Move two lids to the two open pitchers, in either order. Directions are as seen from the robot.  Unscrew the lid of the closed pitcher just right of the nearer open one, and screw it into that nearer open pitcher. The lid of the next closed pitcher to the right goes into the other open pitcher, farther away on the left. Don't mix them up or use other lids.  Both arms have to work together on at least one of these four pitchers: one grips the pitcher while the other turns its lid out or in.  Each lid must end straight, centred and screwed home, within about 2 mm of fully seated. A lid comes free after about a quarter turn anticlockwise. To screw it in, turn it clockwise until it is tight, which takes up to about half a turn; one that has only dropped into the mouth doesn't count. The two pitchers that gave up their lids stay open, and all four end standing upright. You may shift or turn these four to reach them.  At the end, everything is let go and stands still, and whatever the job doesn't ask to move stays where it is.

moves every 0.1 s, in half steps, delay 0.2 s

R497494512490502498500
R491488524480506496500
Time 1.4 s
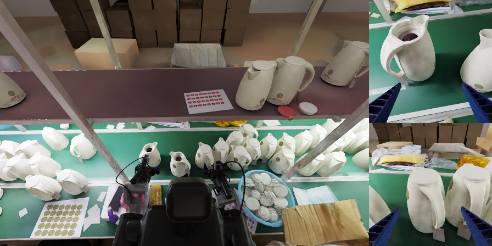C548 R549758391481524595598501519104e575753265 L441762387510557582599501487104e432758279

R486466540474508497500
R482466546468510497500e501498657
R483458552469512495500e502478674
R483468552466512494500
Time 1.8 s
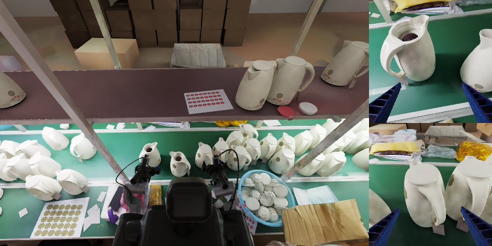C548 R547757396487541590599502513104e572755279 L441762387510557582599501487104e432758279

R480472551466516498500
R480476551467518500500
R484482550469522499500e473422621
R487486544471524500500e480420598
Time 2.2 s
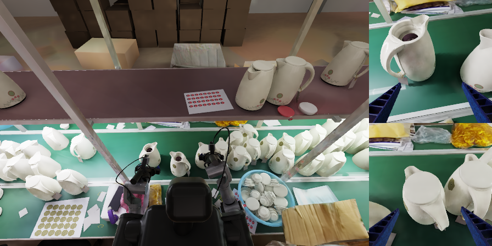C548 R544752405498563578600501502104e568747311 L441762387510557582599501487104e432758279

R493492528484514499500
R491502519489518501500
R492510517487526501500
R489506519489520501500e488458535
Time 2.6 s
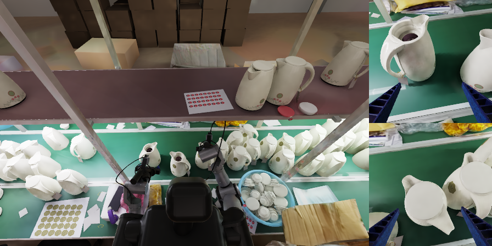C548 R542750413509575565599501484104e563733329 L441762387510557582599501487104e432758279

R493506514492518502500e500462529
R501506513493518499500
R497508512494518501500
R494508510494514501500
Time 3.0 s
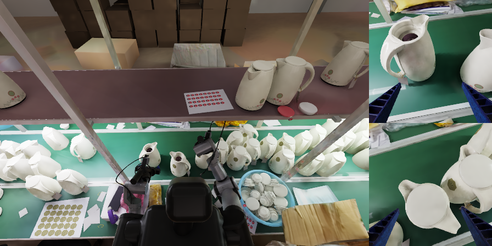C548 R541751416516579559596502471104e560728334 L441762387510557582599501487104e432758279

R495506509496514500500e495472518
R496504511496514502500e500470518
R502502508497508499500
hold
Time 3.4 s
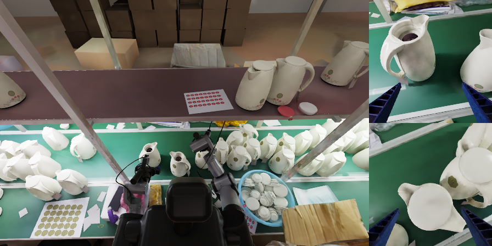C548 R540753418522582554592501460104e556723337 L441762387510557582599501487104e432758279

hold
hold
hold
R499510498
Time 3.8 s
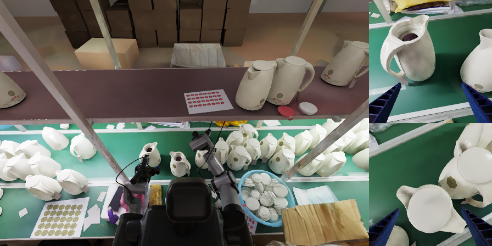C548 R540753419523582552591501458104e556721338 L441762387510557582599501487104e432758279

R499520498
R500524496
R498518496
R498512496e520498500
R499512498e523494502
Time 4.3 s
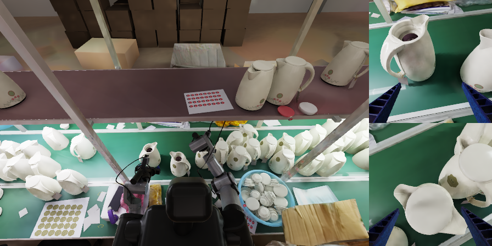C548 R540757418524582552591501458104e557723338 L441762387510557582599501487104e432758279

R505510502
R498514501
R500510500
R502506499
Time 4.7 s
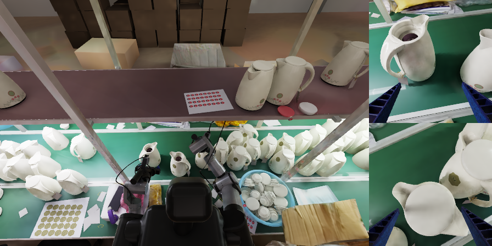C548 R540759418523582553591501458104e559722338 L441762387510557582599501487104e432758279

R502504499e515492504
R502504499500500500467e515492504
R505498502502500499467
R500498500500500500480
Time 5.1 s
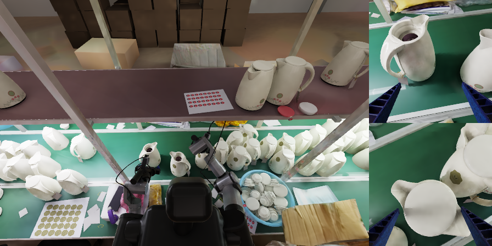C548 R540760418523582552591501458097e560722338 L441762387510557582599501487104e432758279

R502498499500500500482
R500498500500500500482
R502500499500500500482
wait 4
R500500500500500500514
R500500500500500500507
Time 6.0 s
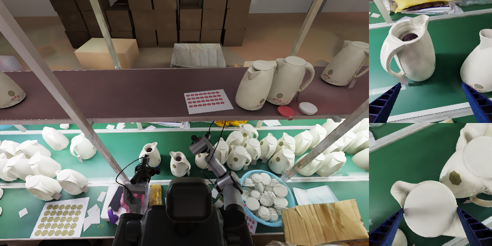C548 R540760418523582552591501458090e561722338 L441762387510557582599501487104e432758279

hold
hold
hold
hold
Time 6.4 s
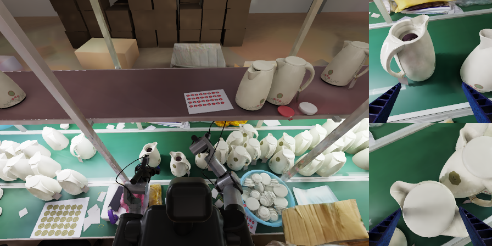C548 R540760418523582552591501458097e561722338 L441762387510557582599501487104e432758279

hold
R498498501
R498496501
R500496500500500500474
R500498500500500500474
R500500500500500500486
R500500500500500500489
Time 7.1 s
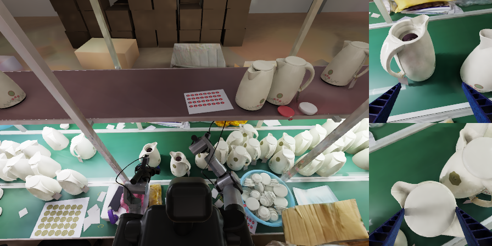C548 R540760418523582553591501458084e561722338 L441762387510557582599501487104e432758279

R500500500500500500489
R500500500500500500489
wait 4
R501506497497498499490
R500512496
R502512495496494500490
R503514492496490500490
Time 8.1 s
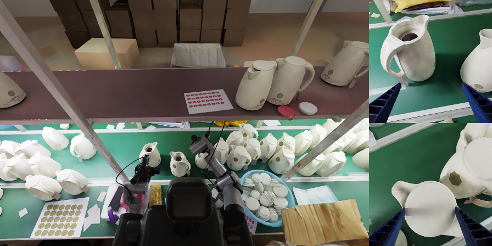C548 R540760418523582553591501459083e561722338 L441762387510557582599501487104e432758279

R503514492496488500490
R503514492497486499490e533498495
R503514492496482502490e538496496
R503514492497480499490
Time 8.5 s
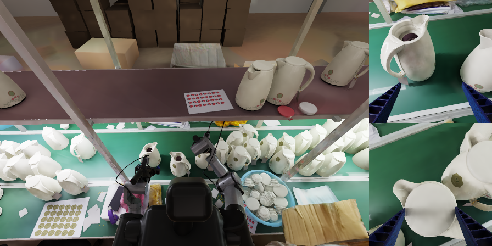C548 R540760418519582554594501466083e564722337 L441762387510557582599501487104e432758279

R504514494497482499490
R504514494496482500490
R504514494496482500490
R503514492496482500490e532494494
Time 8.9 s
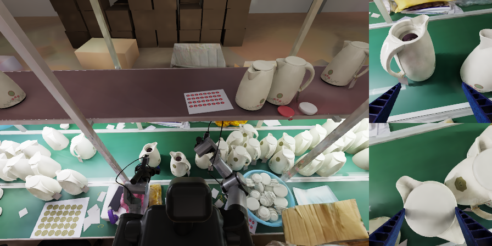C548 R540760418511582556598501480083e570722336 L441762387510557582599501487104e432758279

R503514492496480500490e537492494
R503514492497476499490
R504514494497474499490
R504512494497472499490
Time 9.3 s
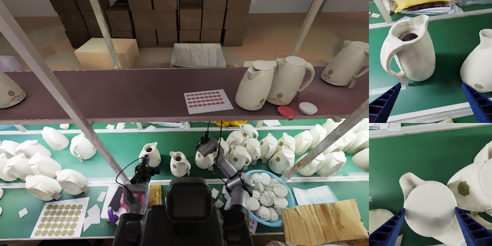C548 R540760418502582557600501495083e576720335 L441762387510557582599501487104e432758279

R505510496498470501490
R503510496498466501490
R505510496497466499490
R505510496497466499490
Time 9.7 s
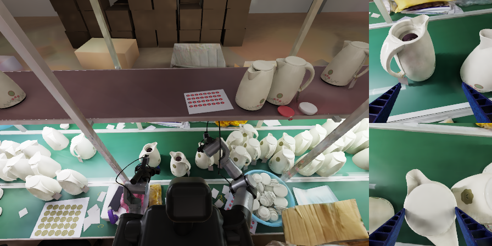C548 R540760418489582556598500518083e581720333 L441762387510557582599501487104e432758279

R505510496496466502490
R505510496496466502490
R505510497496466502490
R505510497497466499490
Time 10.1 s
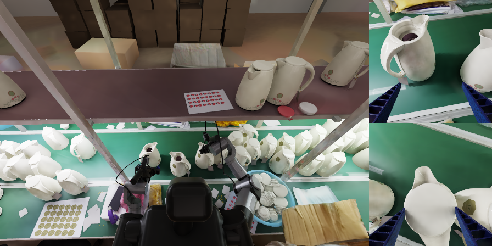C548 R540760418475582551590500544083e586718332 L441762387510557582599501487104e432758279

R505510497497466499490
R505510496496466500490
R505510496496468502490
R505510497496468500490
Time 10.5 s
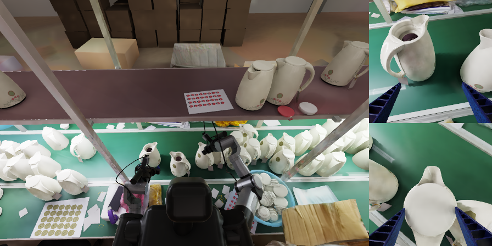C548 R540760418462582542575500567083e587715332 L441762387510557582599501487104e432758279

R505510497496466500490
R505510496497466499490
R505510496497466499490
R505510497496466500490
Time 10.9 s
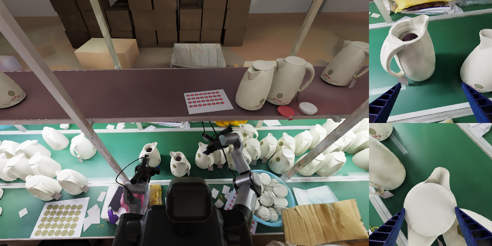C548 R540760418452582531554500584083e584711336 L441762387510557582599501487104e432758279

R505510497496482500490
R505510497
R505510496
R505510496
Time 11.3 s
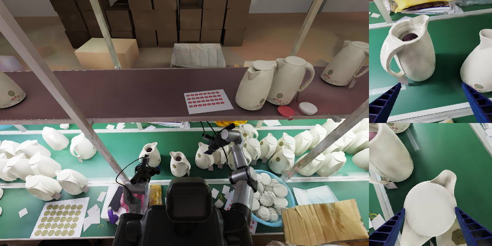C548 R540760418447582521538501593083e579706340 L441762387510557582599501487104e432758279

R505510496
R505510496
R505510496
R505510496
R504496498
R502482499
R500464500
R500456500501500502490
R500444500
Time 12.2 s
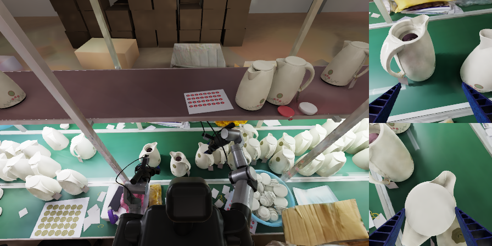C548 R540757418447583520538502593083e579704340 L441762387510557582599501487104e432758279

R500436500
R497442504
R499458503
R503482501
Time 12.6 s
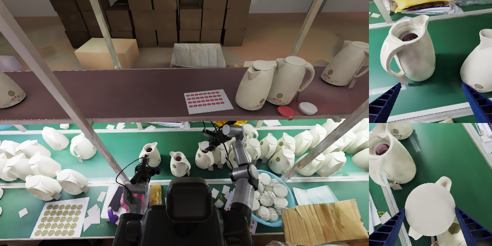C548 R540746417447582520538501593083e579700341 L441762387510557582599501487104e432758279

R501492502
hold
hold
hold
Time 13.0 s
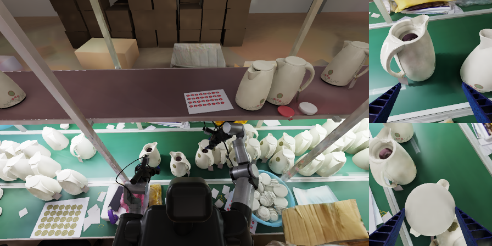C548 R540743418447582521538501593083e578698342 L441762387510557582599501487104e432758279

hold
R447504485500486500490e483506506
R329512446500452500490e437514516
R241518401502426499490e397520524
R288512401502438499490e412516515
R410504450502472499490e462506504
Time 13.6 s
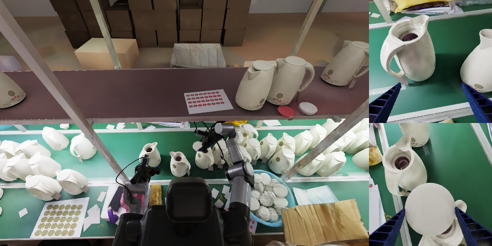C548 R518744410443582509518502598083e572699343 L441762387510557582599501487104e432758279

R485502492
hold
hold
hold
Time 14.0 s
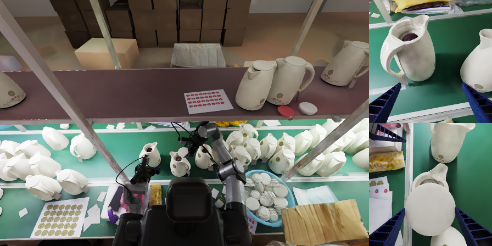C548 R499745401443582498498501600083e562700345 L441762387510557582599501487104e432758279

R494502501
R489502501
R487502500
R487504500
R487506500
R488504499
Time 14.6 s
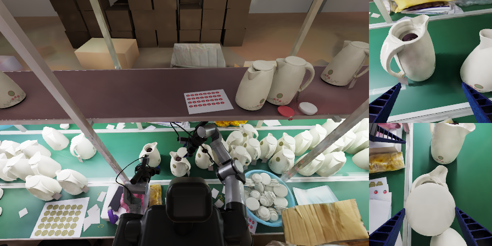C548 R497745401443582498498501600083e561700345 L441762387510557582599501487104e432758279

R487504500e498490501
R485504501e496488502
R494506501
R491504500
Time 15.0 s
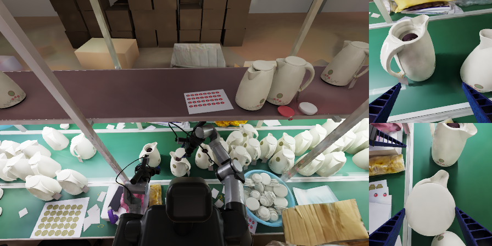C548 R494746401443582498497500600083e560699345 L441762387510557582599501487104e432758279

R487504500
R487504500
R489508501
R488508499
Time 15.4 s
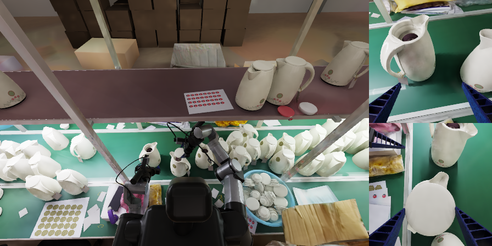C548 R492747401443582498497501600083e559699346 L441762387510557582599501487104e432758279

R490508498
R493510499
R493514499
R496514500
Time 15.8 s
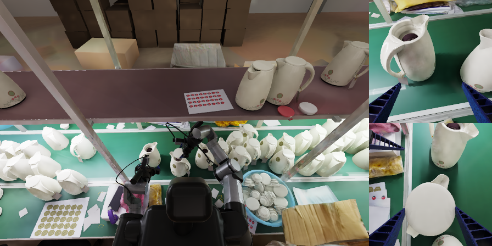C548 R490748401443582498498500600083e557699346 L441762387510557582599501487104e432758279

R497514499
R498516501
R499516498
R499516498
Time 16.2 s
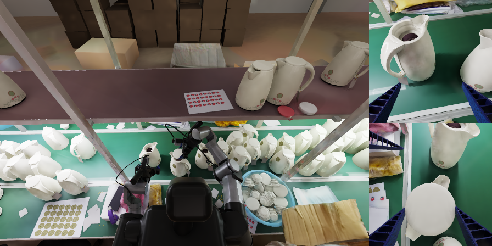C548 R489750401443582498498500600083e557700345 L441762387510557582599501487104e432758279

R500516500
R499514498
R499516498
R500518500
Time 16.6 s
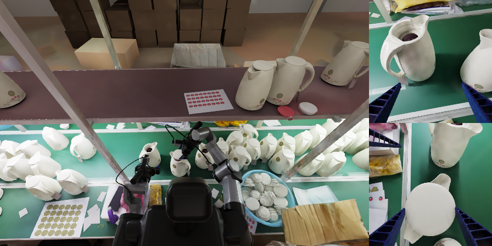C548 R489753401443582498498500600083e557702345 L441762387510557582599501487104e432758279

R503518501
R504518500
R503518501
R501516502
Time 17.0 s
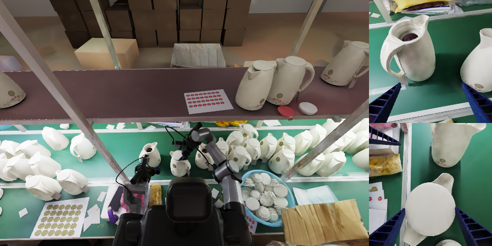C548 R489756401442582498498501600083e557703345 L441762387510557582599501487104e432758279

R501514502
R503518501
R503518501
R505520502e504498500
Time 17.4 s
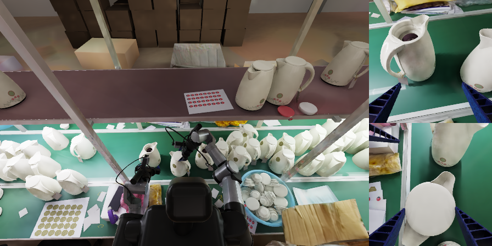C548 R489757401442582498497501600083e557704345 L441762387510557582599501487104e432758279

R500500500500500500490
R500500500500500500490
hold
hold
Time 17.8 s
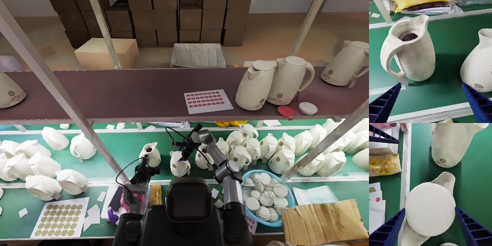C548 R488758401442581498497500600083e558704345 L441762387510557582599501487104e432758279

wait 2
R503506501500510500490
R506508499500520500490
R505510497502528499490
R505508497501536497490
R505510497498536496490
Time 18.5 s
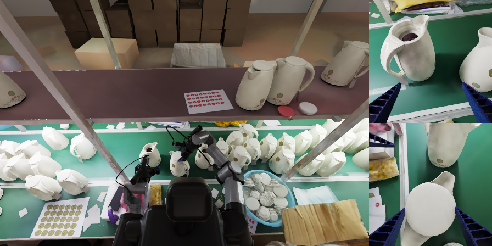C548 R488758401440580504508501600083e561706344 L441762387510557582599501487104e432758279

R507510497498536496490
R507510497500538496490
R508512494501536497490
R508512494501536497490
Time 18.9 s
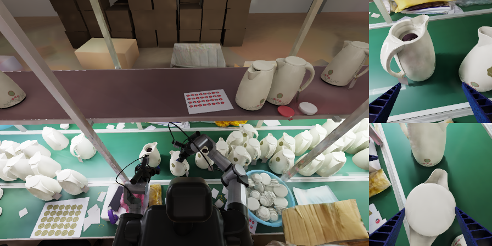C548 R487758401444581520536502593083e568710342 L441762387510557582599501487104e432758279

R508512494498538496490
R506512495497536495490
R506514493497536495490
R507514492498538496490
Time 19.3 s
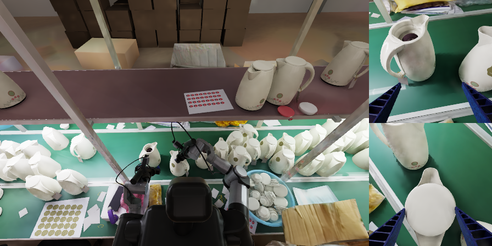C548 R487758401452580535561501579083e569712341 L441762387510557582599501487104e432758279

R507512492496538497490
R507512492496538495490
R504514489496536495490
R500514487496536497490
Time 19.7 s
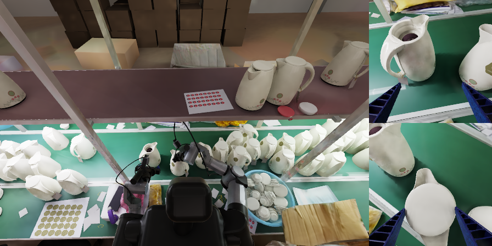C548 R488758402466580549583501555083e565713341 L441762387510557582599501487104e432758279

R500514487496536497490
R500508491496536497490
R502502499499538498490
R502504499499538498490
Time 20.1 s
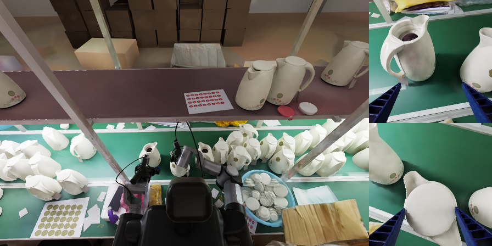C548 R488759401481582555595502531083e557714342 L441762387510557582599501487104e432758279

R501504497499538498490
R502504499499540498490e454474506
R502506499499540498490e455466508
R502508499499538498490
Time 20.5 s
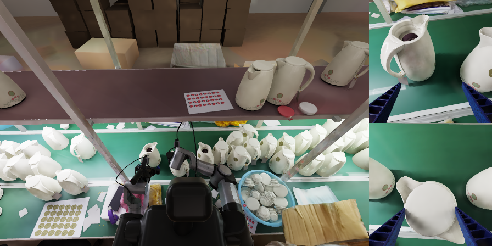C548 R488759401495581558600502506083e549713342 L441762387510557582599501487104e432758279

R504508498499538498490
R503508496497540499490
R503508496497540499490e445462495
R504508498497524499490e469468499
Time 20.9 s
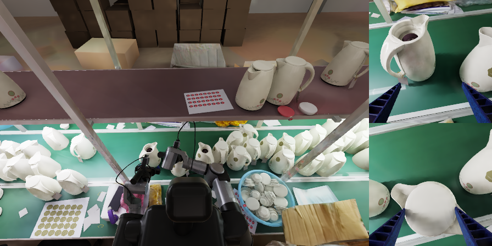C548 R487759401511581557598502478083e539708342 L441762387510557582599501487104e432758279

R503508496496506497490
R502508495
R502508495
R502508495
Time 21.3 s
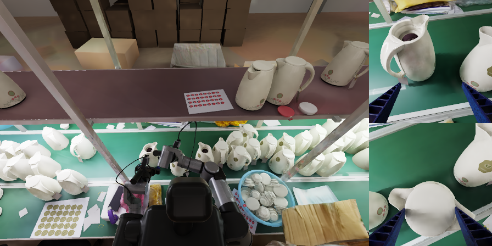C548 R487759402519581555594502465083e533703342 L441762387510557582599501487104e432758279

R502508495
R502508495
R502508495
R501510493497504499490
R500512491496508500490
R500512491496514500490
R500512491496518500490e471472494
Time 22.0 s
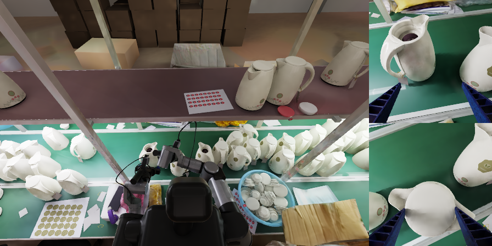C548 R487759402520581555593501463083e532703341 L441762387510557582599501487104e432758279

R501512493496512500490e481476498
R501510493
R501512493
R501512493
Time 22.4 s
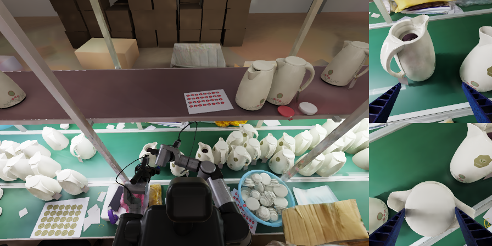C548 R487759402525582552590501456083e529699341 L441762387510557582599501487104e432758279

R501512493
R500512491
R500512491
R501512493
R500504496498500501521
R497496499500500500521
R498488501502484499515
R499484503502468499500e554476521
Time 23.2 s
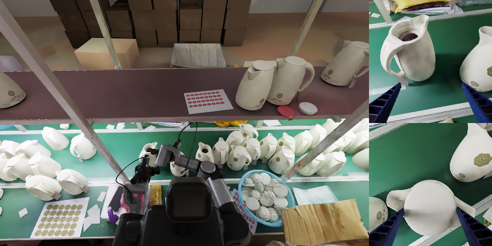C548 R487760401525582552589501455095e530699341 L441762387510557582599501487104e432758279

R502492499500462500500e566474522
R501492502502460499500
R498498496500462500500
R500502496499462498500
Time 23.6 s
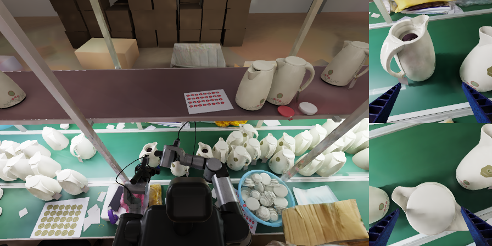C548 R487758402513582556597502476103e539696344 L441762387510557582599501487104e432758279

R500502496499462498500
R501502497500462500500
R501502497500462500500
R501502497500464500500
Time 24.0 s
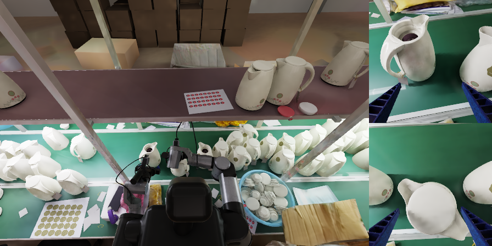C548 R487757401497582558600501504103e550696346 L441762387510557582599501487104e432758279

R501500497500464500500
R501500497500464500500
R499498498500464500500
R499500498498462501500
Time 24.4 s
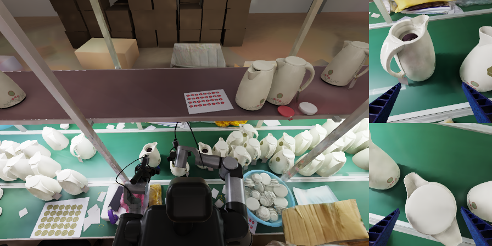C548 R487758401480582554594500534103e561696346 L441762387510557582599501487104e432758279

R502498499499464503500
R503498501501466502500
R500500500500464500500
R500500500500464500500
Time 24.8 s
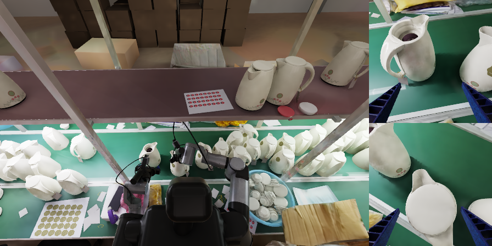C548 R487758401467582547583500557103e567696345 L441762387510557582599501487104e432758279

R504498505500466500500
R504498503498466501500
R504498505498466501500
R504500505500466500500
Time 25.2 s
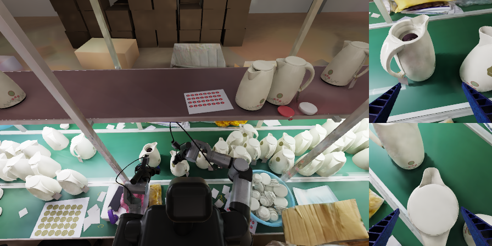C548 R487758400456582536563500578103e571697344 L441762387510557582599501487104e432758279

R504498505501466502500
R502498504499466503500
R502500504498466501500
R501500502497466499500
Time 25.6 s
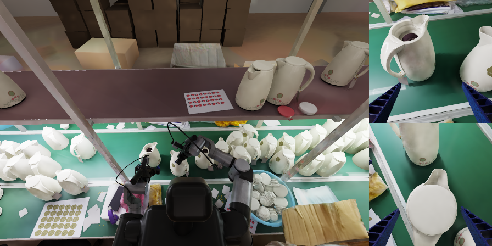C548 R487758400447582523539500592103e572697344 L441762387510557582599501487104e432758279

R501500502500472500500
R500496504500478500500
R501498502498490501500
R499496503
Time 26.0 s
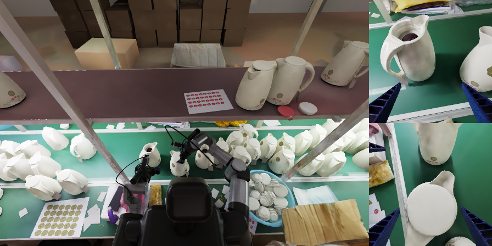C548 R488758400444582510516500599103e567698345 L441762387510557582599501487104e432758279

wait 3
R500504500
R500510504
R501512506
R499508503
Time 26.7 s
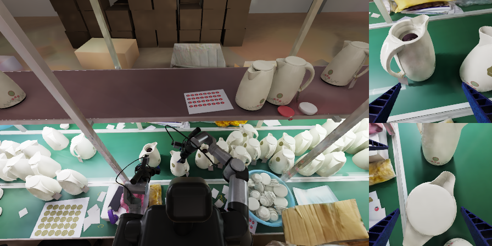C548 R488758401443582508514501599103e566699345 L441762387510557582599501487104e432758279

R500504500
R499502498499500498468
R499502498499500498468
R499502498500500500481
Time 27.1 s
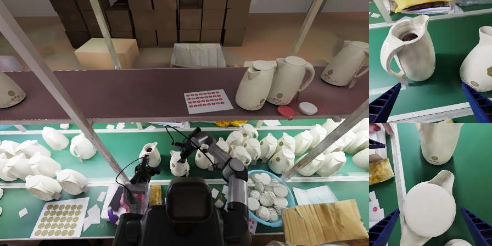C548 R488759402443582508514501599097e565699345 L441762387510557582599501487104e432758279

R501502502502500499488
R500502500502500499488
R500500500500500500488
hold
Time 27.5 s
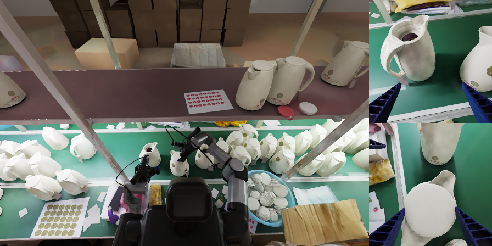C548 R488759401443582508514501599084e565699345 L441762387510557582599501487104e432758279

hold
hold
hold
R505508496499504498490
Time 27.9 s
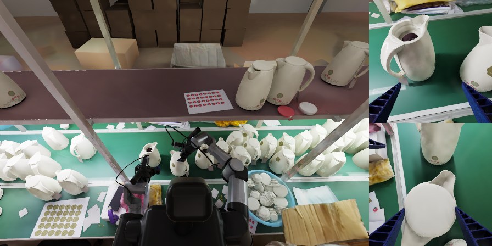C548 R488759401443582508514501599084e565699345 L441762387510557582599501487104e432758279

R508514494498506496490
R509516491498504496490
R510516493498512496490
R510516493498518496490
R509516491498520496490
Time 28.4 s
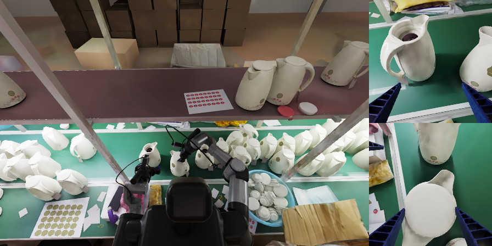C548 R488759401444582511521501598084e567699344 L441762387510557582599501487104e432758279

R509516491498520496490
R509516491497520495490
R509516491497520495490
R509516491498520496490
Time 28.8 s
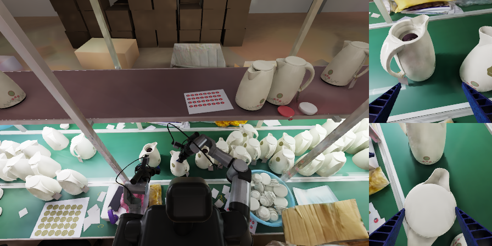C548 R488759401446582520537501593084e571699344 L441762387510557582599501487104e432758279

R509516491498520496490
R509516491497520495490
R508516489496520495490
R508516489496520497490
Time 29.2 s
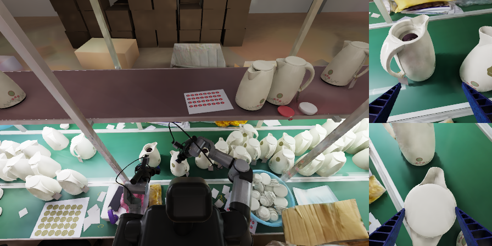C548 R488759401449582528549501587084e572698344 L441762387510557582599501487104e432758279

R509516491498520496490
R508518489497520495490
R508516489497520495490
R509516491497520495490
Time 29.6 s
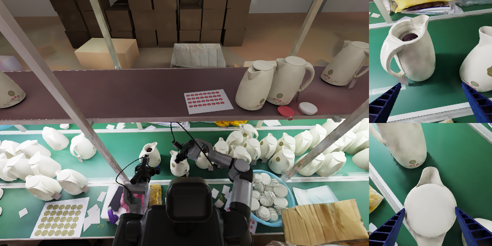C548 R488759401454581535562501578084e572698344 L441762387510557582599501487104e432758279

R509516491496520495490
R508516489496520495490
R509516491497522495490
R508516489497522495490
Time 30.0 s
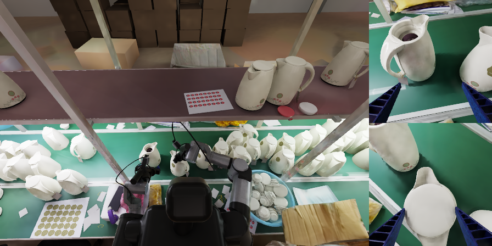C548 R488759401460582542574501568084e570697344 L441762387510557582599501487104e432758279

R508516489496520497490
R508516489496520497490
R506516490496522495490
R506516490496522495490
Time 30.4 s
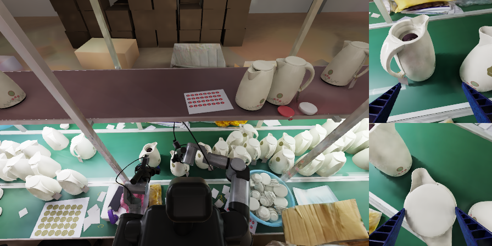C548 R488759402467582548583501555084e568697345 L441762387510557582599501487104e432758279

R506514490496522497490
R506516490496522497490
R506516489496520495490
R503514488496520495490
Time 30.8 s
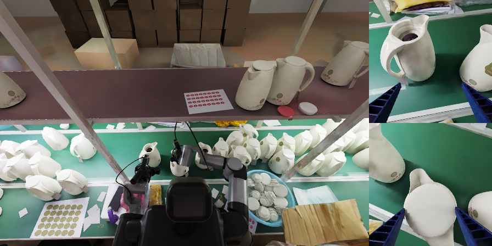C548 R488759402476582552591501541084e564697345 L441762387510557582599501487104e432758279

R504514489496522497490
R500500500500500500490
R500500500500500500490
R506502499499512503490
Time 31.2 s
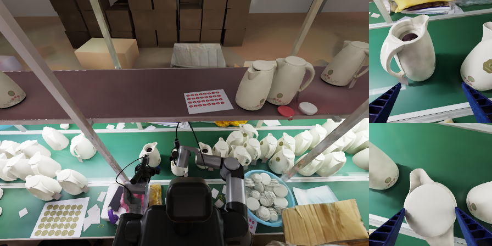C548 R488759402482582555595501531084e561697346 L441762387510557582599501487104e432758279

R500502496
R500502496
hold
R503506496496504497490
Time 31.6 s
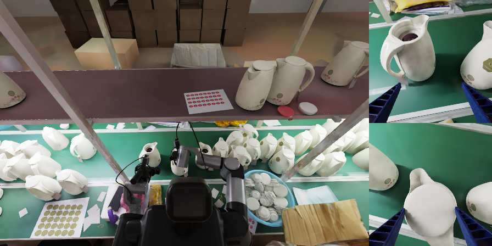C548 R489759403483581556596501528083e561697346 L441762387510557582599501487104e432758279

R507512497496508497490
R505512496496506497490
R504510494496510497490
R503510492496518497490
R503510492496512497490
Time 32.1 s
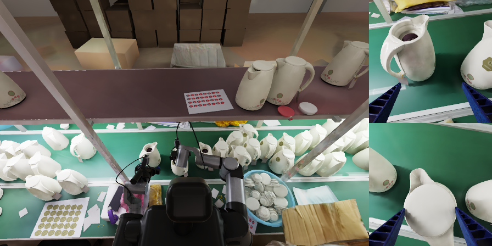C548 R489759403486582556597501524083e559697346 L441762387510557582599501487104e432758279

R501510493
R501510493
R501510493
R501510493
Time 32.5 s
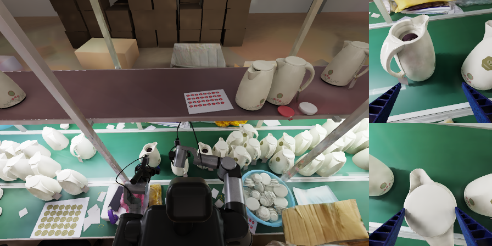C548 R489759403490582556599500517083e556697346 L441762387510557582599501487104e432758279

R501510493
R501510493
R501510493
R501500497499500498521
R501490502500500500521
R499478503502500499514
R499468503
R499452503
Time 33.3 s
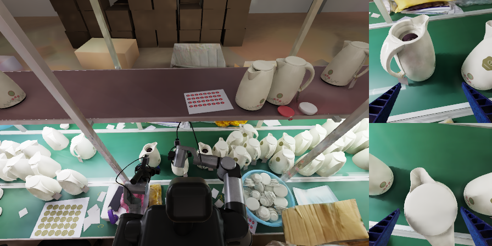C548 R489759403491582556599500517102e556696346 L441762387510557582599501487104e432758279

R499438503
R499456503
R499482503
hold
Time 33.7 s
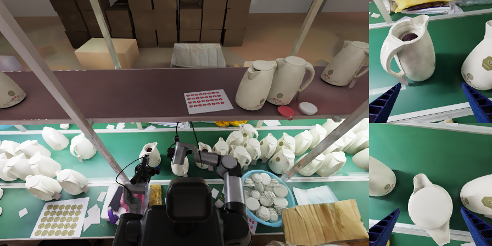C548 R489750403491582556599499517102e556692346 L441762387510557582599501487104e432758279

hold
R517500512500506500500e506500499
R560502543498524501500e517500499
R622506580499546503500e530500499
R680510601499566503500e540500496
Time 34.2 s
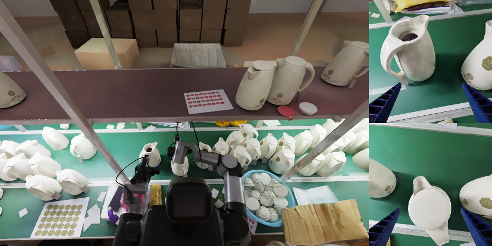C548 R492749405493582557599500514102e557691346 L441762387510557582599501487104e432758279

R723512598500578500500e544500495
R748512580500582500500e546500494
R752510552500580500500e545498492
R730508524500572500500e540498492
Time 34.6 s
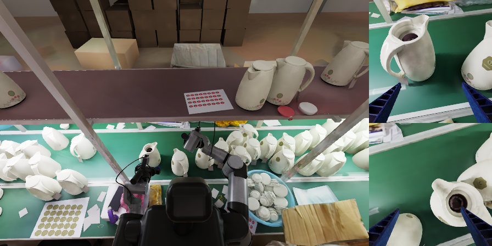C548 R529751424518582554594501467102e564691346 L441762387510557582599501487104e432758279

R683506504502556499500e530500493
R615504495502536499500e520500495
R545502497500514500500e506500499
R508500498
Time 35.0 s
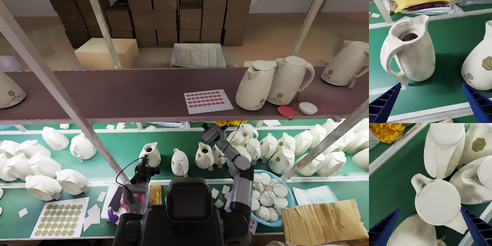C548 R571753429540582541570501429102e571691344 L441762387510557582599501487104e432758279

hold
hold
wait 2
L500500500500500500460
L500500500500500500460
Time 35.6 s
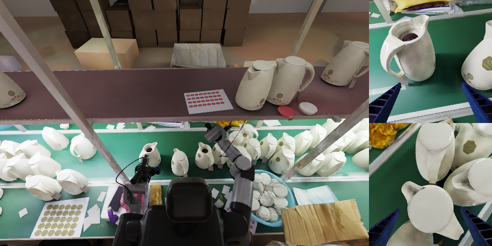C548 R574753428542582539568501426102e572691344 L441762387510557582599501487104e432758279

L500500500500500500460
L500500500500500500465
L500500500500500500478
L500500500500500500491
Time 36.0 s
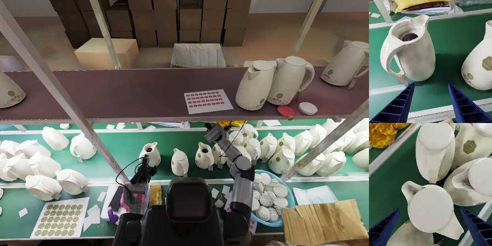C548 R574753428542582539568501426102e572691344 L441762387510557582599501487052e432758279

hold
hold
hold
hold
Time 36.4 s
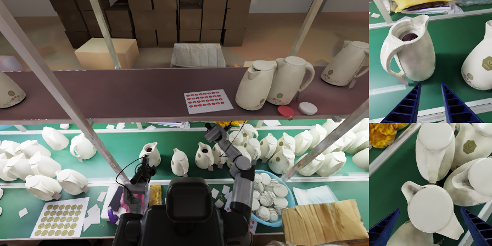C548 R574753428542582539568501426102e572691344 L441762387510557582599501487036e432758279

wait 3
L495504503500496500500e501500502
L483512510499488498500e505500502
L468524517497476495500e510502506
L456534523497466495500e513502509
L450538526498460496500e517502512
L449538524501458497500e519502513
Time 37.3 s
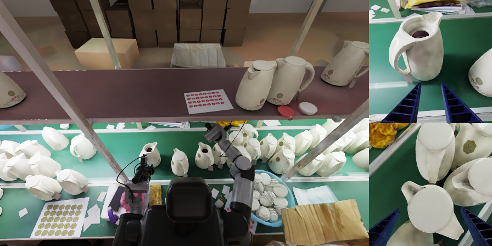C548 R574753428542582539568501426102e572691344 L434767390497557582600499504036e434758280

L451534523504458500500e521502512
L455530521506460504500e522502514
L466522521509466505500e522500514
L475514516510472506500e519500511
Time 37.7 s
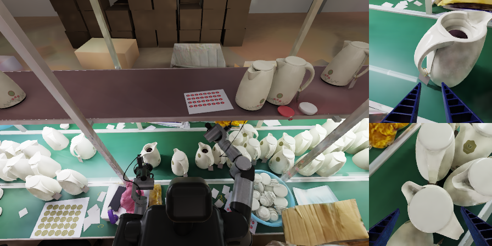C548 R574753428542582539568501426102e572691344 L423772394474555579595498532036e437758282

L484508514510478506500e515500508
L493504512509486505500e514500507
L497502508506494504500e508500503
Le503500501
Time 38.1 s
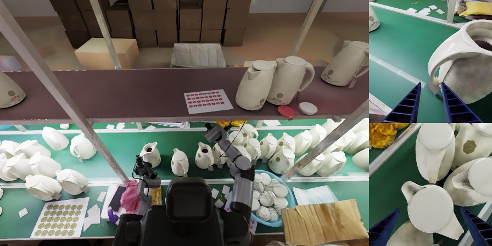C548 R574753428542582539568501426102e572691344 L417774398456548576587499550036e440758284

hold
hold
hold
hold
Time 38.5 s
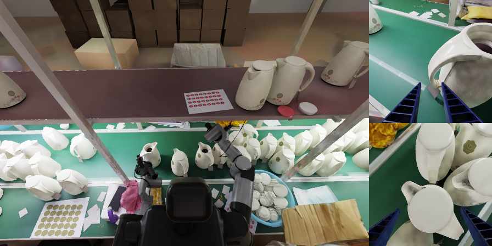C548 R574753428542582539568501426102e572691344 L417774398455546576586499552036e441758285

L490512520498502501500e501498513
L470532554498506501500e498494534
L462536560499506498500e498492538
L476522529e499496521
L492504506
hold
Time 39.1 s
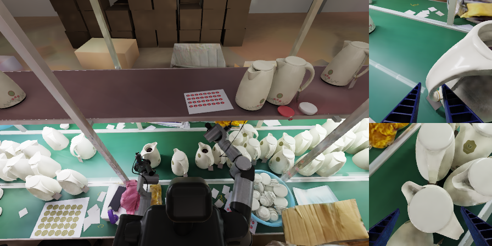C548 R574753428542582539568501426102e572691344 L412780407457546577587500549036e441757289

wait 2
R499512498
R500520496
R500522496
R499518498
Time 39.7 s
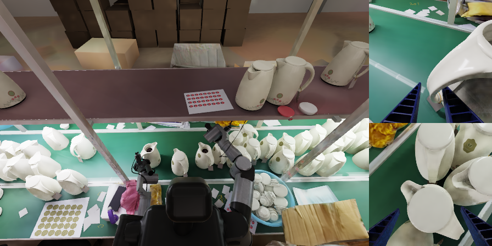C548 R574754428542582539567501426102e573692344 L412780407457547577587499549036e441757289

R499514498
R500514500
R498514501
R500516500
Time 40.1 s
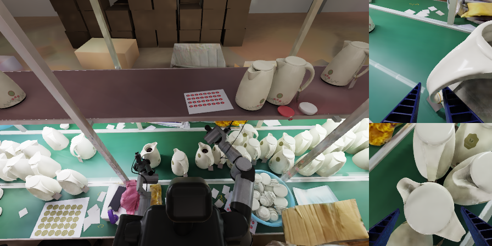C548 R574757427542582539567501426102e574693344 L412780407457547578587499548036e441757290

R500512500
R500508500
hold
hold
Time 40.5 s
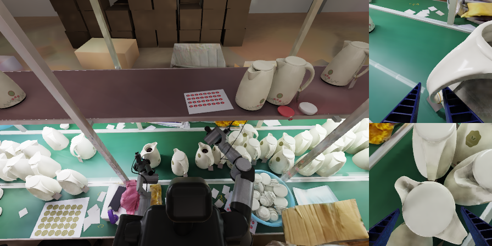C548 R574759427541582539568501426102e574694344 L412780407457547578587499548036e441757290

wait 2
R500500500500500500468 L500500500500500500465
R500500500500500500468 L500500500500500500465
R500500500500500500481 L500500500500500500479
R502500499499500498487 L500500500500500500488
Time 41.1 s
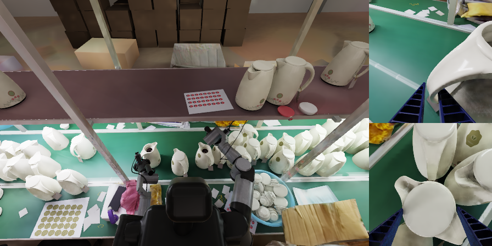C548 R574760427541582540568501426087e573695344 L412780407457547578587499548017e441757290

R502500499499500498487 L500500500500500500488
R502500499500500500487 L500500500500500500488
hold
hold
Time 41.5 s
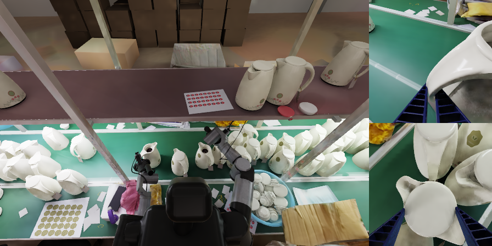C548 R574760428542582540568501426084e573695344 L412780407457547578587499548013e441757289

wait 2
R498506496498500501490 L517500490500508500490
R497512495496498502490 L535500477500514500490
R497512495496492502490 L547500469502518499490
R498514492498490501490 L552502469502522499490e445500453
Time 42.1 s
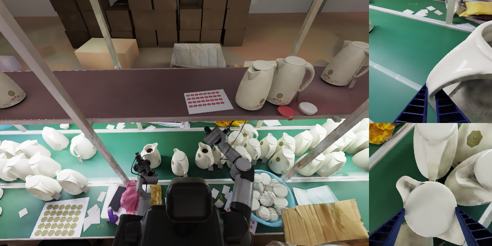C548 R574760428541582540568501427084e574695343 L413780405460547579589500546013e440758287

R498514492498488501490 L552500469500522500490e429496458
R497514495496486500490 L547502469498520501490
R497514495496490502490 L540502481499512498490
R499512494498490501490 L533502485501510497490e462492485
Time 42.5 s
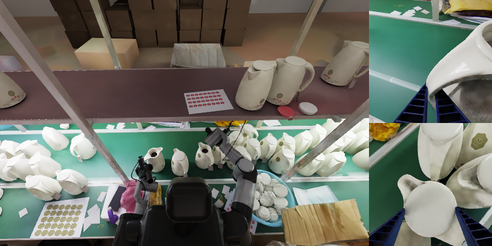C548 R574760427538582543574501432084e577695342 L422780399470546584594500533013e431758279

R498514492498486501490 L532502483502512499490e453488485
R498514492496488502490 L526500485501512502490
R498514492496486502490 L516502492499506498490
R499514494498484501490 L512502497
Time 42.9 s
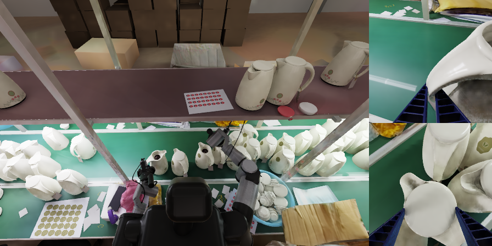C548 R574760427535582546579501439084e581695341 L427780396477546586596500526013e425756275

R499514494497480499490 L508502498499502498514
R499514494496480500490 L506500499500502500506e480494505
R500514491496480502490 L503502507e477492513
R500514491498482501490 L499502512
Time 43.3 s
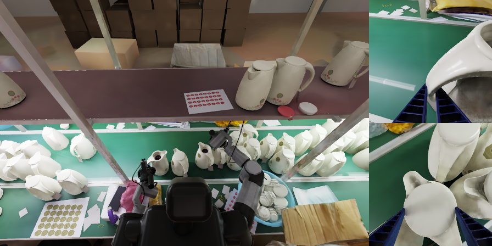C548 R574760427528582550587500451084e586694339 L429780395479546586597499524021e423756275

R498514492498486501490 L497504512
R499514494496480500490 L499504507
R499512494496472500490
R499510494498468501490 L500502500499500498482
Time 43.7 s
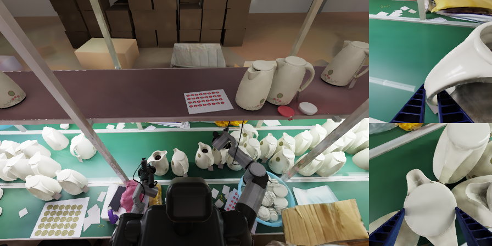C548 R574760427522582553592501461084e590694336 L428780397479546586597500524019e421755277

R500510496500464500490 L500502500499500498482
R500510496498464501490 L504502500502500499487
R500510496498464501490 L504502500502500499487
R499510494498466501490 L504502500499500498487e489496505
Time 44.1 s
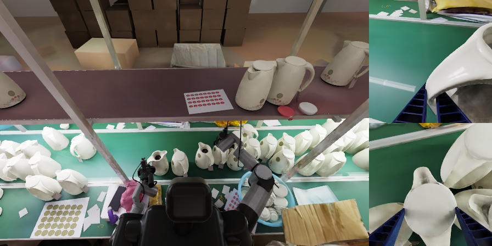C548 R574760427509582557599500485084e596694333 L428780397478546586597500524015e421755277

R499510494498466501490 L504502498e487496506
R500510496496466502490 L506502499
R500510496496466502490 L504502498
R500510496498466501490 L504502500
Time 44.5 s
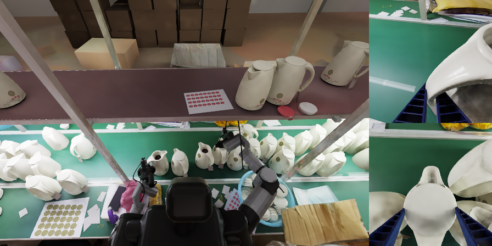C548 R574760427493582557599500512084e600693329 L428780397478546586597500525015e420754278

R500510496498466501490 L504502500
R500510496496466502490 L504500498
R500510496496466502490 L504500498
R500510496498466501490 L504502500
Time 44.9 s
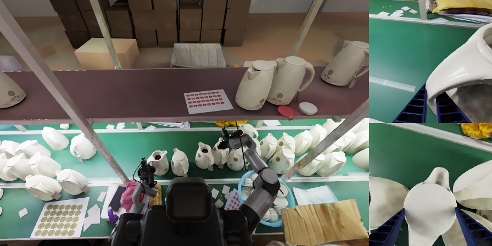C548 R574760427479582553593500538084e600694329 L428780397478546586597500525015e420754278

R500510496498466501490
R501510497496466502490
R501510497496466502490
R501508497496482502490
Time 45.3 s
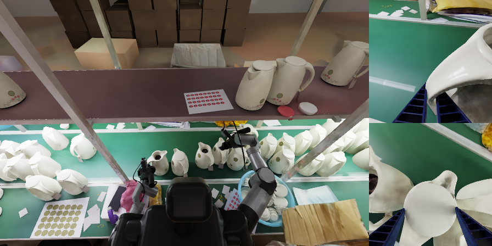C548 R574760427463582544577500564084e596696332 L428780397478546586597500525015e420754278

R501508497
R501510497
R500510496
R500510496
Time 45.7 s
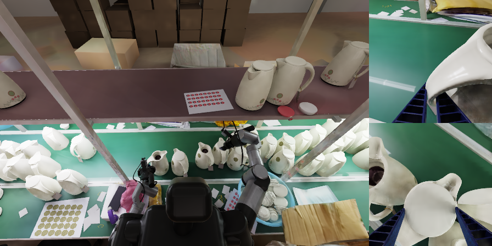C548 R574760427459582540571501570084e590696336 L428780397478546586597500525015e420754278

R501510497
R501510497
R500510496
R500510496
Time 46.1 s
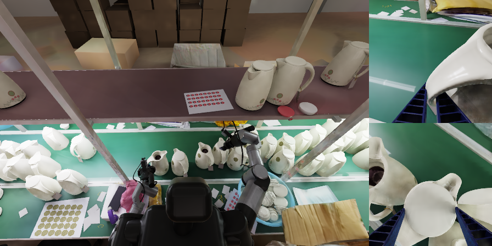C548 R574760427459582540571501570084e590696336 L428780397478546586597500525015e420754278

R501510497
R501510497
R500510496
R500510496
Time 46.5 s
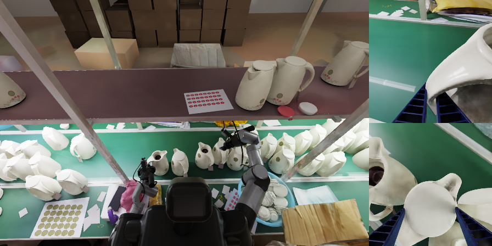C548 R574760427459582540571501570084e590696336 L428780397478546586597500525015e420754278

R501510497
R501510497
R500510496
R500510496
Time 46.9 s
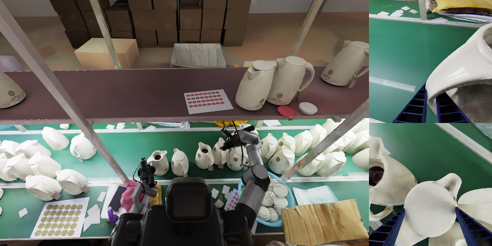C548 R574760427459582540571501570084e590696336 L428780397478546586597500525015e420754278

R501510497
R501510497
R500510496
R500510496
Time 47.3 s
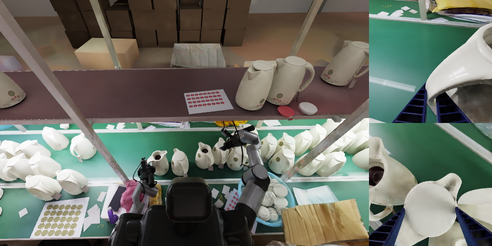C548 R574760427459582540571501570084e590696336 L428780397478546586597500525015e420754278

R500510496
R501510497
R501510497
R499496498
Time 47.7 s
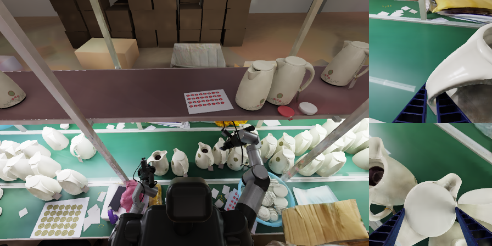C548 R574760427459582540571501570084e590696336 L428780397478546586597500525015e420754278

R498482501
R497464504500500500490
R496450506
R498438505504498500490
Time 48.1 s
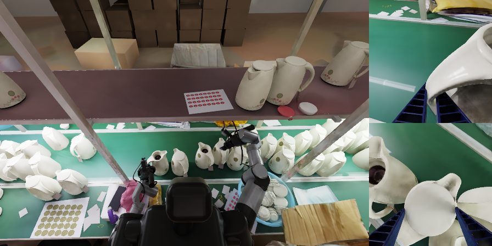C548 R574757426459583539571502570084e590694336 L428780397478546586597500525015e420754278

R495430504
R495440504
R496454506
R496474506
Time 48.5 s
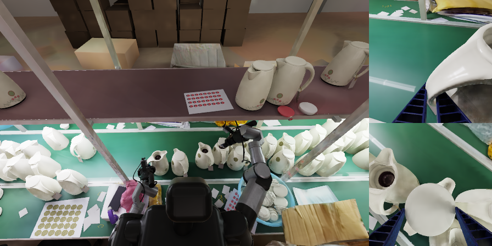C548 R575747426459582539571501570084e591690336 L428780397478546586597500525015e420754278

R496486506
R498494505
R497496504
R497496504
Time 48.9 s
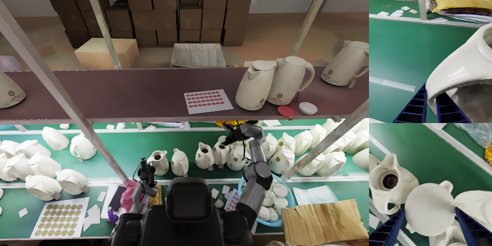C548 R574743426459582540571501571084e590688336 L428780397478546586597500525015e420754278

R495496504
R498496505
R499498503
hold
hold
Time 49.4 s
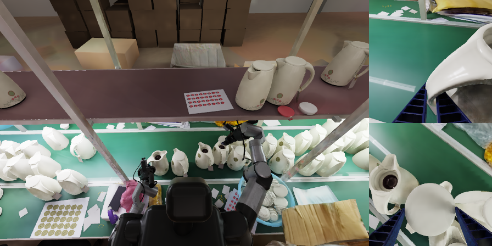C548 R574743427459582540571501571084e590688336 L428780397478546586597500525015e420754278

hold
hold
R473502504500498500490e490502507
R402508513498490501490e465506519
R306514514496480502490e427510537
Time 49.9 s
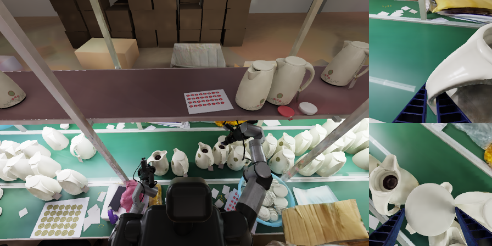C548 R574743427459582540571501570084e589688337 L428780397478546586597500525015e420754278

R226514501496474500490e399510543
R179508470499468498490e379510539
R300502470501476497490e425504520
R300498446502476499490e420502513
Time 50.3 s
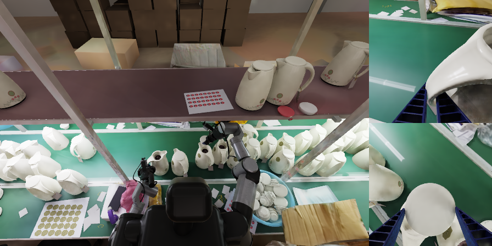C548 R531746428454583533562503578084e575690343 L428780397478546586597500525015e420754278

R255502416504476498490e396502509
R294496420503472501490e418502505
R353498423504480498490e433498498
R357502417504484498490e431500495
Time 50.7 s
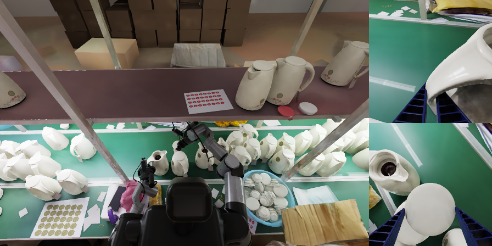C548 R484746415448582525547503588084e555691346 L428780397478546586597500525015e420754278

R357498408503478501490e438500494
R454498468502492499490e479498497
R496502497
hold
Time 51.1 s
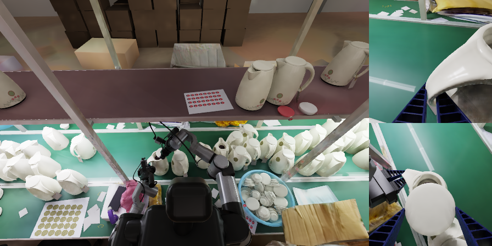C548 R459745400446582520537501593084e544691346 L428780397478546586597500525015e420754278

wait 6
R495500503
R488500503
R486502502
R486502504
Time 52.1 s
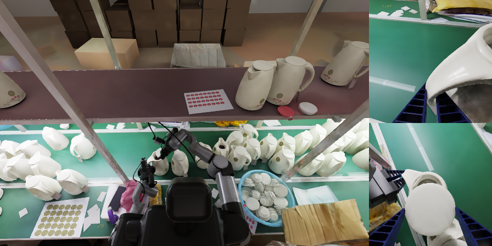C548 R458746401447582520537501593084e542691345 L428780397478546586597500525015e420754278

R486502504
R488502503
R486502504
R485502505
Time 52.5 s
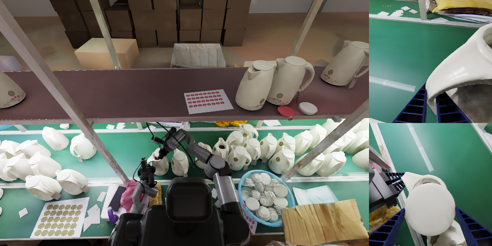C548 R456747401447582521536500593084e538690345 L428780397478546586597500525015e420754278

R486500502
R488500503
R486502504
R486502502
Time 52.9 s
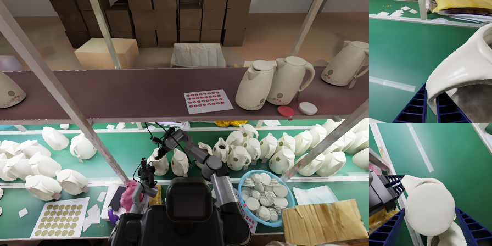C548 R454747402447582521536500593084e535690344 L428780397478546586597500525015e420754278

R486504504
R486504504
R490504502
R492506502
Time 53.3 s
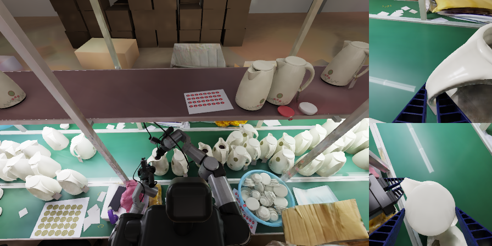C548 R451748403447582520536500593084e531690342 L428780397478546586597500525015e420754278

R492510502
R492508502
R494508501
R496510500
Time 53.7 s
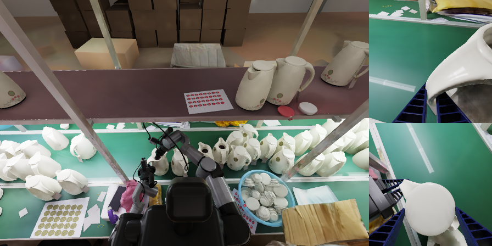C548 R450750403447582521536500593084e528690341 L428780397478546586597500525015e420754278

R497512499e505496502
R500514500e505498502
R508514507
R504512503
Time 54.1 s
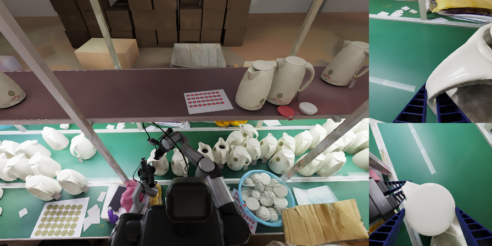C548 R448752403446582520536502593084e526691341 L428780397478546586597500525015e420754278

R502514499
R503516501
R502514504
R502516504
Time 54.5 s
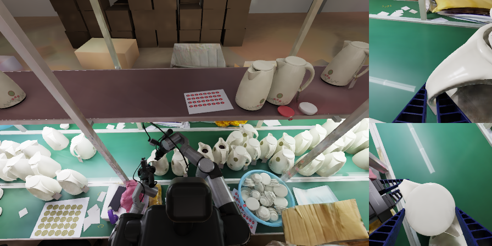C548 R449754403446582520536501593084e527691341 L428780397478546586597500525015e420754278

R504516503
R504514503
R502514504
R501516502
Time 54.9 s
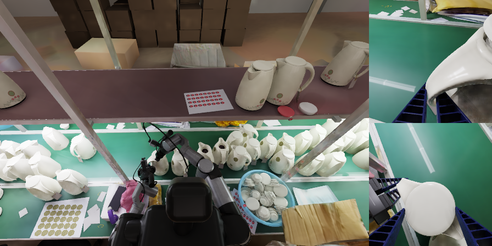C548 R449757403446582520536501593084e526693340 L428780397478546586597500525015e420754278

R500500500
hold
hold
hold
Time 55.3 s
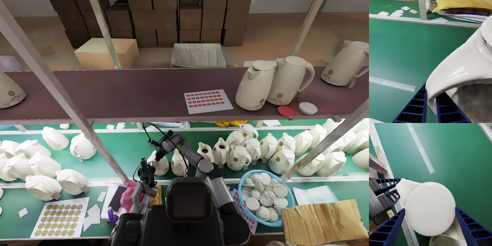C548 R449757403446582520537501593084e526693340 L428780397478546586597500525015e420754278

hold
R502506499500506500490
R505508497500514500490
R505510497500522500490
R503510496499528498490
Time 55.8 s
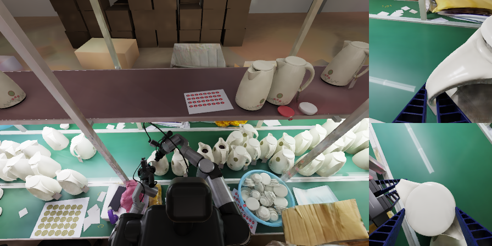C548 R449757403447582522540501592084e528693341 L428780397478546586597500525015e420754278

R503510496499530498490
R503510496501530497490
R503510496501530497490
R503510496499530498490
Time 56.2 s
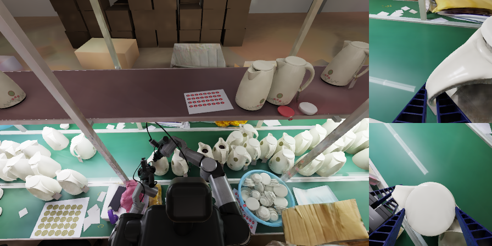C548 R449758403452581533559502581084e531692342 L428780397478546586597500525015e420754278

R503510496499530498490
R503510496499530498490
R503510496499516498490
R503510496e492492497
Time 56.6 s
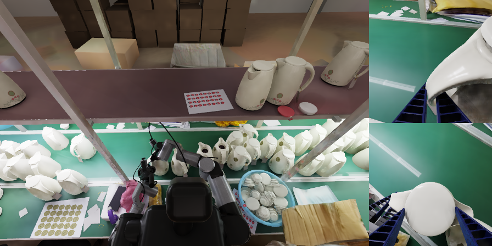C548 R448758403461581543576502565084e529690342 L428780397478546586597500525015e420754278

R503510496e495494498
R503510496
R503510496
R503510496
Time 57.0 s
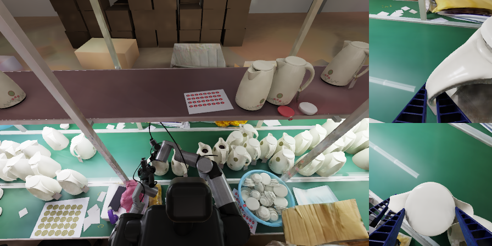C548 R448758403463581545579501562084e528688341 L428780397478546586597500525015e420754278

R503510496
R503510496
R501504497500500500520
R500498500500498500520
R498492501504482505515
R499482503510470511500
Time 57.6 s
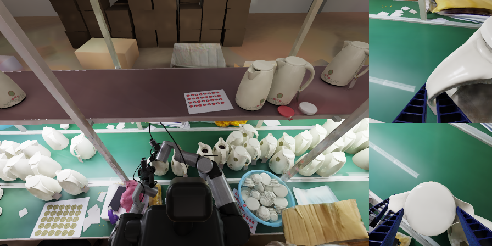C548 R448758403463581545578501562095e529688342 L428780397478546586597500525015e420754278

R500490500510466513500
R496498495510464513500
R498500496508464512500
R499498498506466513500
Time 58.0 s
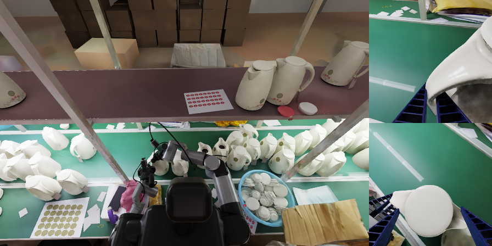C548 R449756404449576541563500577103e538690344 L428780397478546586597500525015e420754278

R497496499502468508500
R500498500497468504500
R501496506497468504500
R501498506499470503500
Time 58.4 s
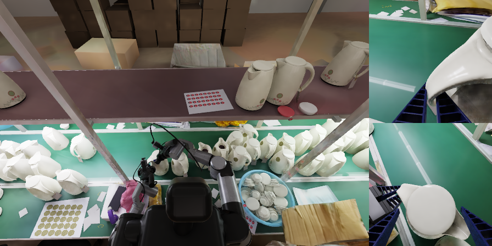C548 R449756402436571528540500592103e544694345 L428780397478546586597500525015e420754278

R501498506499476503500
R498498505496480502500
R501498506496492502500
R501494506e493496499
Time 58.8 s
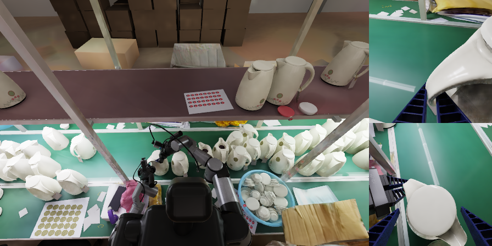C548 R449757402431571512517500598103e538697344 L428780397478546586597500525015e420754278

R502496504
hold
R496496502
R499496503
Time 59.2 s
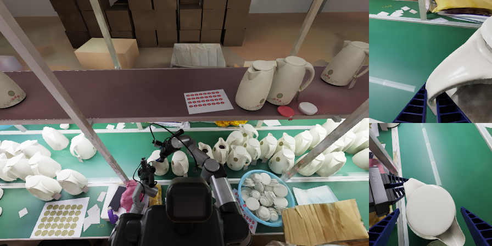C548 R449756403430571510516501599103e534697343 L428780397478546586597500525015e420754278

hold
hold
hold
hold
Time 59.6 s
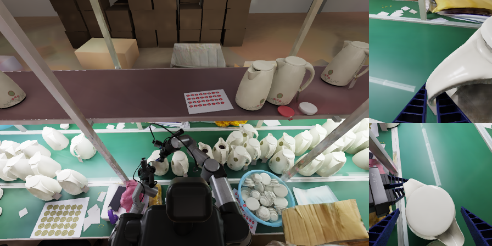C548 R449756403430571511516501599103e534697343 L428780397478546586597500525015e420754278

R499506503
R499512503
R501510502
R500506500
R502506499
R499504498500500500468
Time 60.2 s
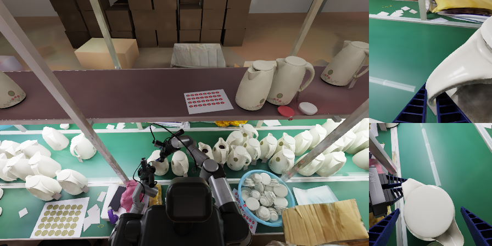C548 R449757404430571511516501599103e532697342 L428780397478546586597500525015e420754278

R500502500502498499468
R500502500502500499481
R504502503500500500489
R503502501500498500489
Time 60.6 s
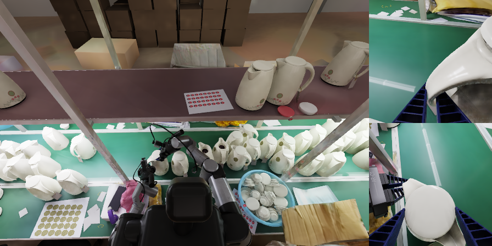C548 R449758403430570511516501599083e532698342 L428780397478546586597500525015e420754278

R504502503499502498489
hold
hold
hold
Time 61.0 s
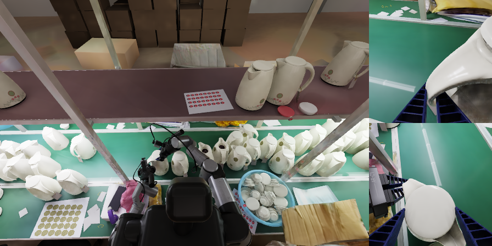C548 R449758403430571510516501599083e533698342 L428780397478546586597500525015e420754278

hold
R506504499500508500490
R510508498500516500490
R511510495502510499490
R506510495502518499490
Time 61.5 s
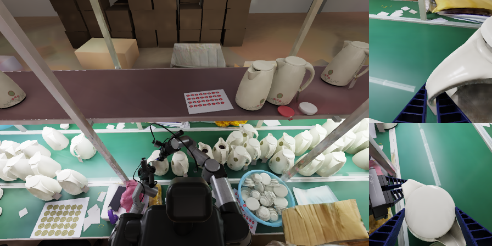C548 R449758403430570514521502598083e536698343 L428780397478546586597500524015e420754278

R505510496499532498490
R503510492501534497490
R503510492501532497490
R505512491500532496490
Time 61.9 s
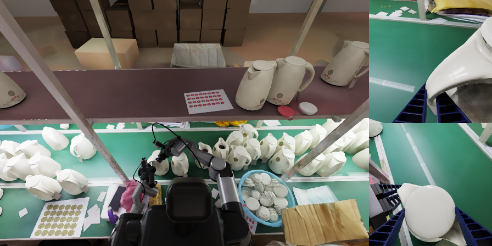C548 R449758404433569527539502592083e545696345 L428780398479546586597499524015e420754278

R502512490500534496490
R502512490500534496490
R502512490500534496490
R502512490498536496490
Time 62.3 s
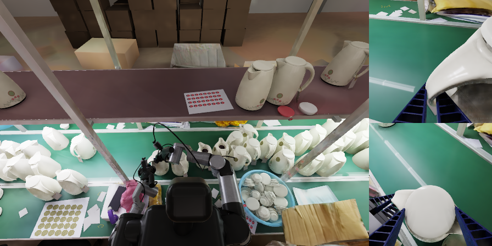C548 R449758404444569546565502576083e543690346 L428780398479546586597499524015e420754278

R502512490498536496490
R502512490498520496490
R501510493
R502508495
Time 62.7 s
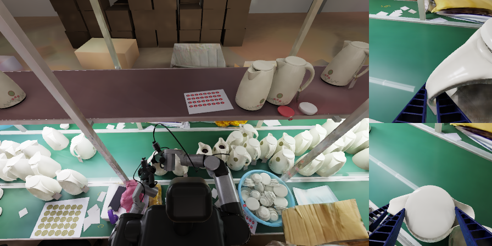C548 R449758403456569557580501561083e538689345 L428780397479546586597499524015e420754278

R501508493
R501508493
R501508493
R501508493
R501508493
R501504497500500500521
R500498500500500500521
R497492499500484500515
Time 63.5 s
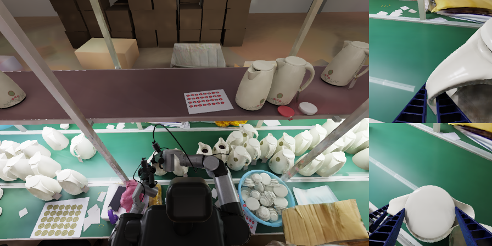C548 R449758403457569557580501560085e538688345 L428780397479546586597499524015e420754278

R497484499498468501500
R503488501498464501500
R499494498498466501500
R501498502497468499500
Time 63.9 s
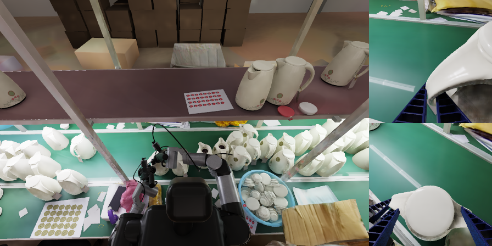C548 R449757403449570550569500572103e542688345 L428780397479546586597499524015e420754278

R499496503498466501500
R500496504497466504500
R501498506496468502500
R499498503496468502500
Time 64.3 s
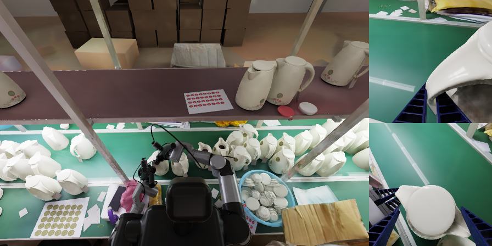C548 R449757402438571533547499588103e545691346 L428780397479546586597499524015e420754278

R496496500497468504500
R499498503496474502500
R496498502496480502500
R496496502498490501500
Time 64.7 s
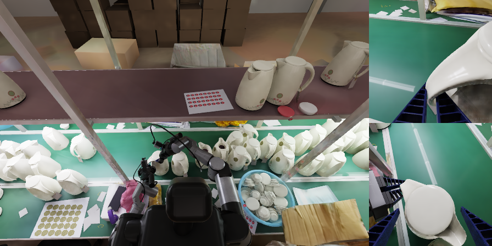C548 R450757403432571516523499597103e542696345 L428780397479546586597499524015e420754278

R496494502
R496496497
R493496494
R493496494
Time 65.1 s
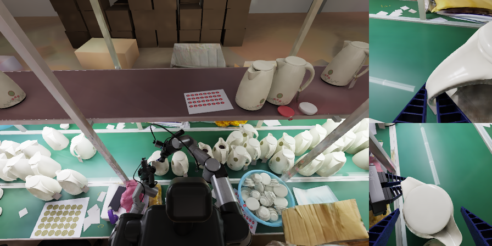C548 R450757404431571512517500599103e536697343 L428780397479546586597499524015e420754278

R495496494
R496498497
hold
hold
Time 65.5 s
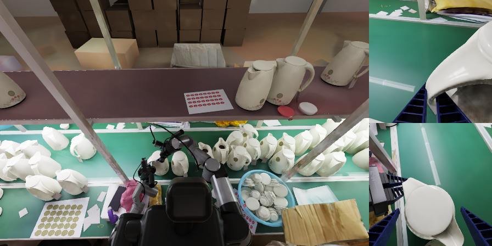C548 R450757403431571511516500599103e536697343 L428780397479546586597499524015e420754278

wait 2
R499506498
R497512499
R498512501
R501508502
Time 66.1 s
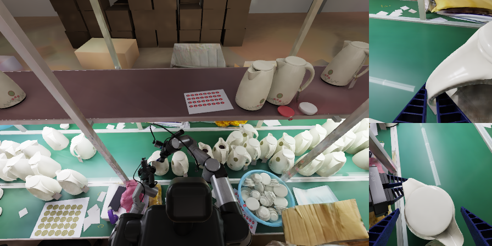C548 R449757403430571511516500599103e535697343 L428780397479546586597499524015e420754278

R504504503
R503504501499502503468
R503502501499502503468
R503502501500500500481
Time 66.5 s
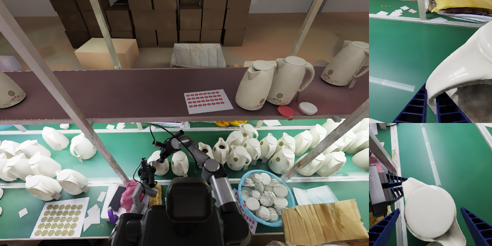C548 R449758403430571511516501599097e535698343 L428780397479546586597499524015e420754278

R501500502500500500491
R501500502500500500491
R501500502500500500491
hold
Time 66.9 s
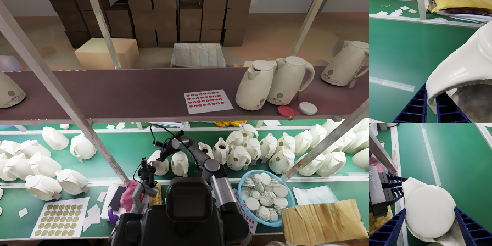C548 R449759403430570511516501599081e535698343 L428780397479546586597499524015e420754278

hold
hold
hold
R500500500500500500516
R500500500500500500515
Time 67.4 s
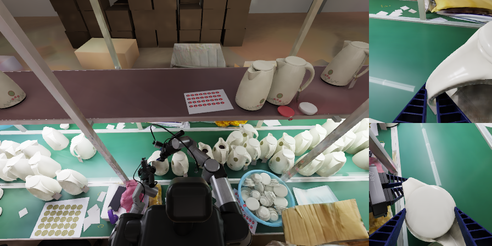C548 R449759403430570511516501599081e535698343 L428780397479546586597499524015e420754278

R500500500500500500511
hold
hold
hold
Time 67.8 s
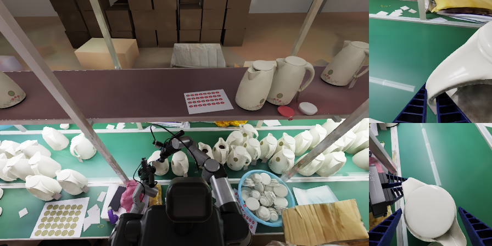C548 R449759403430570511516501599095e535698343 L428780397479546586597499524015e420754278

R500502500
R500504500
R500504500500500500476
R499502498500500500476
R499502498500500500486
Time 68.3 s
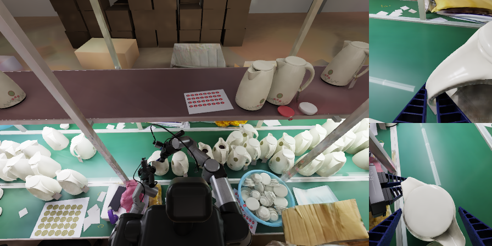C548 R450759403430571511516501599090e535698343 L428780397479546586597499524015e420754278

R500502500500500500490
R500502500500500500490
R501502502500500500490
hold
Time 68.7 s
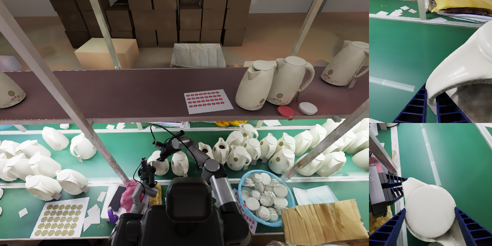C548 R449759403430570511516501599082e535698343 L428780397479546586597499524014e420754278

hold
hold
hold
R506506499500510500490
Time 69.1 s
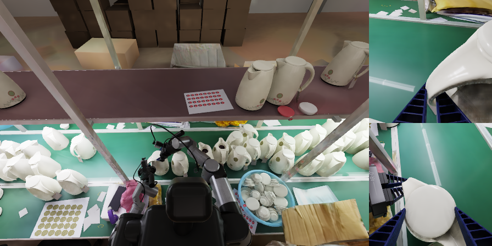C548 R449759403430570511516501599082e535698343 L428780397479546586597499525014e420754278

R512508497500518500490
R511510495502510499490
R508510494501518497490
R506510495498532496490
R507512492502532495490
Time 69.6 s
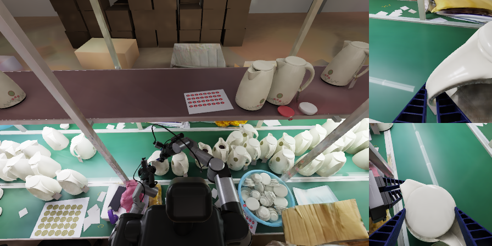C548 R449759403430569519527502596082e542698345 L429780397479546586597499524015e420754278

R506512490502534495490
R506512490500534496490
R506514490500534496490
R505514491500534496490
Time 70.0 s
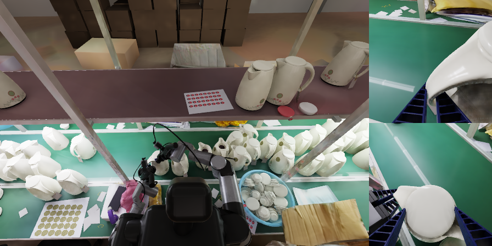C548 R449759403438569537553502585082e546692346 L429780397479546586597499524014e420754278

R505514491499536494490
R505514491497536495490
R504514489498536496490
R504514489498520496490
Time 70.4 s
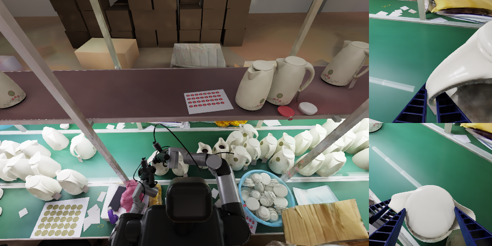C548 R449759403450569552574502568081e541687345 L429780397479546586597499524014e420754278

R504514489498504496490
R506514493
R506514493
R505514491
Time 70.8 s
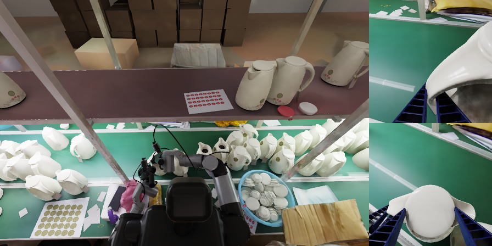C548 R449759403457569558581501558081e537687344 L428780397479546586597499524014e420754278

R505514491
R506514493
R506514493
R503506496499500498523
R500498500500500500523
R499492498500484500515
R499490498500466500500
R504492503497464499500
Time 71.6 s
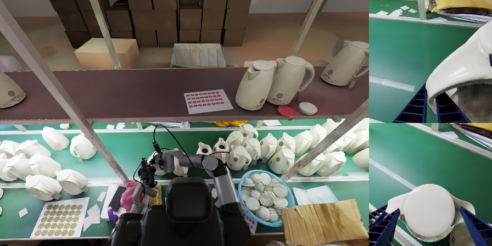C548 R449759403456569557580501560102e538687344 L428780397479546586597499524014e420754278

R503498501497464499500
R500496504500464500500
R505498506500466500500
R503498505498466501500
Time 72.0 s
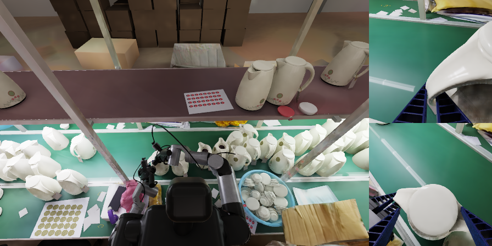C548 R449758402443571542559500581102e543688346 L428780397479546586597499524014e420754278

R503498507498466501500
R500498504496466502500
R499498503496466502500
R502498504496472502500
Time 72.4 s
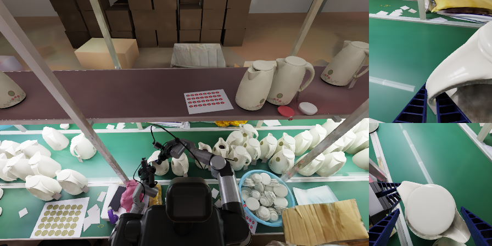C548 R450758402434571525534499594102e544693346 L428780397479546586597499524014e420754278

R502498504496480502500
R499498503498490501500
R499496503
hold
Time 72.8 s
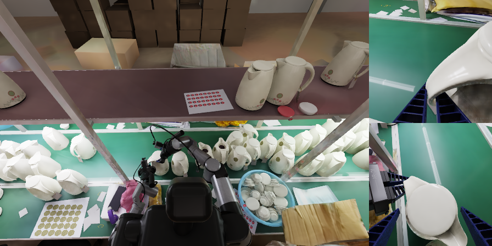C548 R450758403430571510515501599102e536697343 L428780397479546586597499524014e420754278

hold
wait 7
R499506503
R497512504
R498510505
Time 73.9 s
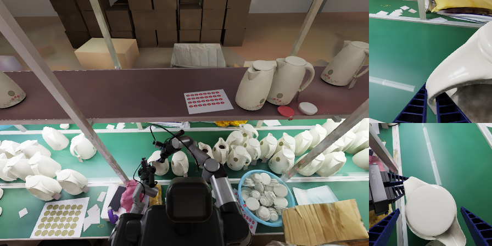C548 R450758403430571510514501599102e534697343 L428780397479546586597499524014e420754278

R500504504
R502502504e505502502
R503502501501502502468e510504502
R503504501500500500468e510504502
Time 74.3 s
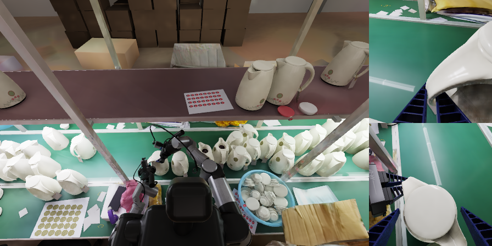C548 R449759403430571510515501599102e532698342 L428780397479546586597499524014e420754278

R503504501500500500481e500502500
R503504501500502500489
R503506501502500499490
R503506501500500500490
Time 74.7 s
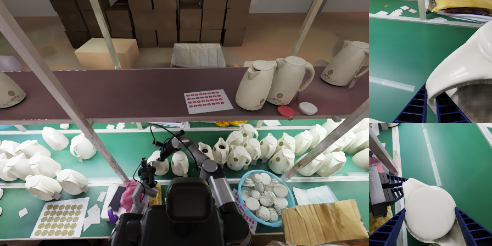C548 R449759403429570510515501599082e532698342 L428780397479546586597499525014e420754278

R503504501
R503504501
R503504501
R503504501
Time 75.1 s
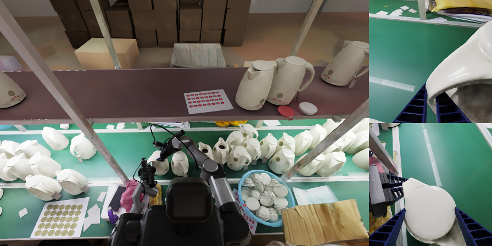C548 R449759403429570510515501599082e533698343 L428780397479546586597499525014e420754278

R503504501
R503504501
R503504501
R503504501
R504506498499506498490
R505510496499512498490
R505510496501520497490
R504510494500526496490
R504510494500528496490
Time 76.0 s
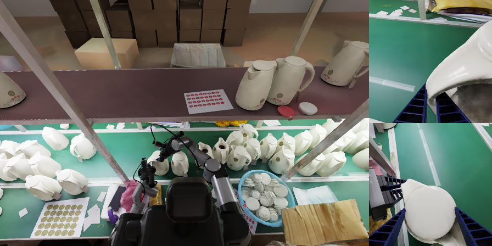C548 R449759403430570515523502597082e537697344 L428780397479546586597499525014e420754278

R505512491501530497490
R505512491501530497490
R505512491500530496490
R506510493500532496490
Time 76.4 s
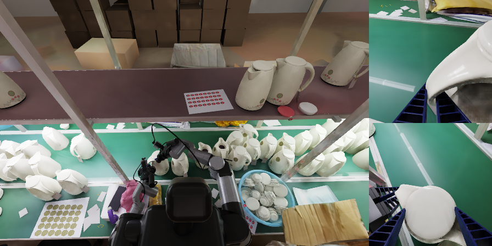C548 R448759404436570531545502589082e543693345 L428780397479546586597499524014e420754278

R505510491500532496490
R505510491500530496490
R505510491499532498490
R503508492499532498490
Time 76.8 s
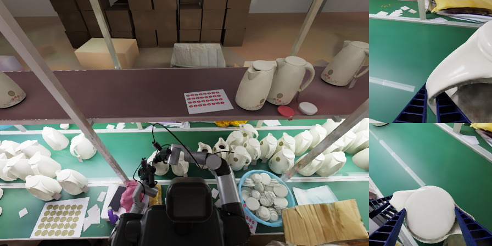C548 R449759404446570546566501575082e540686345 L428780397479546586597499524014e420754278

R503508492499532498490
R501508493499518498490
R500508491
R501508493
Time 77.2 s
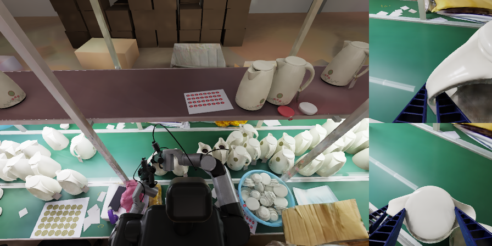C548 R449759404458570557581501559082e535684343 L428780397479546586597499524014e420754278

R501508493
R501508493
R501508493
R501508493
R502508495
R501502497500500500522
R499494498500500500522
R497490499500484500515
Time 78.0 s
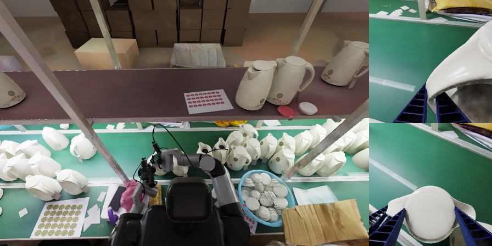C548 R449759404459570558582500558085e534684343 L428780397479546586597499524014e420754278

R496486497500468500500
R503490501499464503500
R498498496497462504500
R499500498497464504500
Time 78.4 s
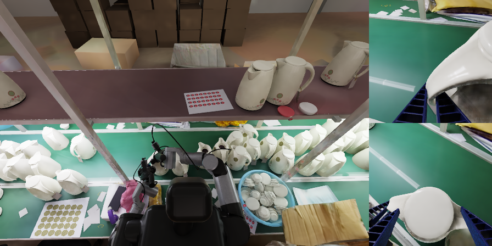C548 R449758404451571551572499570102e538684344 L428780397479546586597499524014e420754278

R502496504499466503500
R502496504499466503500
R502496504499466503500
R502496504497466504500
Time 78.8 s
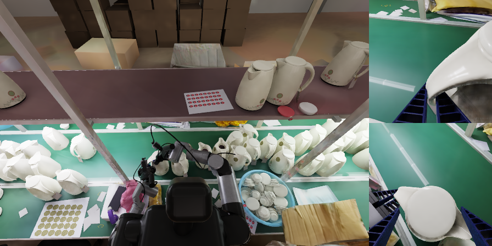C548 R449758403439571535548499587102e543688346 L428780397479546586597499524014e420754278

R498496501496466502500
R500496504496474502500
R498494505497480504500
R500496504499490503500
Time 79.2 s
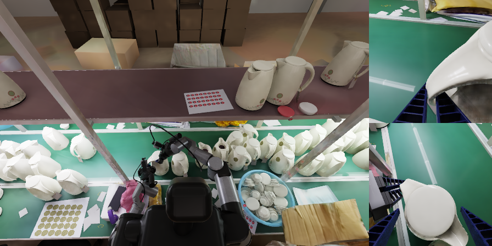C548 R449758403432571515521500598102e540695345 L428780397479546586597499524014e420754278

R500496504
R498496501
R498496501
R498496501
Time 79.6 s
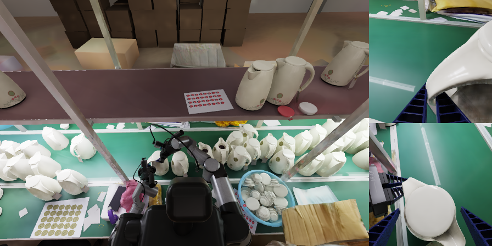C548 R449758403430571512517500599102e535697343 L428780397479546586597499524014e420754278

R498494501
R498496501
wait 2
R500504500
R501510502
R503512501
R502510499
R500506500
R500504500498500501468
R499504498498500501468
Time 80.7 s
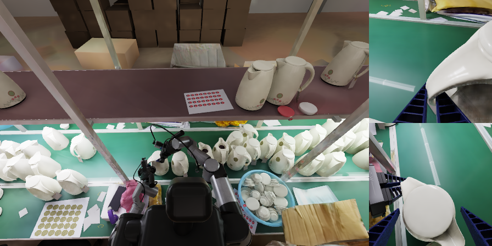C548 R449759404430571512517500599102e535697343 L428780397479546586597499524014e420754278

R502504499500500500481
R504502503502502499489
R503502501500502500489
R501502502500500500489
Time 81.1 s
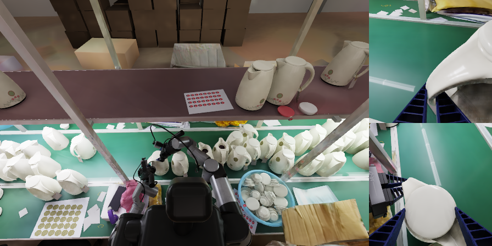C548 R449759403430570511517501599082e535698343 L428781397479546586597499525014e420754278

hold
R504502503
R504502503
hold
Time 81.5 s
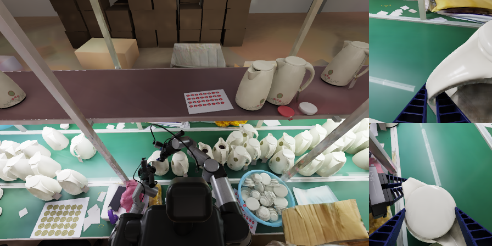C548 R449759403430570511517501599082e535698343 L428781397479546586597499525014e420754278

R504508498499506498490
R505512496498510496490
R506512493498508496490
R506512493498514496490
R506512493498522496490
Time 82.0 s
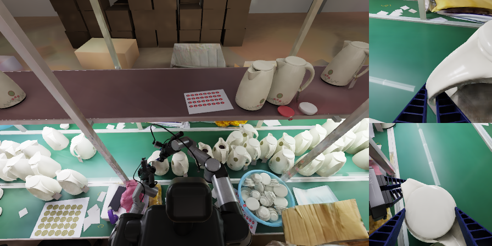C548 R449759403430570514521501598082e537697344 L428781397479546586597499525014e420754278

R500500500500500500490
R500500500500500500490
R504502503498510501490
R503502496
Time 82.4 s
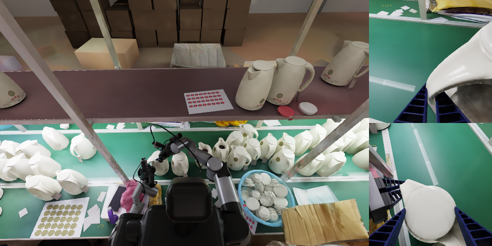C548 R449759403432571518528502596082e540696345 L428781397478546586597500525013e420754278

R503502496
hold
hold
hold
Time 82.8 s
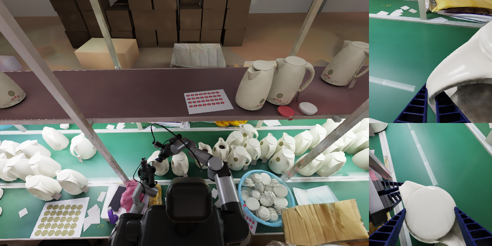C548 R449759403432570520530502595081e541696345 L428781397478546586597500525013e420754278

hold
R502500499499500498523
R502500499499500498523
R500496500500494500516
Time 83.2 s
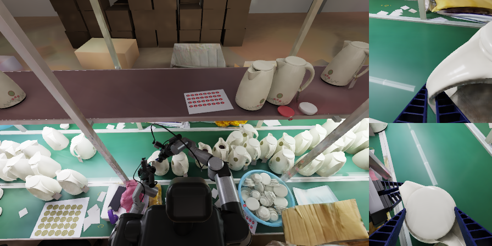C548 R449759403432571520530502595084e542696345 L428781397478546586597499525013e420754278

R497492499502488499500
R497492499500490500500
R497496499498492501500
R497496499
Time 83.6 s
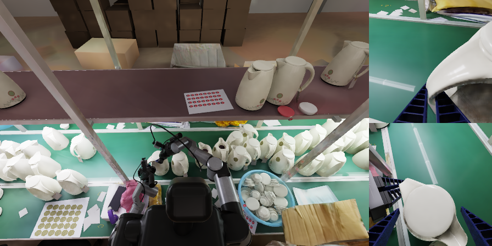C548 R450759403432571517525500597103e540696345 L428781397478546586597499525013e420754278

R497498499
R497498499
R497498499
R496498497
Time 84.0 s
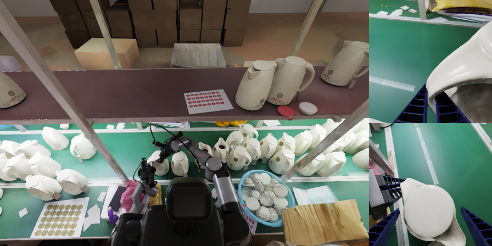C548 R450758403432571515522501597103e539696344 L428781397478546586597499525013e420754278

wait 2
R499504498
R500510500
R500510500
R500506500
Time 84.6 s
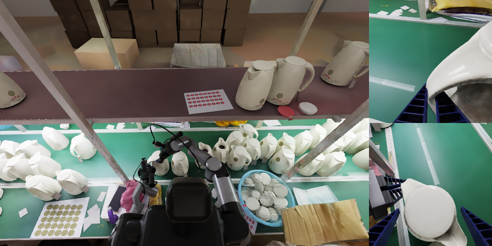C548 R449759403431571515522501597103e538696344 L428781397478546586597499525013e420754278

R501502502501500502468
R503502501501500502468
R502502499500500500481
R501500502502500499487
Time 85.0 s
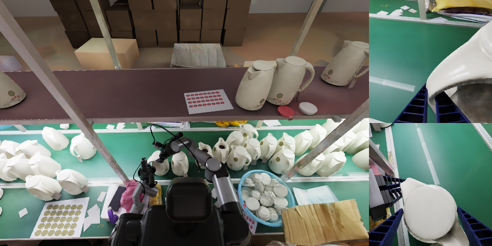C548 R449760403431571515522501597088e538697344 L428781397478546586597499525013e420754278

R501500502502500499487
R501500502500500500487
hold
hold
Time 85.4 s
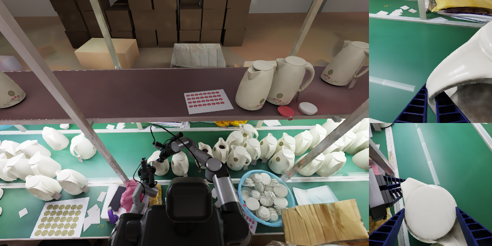C548 R449760403431571515522501598084e539697344 L428781397479546586597499524013e420754278

hold
hold
R501506497500512500490
R505510496501522497490
R504510494503512496490
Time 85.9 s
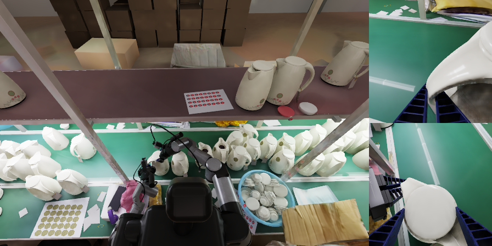C548 R449760403431571516524502597084e539697344 L428781397478546586597499525013e420754278

R505508496
R505508497
R505508497
R506508499
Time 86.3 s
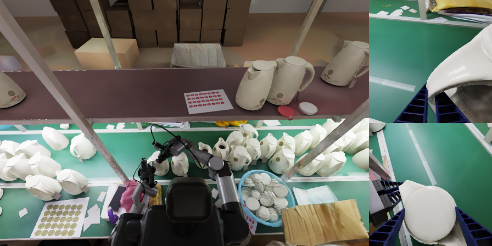C548 R449759402433571522532501595083e543695345 L428781397478546586597500525012e420754278

R506508499
R505508497
R505508497
R507512497499506498490
R506516495496512497490
R500500500500500500490
R500500500500500500490
hold
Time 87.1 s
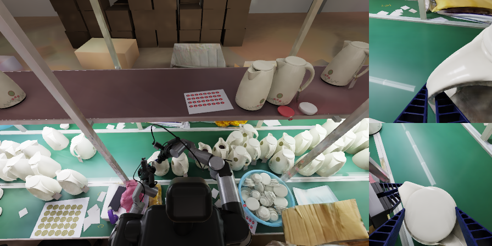C548 R449759402433571524535501594083e544694345 L428781397478546586597499525012e420754278

R501502497
R501500497
hold
hold
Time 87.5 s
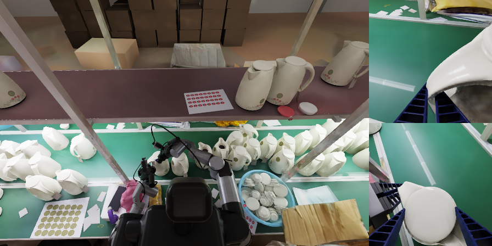C548 R449759402434571525536502593083e544694345 L428781397479546586597499524012e420754278

hold
R503506496499508498490
R506510493499518498490
R506512493501516497490
R506512495500506496490
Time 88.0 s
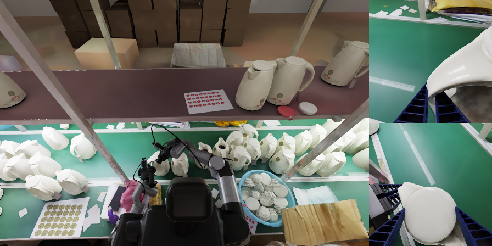C548 R449759402435571527541502591083e544693346 L428781397478546586597499525012e420754278

R505512497
R506510499
R506510499
R506510499
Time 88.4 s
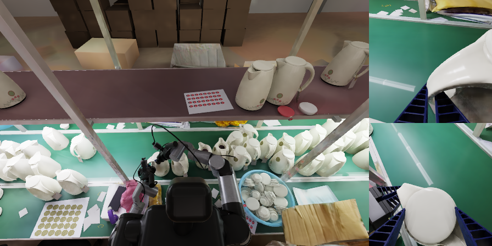C548 R449759401436571531545502589082e545690346 L428781397478546586597500525012e420754278

R506510499
R506510499
R506510499
R505510497501510497490
R505510496501520497490
R505512496501512497490
R505510497
R506510499
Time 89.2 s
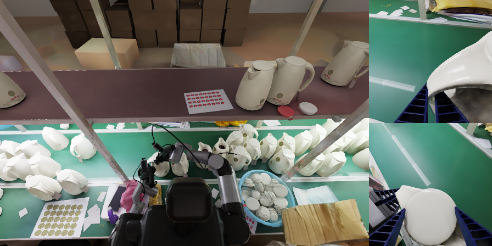C548 R448759401439570536553502585082e544687346 L428781397478546586597500525011e420754278

R505510497
R505510497
R506510499
R506510499
R506510499
R505510497500512496490
R505510497500524496490
R506510495500514496490
R506510495
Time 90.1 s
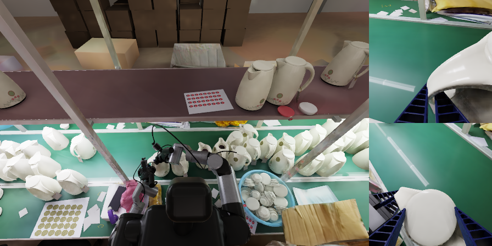C548 R448759401442570541559502581081e543686345 L428780397478546586597499525011e420754278

R505510497
R505510497
R507510497
R506510495
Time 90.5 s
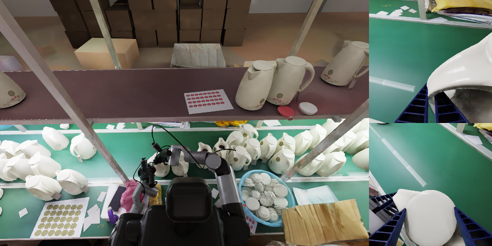C548 R448759401444571543562501579080e541684345 L428780397479546586597499524011e420754278

R505510497
R505510496
R504504498499500498524
R500498500502500499524
R497490499500484500516
R496484497500468500500
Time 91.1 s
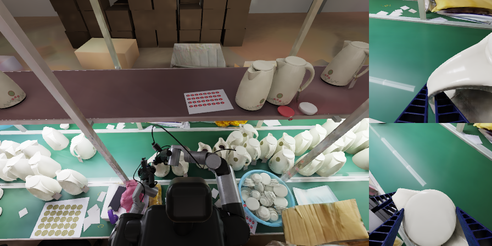C548 R449760402444571543562500579094e542684345 L428780397479546586597499524011e420754278

R502486508499468503500
R502496504496468502500
R500498504496474502500
R497498504497480504500
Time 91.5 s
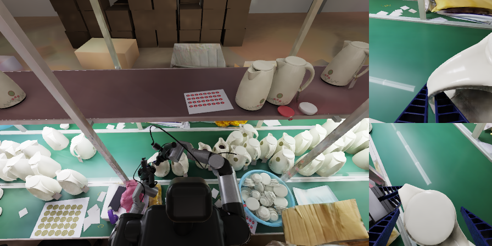C548 R449758401437571530542499591102e544688346 L428780397479546586597499524011e420754278

R498500501499490503500
hold
hold
R496498497
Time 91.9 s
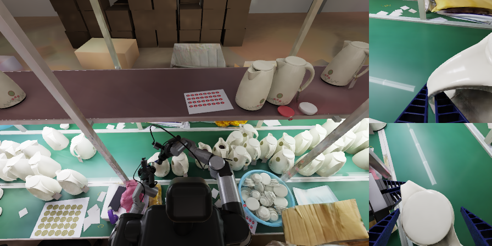C548 R449758402433571522531500595102e544693346 L428780397479546586597499524011e420754278

R496498497
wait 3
R503504496
R508506494
R513508494
R514510493498500501500
R510508493
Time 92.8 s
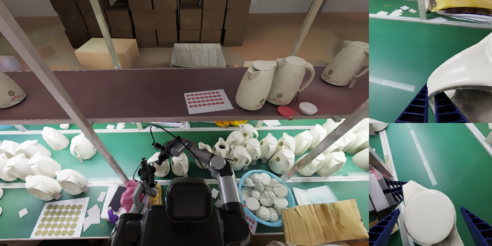C548 R449758400433571521531500595102e545693346 L428780397479546586597499524011e420754278

R506506499
R502504499
R503504501499502498469
R503504501499500498469
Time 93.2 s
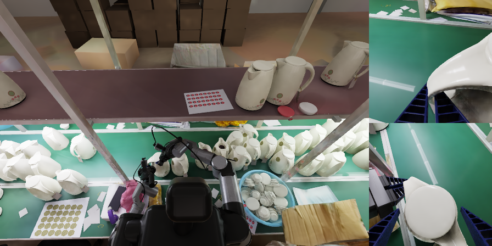C548 R451759399432570521530501595102e547693346 L428780397479546586597499524011e420754278

R501502502502500499481
R501502502502500499488
R501500502502500499488
R503500501500500500488
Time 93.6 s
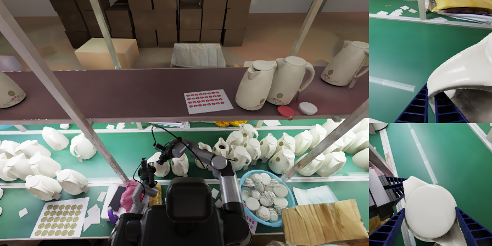C548 R451759399432571521531501595084e547693346 L428781397479546586597499525011e420754278

R501502502
hold
hold
hold
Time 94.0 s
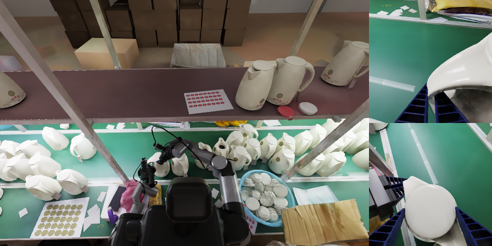C548 R451759399432571521531501595084e547693346 L428781397479546586597499525011e420754278

R504504498499512498490
R505508496499524498490
R503508496501514497490
R507508501 L504500498
R508508503 L504500498
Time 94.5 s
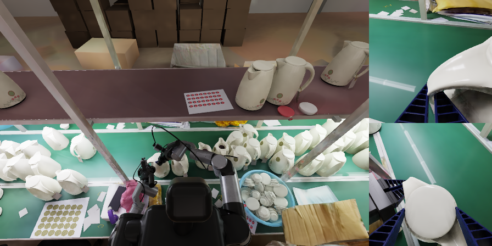C548 R450759399435571527539502592084e548690346 L428780397478546586597500525010e420754278

R506508504 L504500498
R505508502 L504500498
R508508503 L504500500
R508508503 L504500500
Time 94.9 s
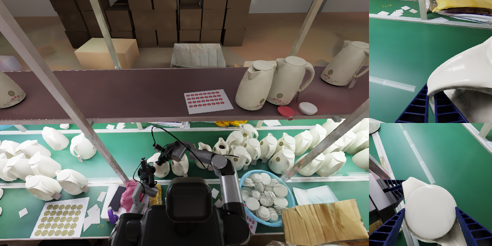C548 R450759398435571527540501592084e548690346 L428780397478546586597500525010e420754278

R506508504 L504500498
R505506502499502498520 L504498498500500500514
R505504502499502498520 L501498497500500500514
R503500501500500500514 L500494491500500500511
R498496501 L497492484
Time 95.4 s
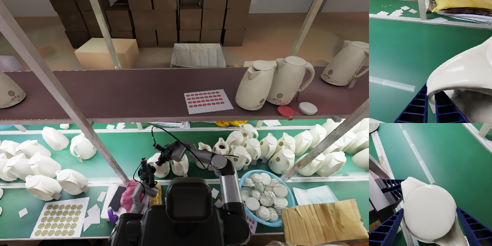C548 R451760399436571527540501592101e548690346 L429780397479546586597499524022e420754277

R497494499 L502482466
R497494499 L505476454
R497492499 L503478459
R497492499 L501482469
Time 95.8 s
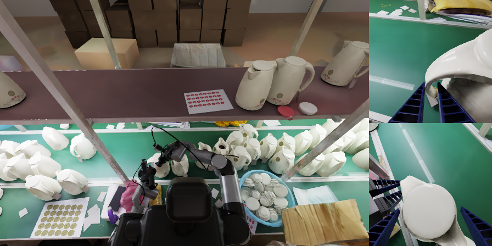C548 R451760399436571527540501592102e548689346 L430778392479546586597498524023e420755274

R497482499 L497490484
R497474499 L496496495
R511452495 L493500499
R523440492 L493500499
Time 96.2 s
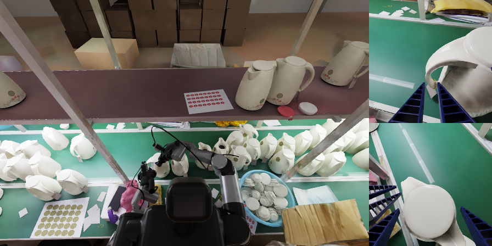C548 R451758399436571527540500592102e548688346 L432775387479546586597498524023e420754270

R519448493 L493500499
R519464489 L493500499
R525470488 L493500499
R526472490 L496500500
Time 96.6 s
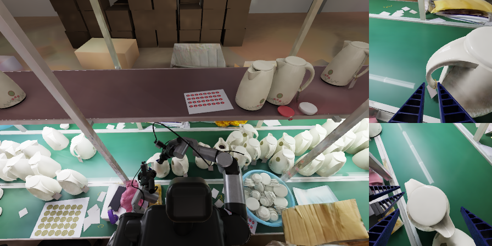C548 R455748398436571528540501592102e554682346 L431775387479546586597499524023e420754270

R519478489
R515482491
R508486494
R506488495
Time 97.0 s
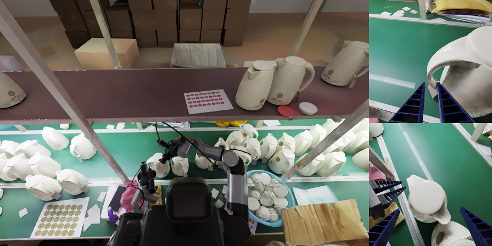C548 R460744397436571528540500592102e559679346 L431775387479546586597499524023e420754270

R506488495
R509488496
R506488495
R506488495
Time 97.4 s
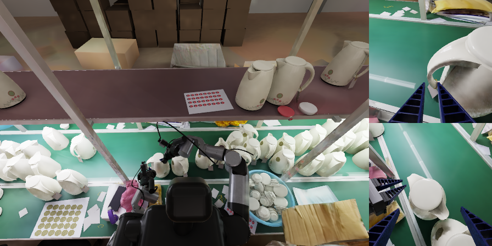C548 R462742396436571528540500592102e561678345 L431775387479546586597499525023e420754270

R506488495
R503492496
R499496498
R498496496
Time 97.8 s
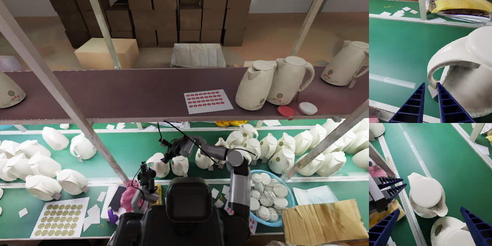C548 R464741396436571528540500592102e563677345 L431775387479546586597499525023e420754270

R499496498
R499496498
hold
hold
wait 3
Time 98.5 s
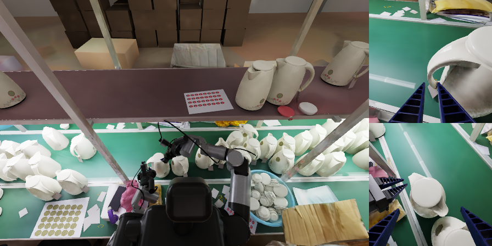C548 R464741395435571527540501592102e563677345 L431775387479546586597499525023e420754270

hold
hold
hold
hold
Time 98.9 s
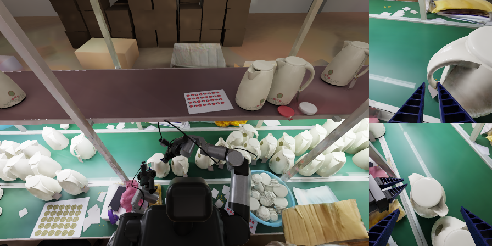C548 R464741395435571527540501592102e563677345 L431775387479546586597499525023e420754270

hold
hold
hold
hold
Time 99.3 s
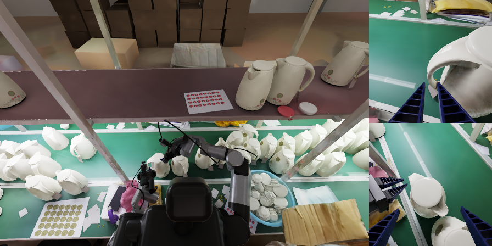C548 R464741395435571527540501592102e563677345 L431775387479546586597499525023e420754270

hold
hold
hold
hold
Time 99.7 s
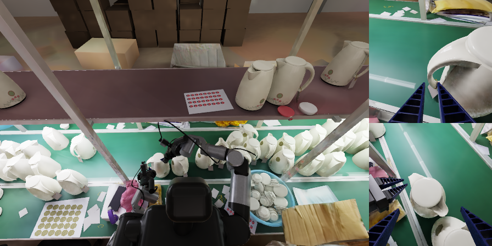C548 R464741395435571527540501592102e563677345 L431775387479546586597499525023e420754270

done
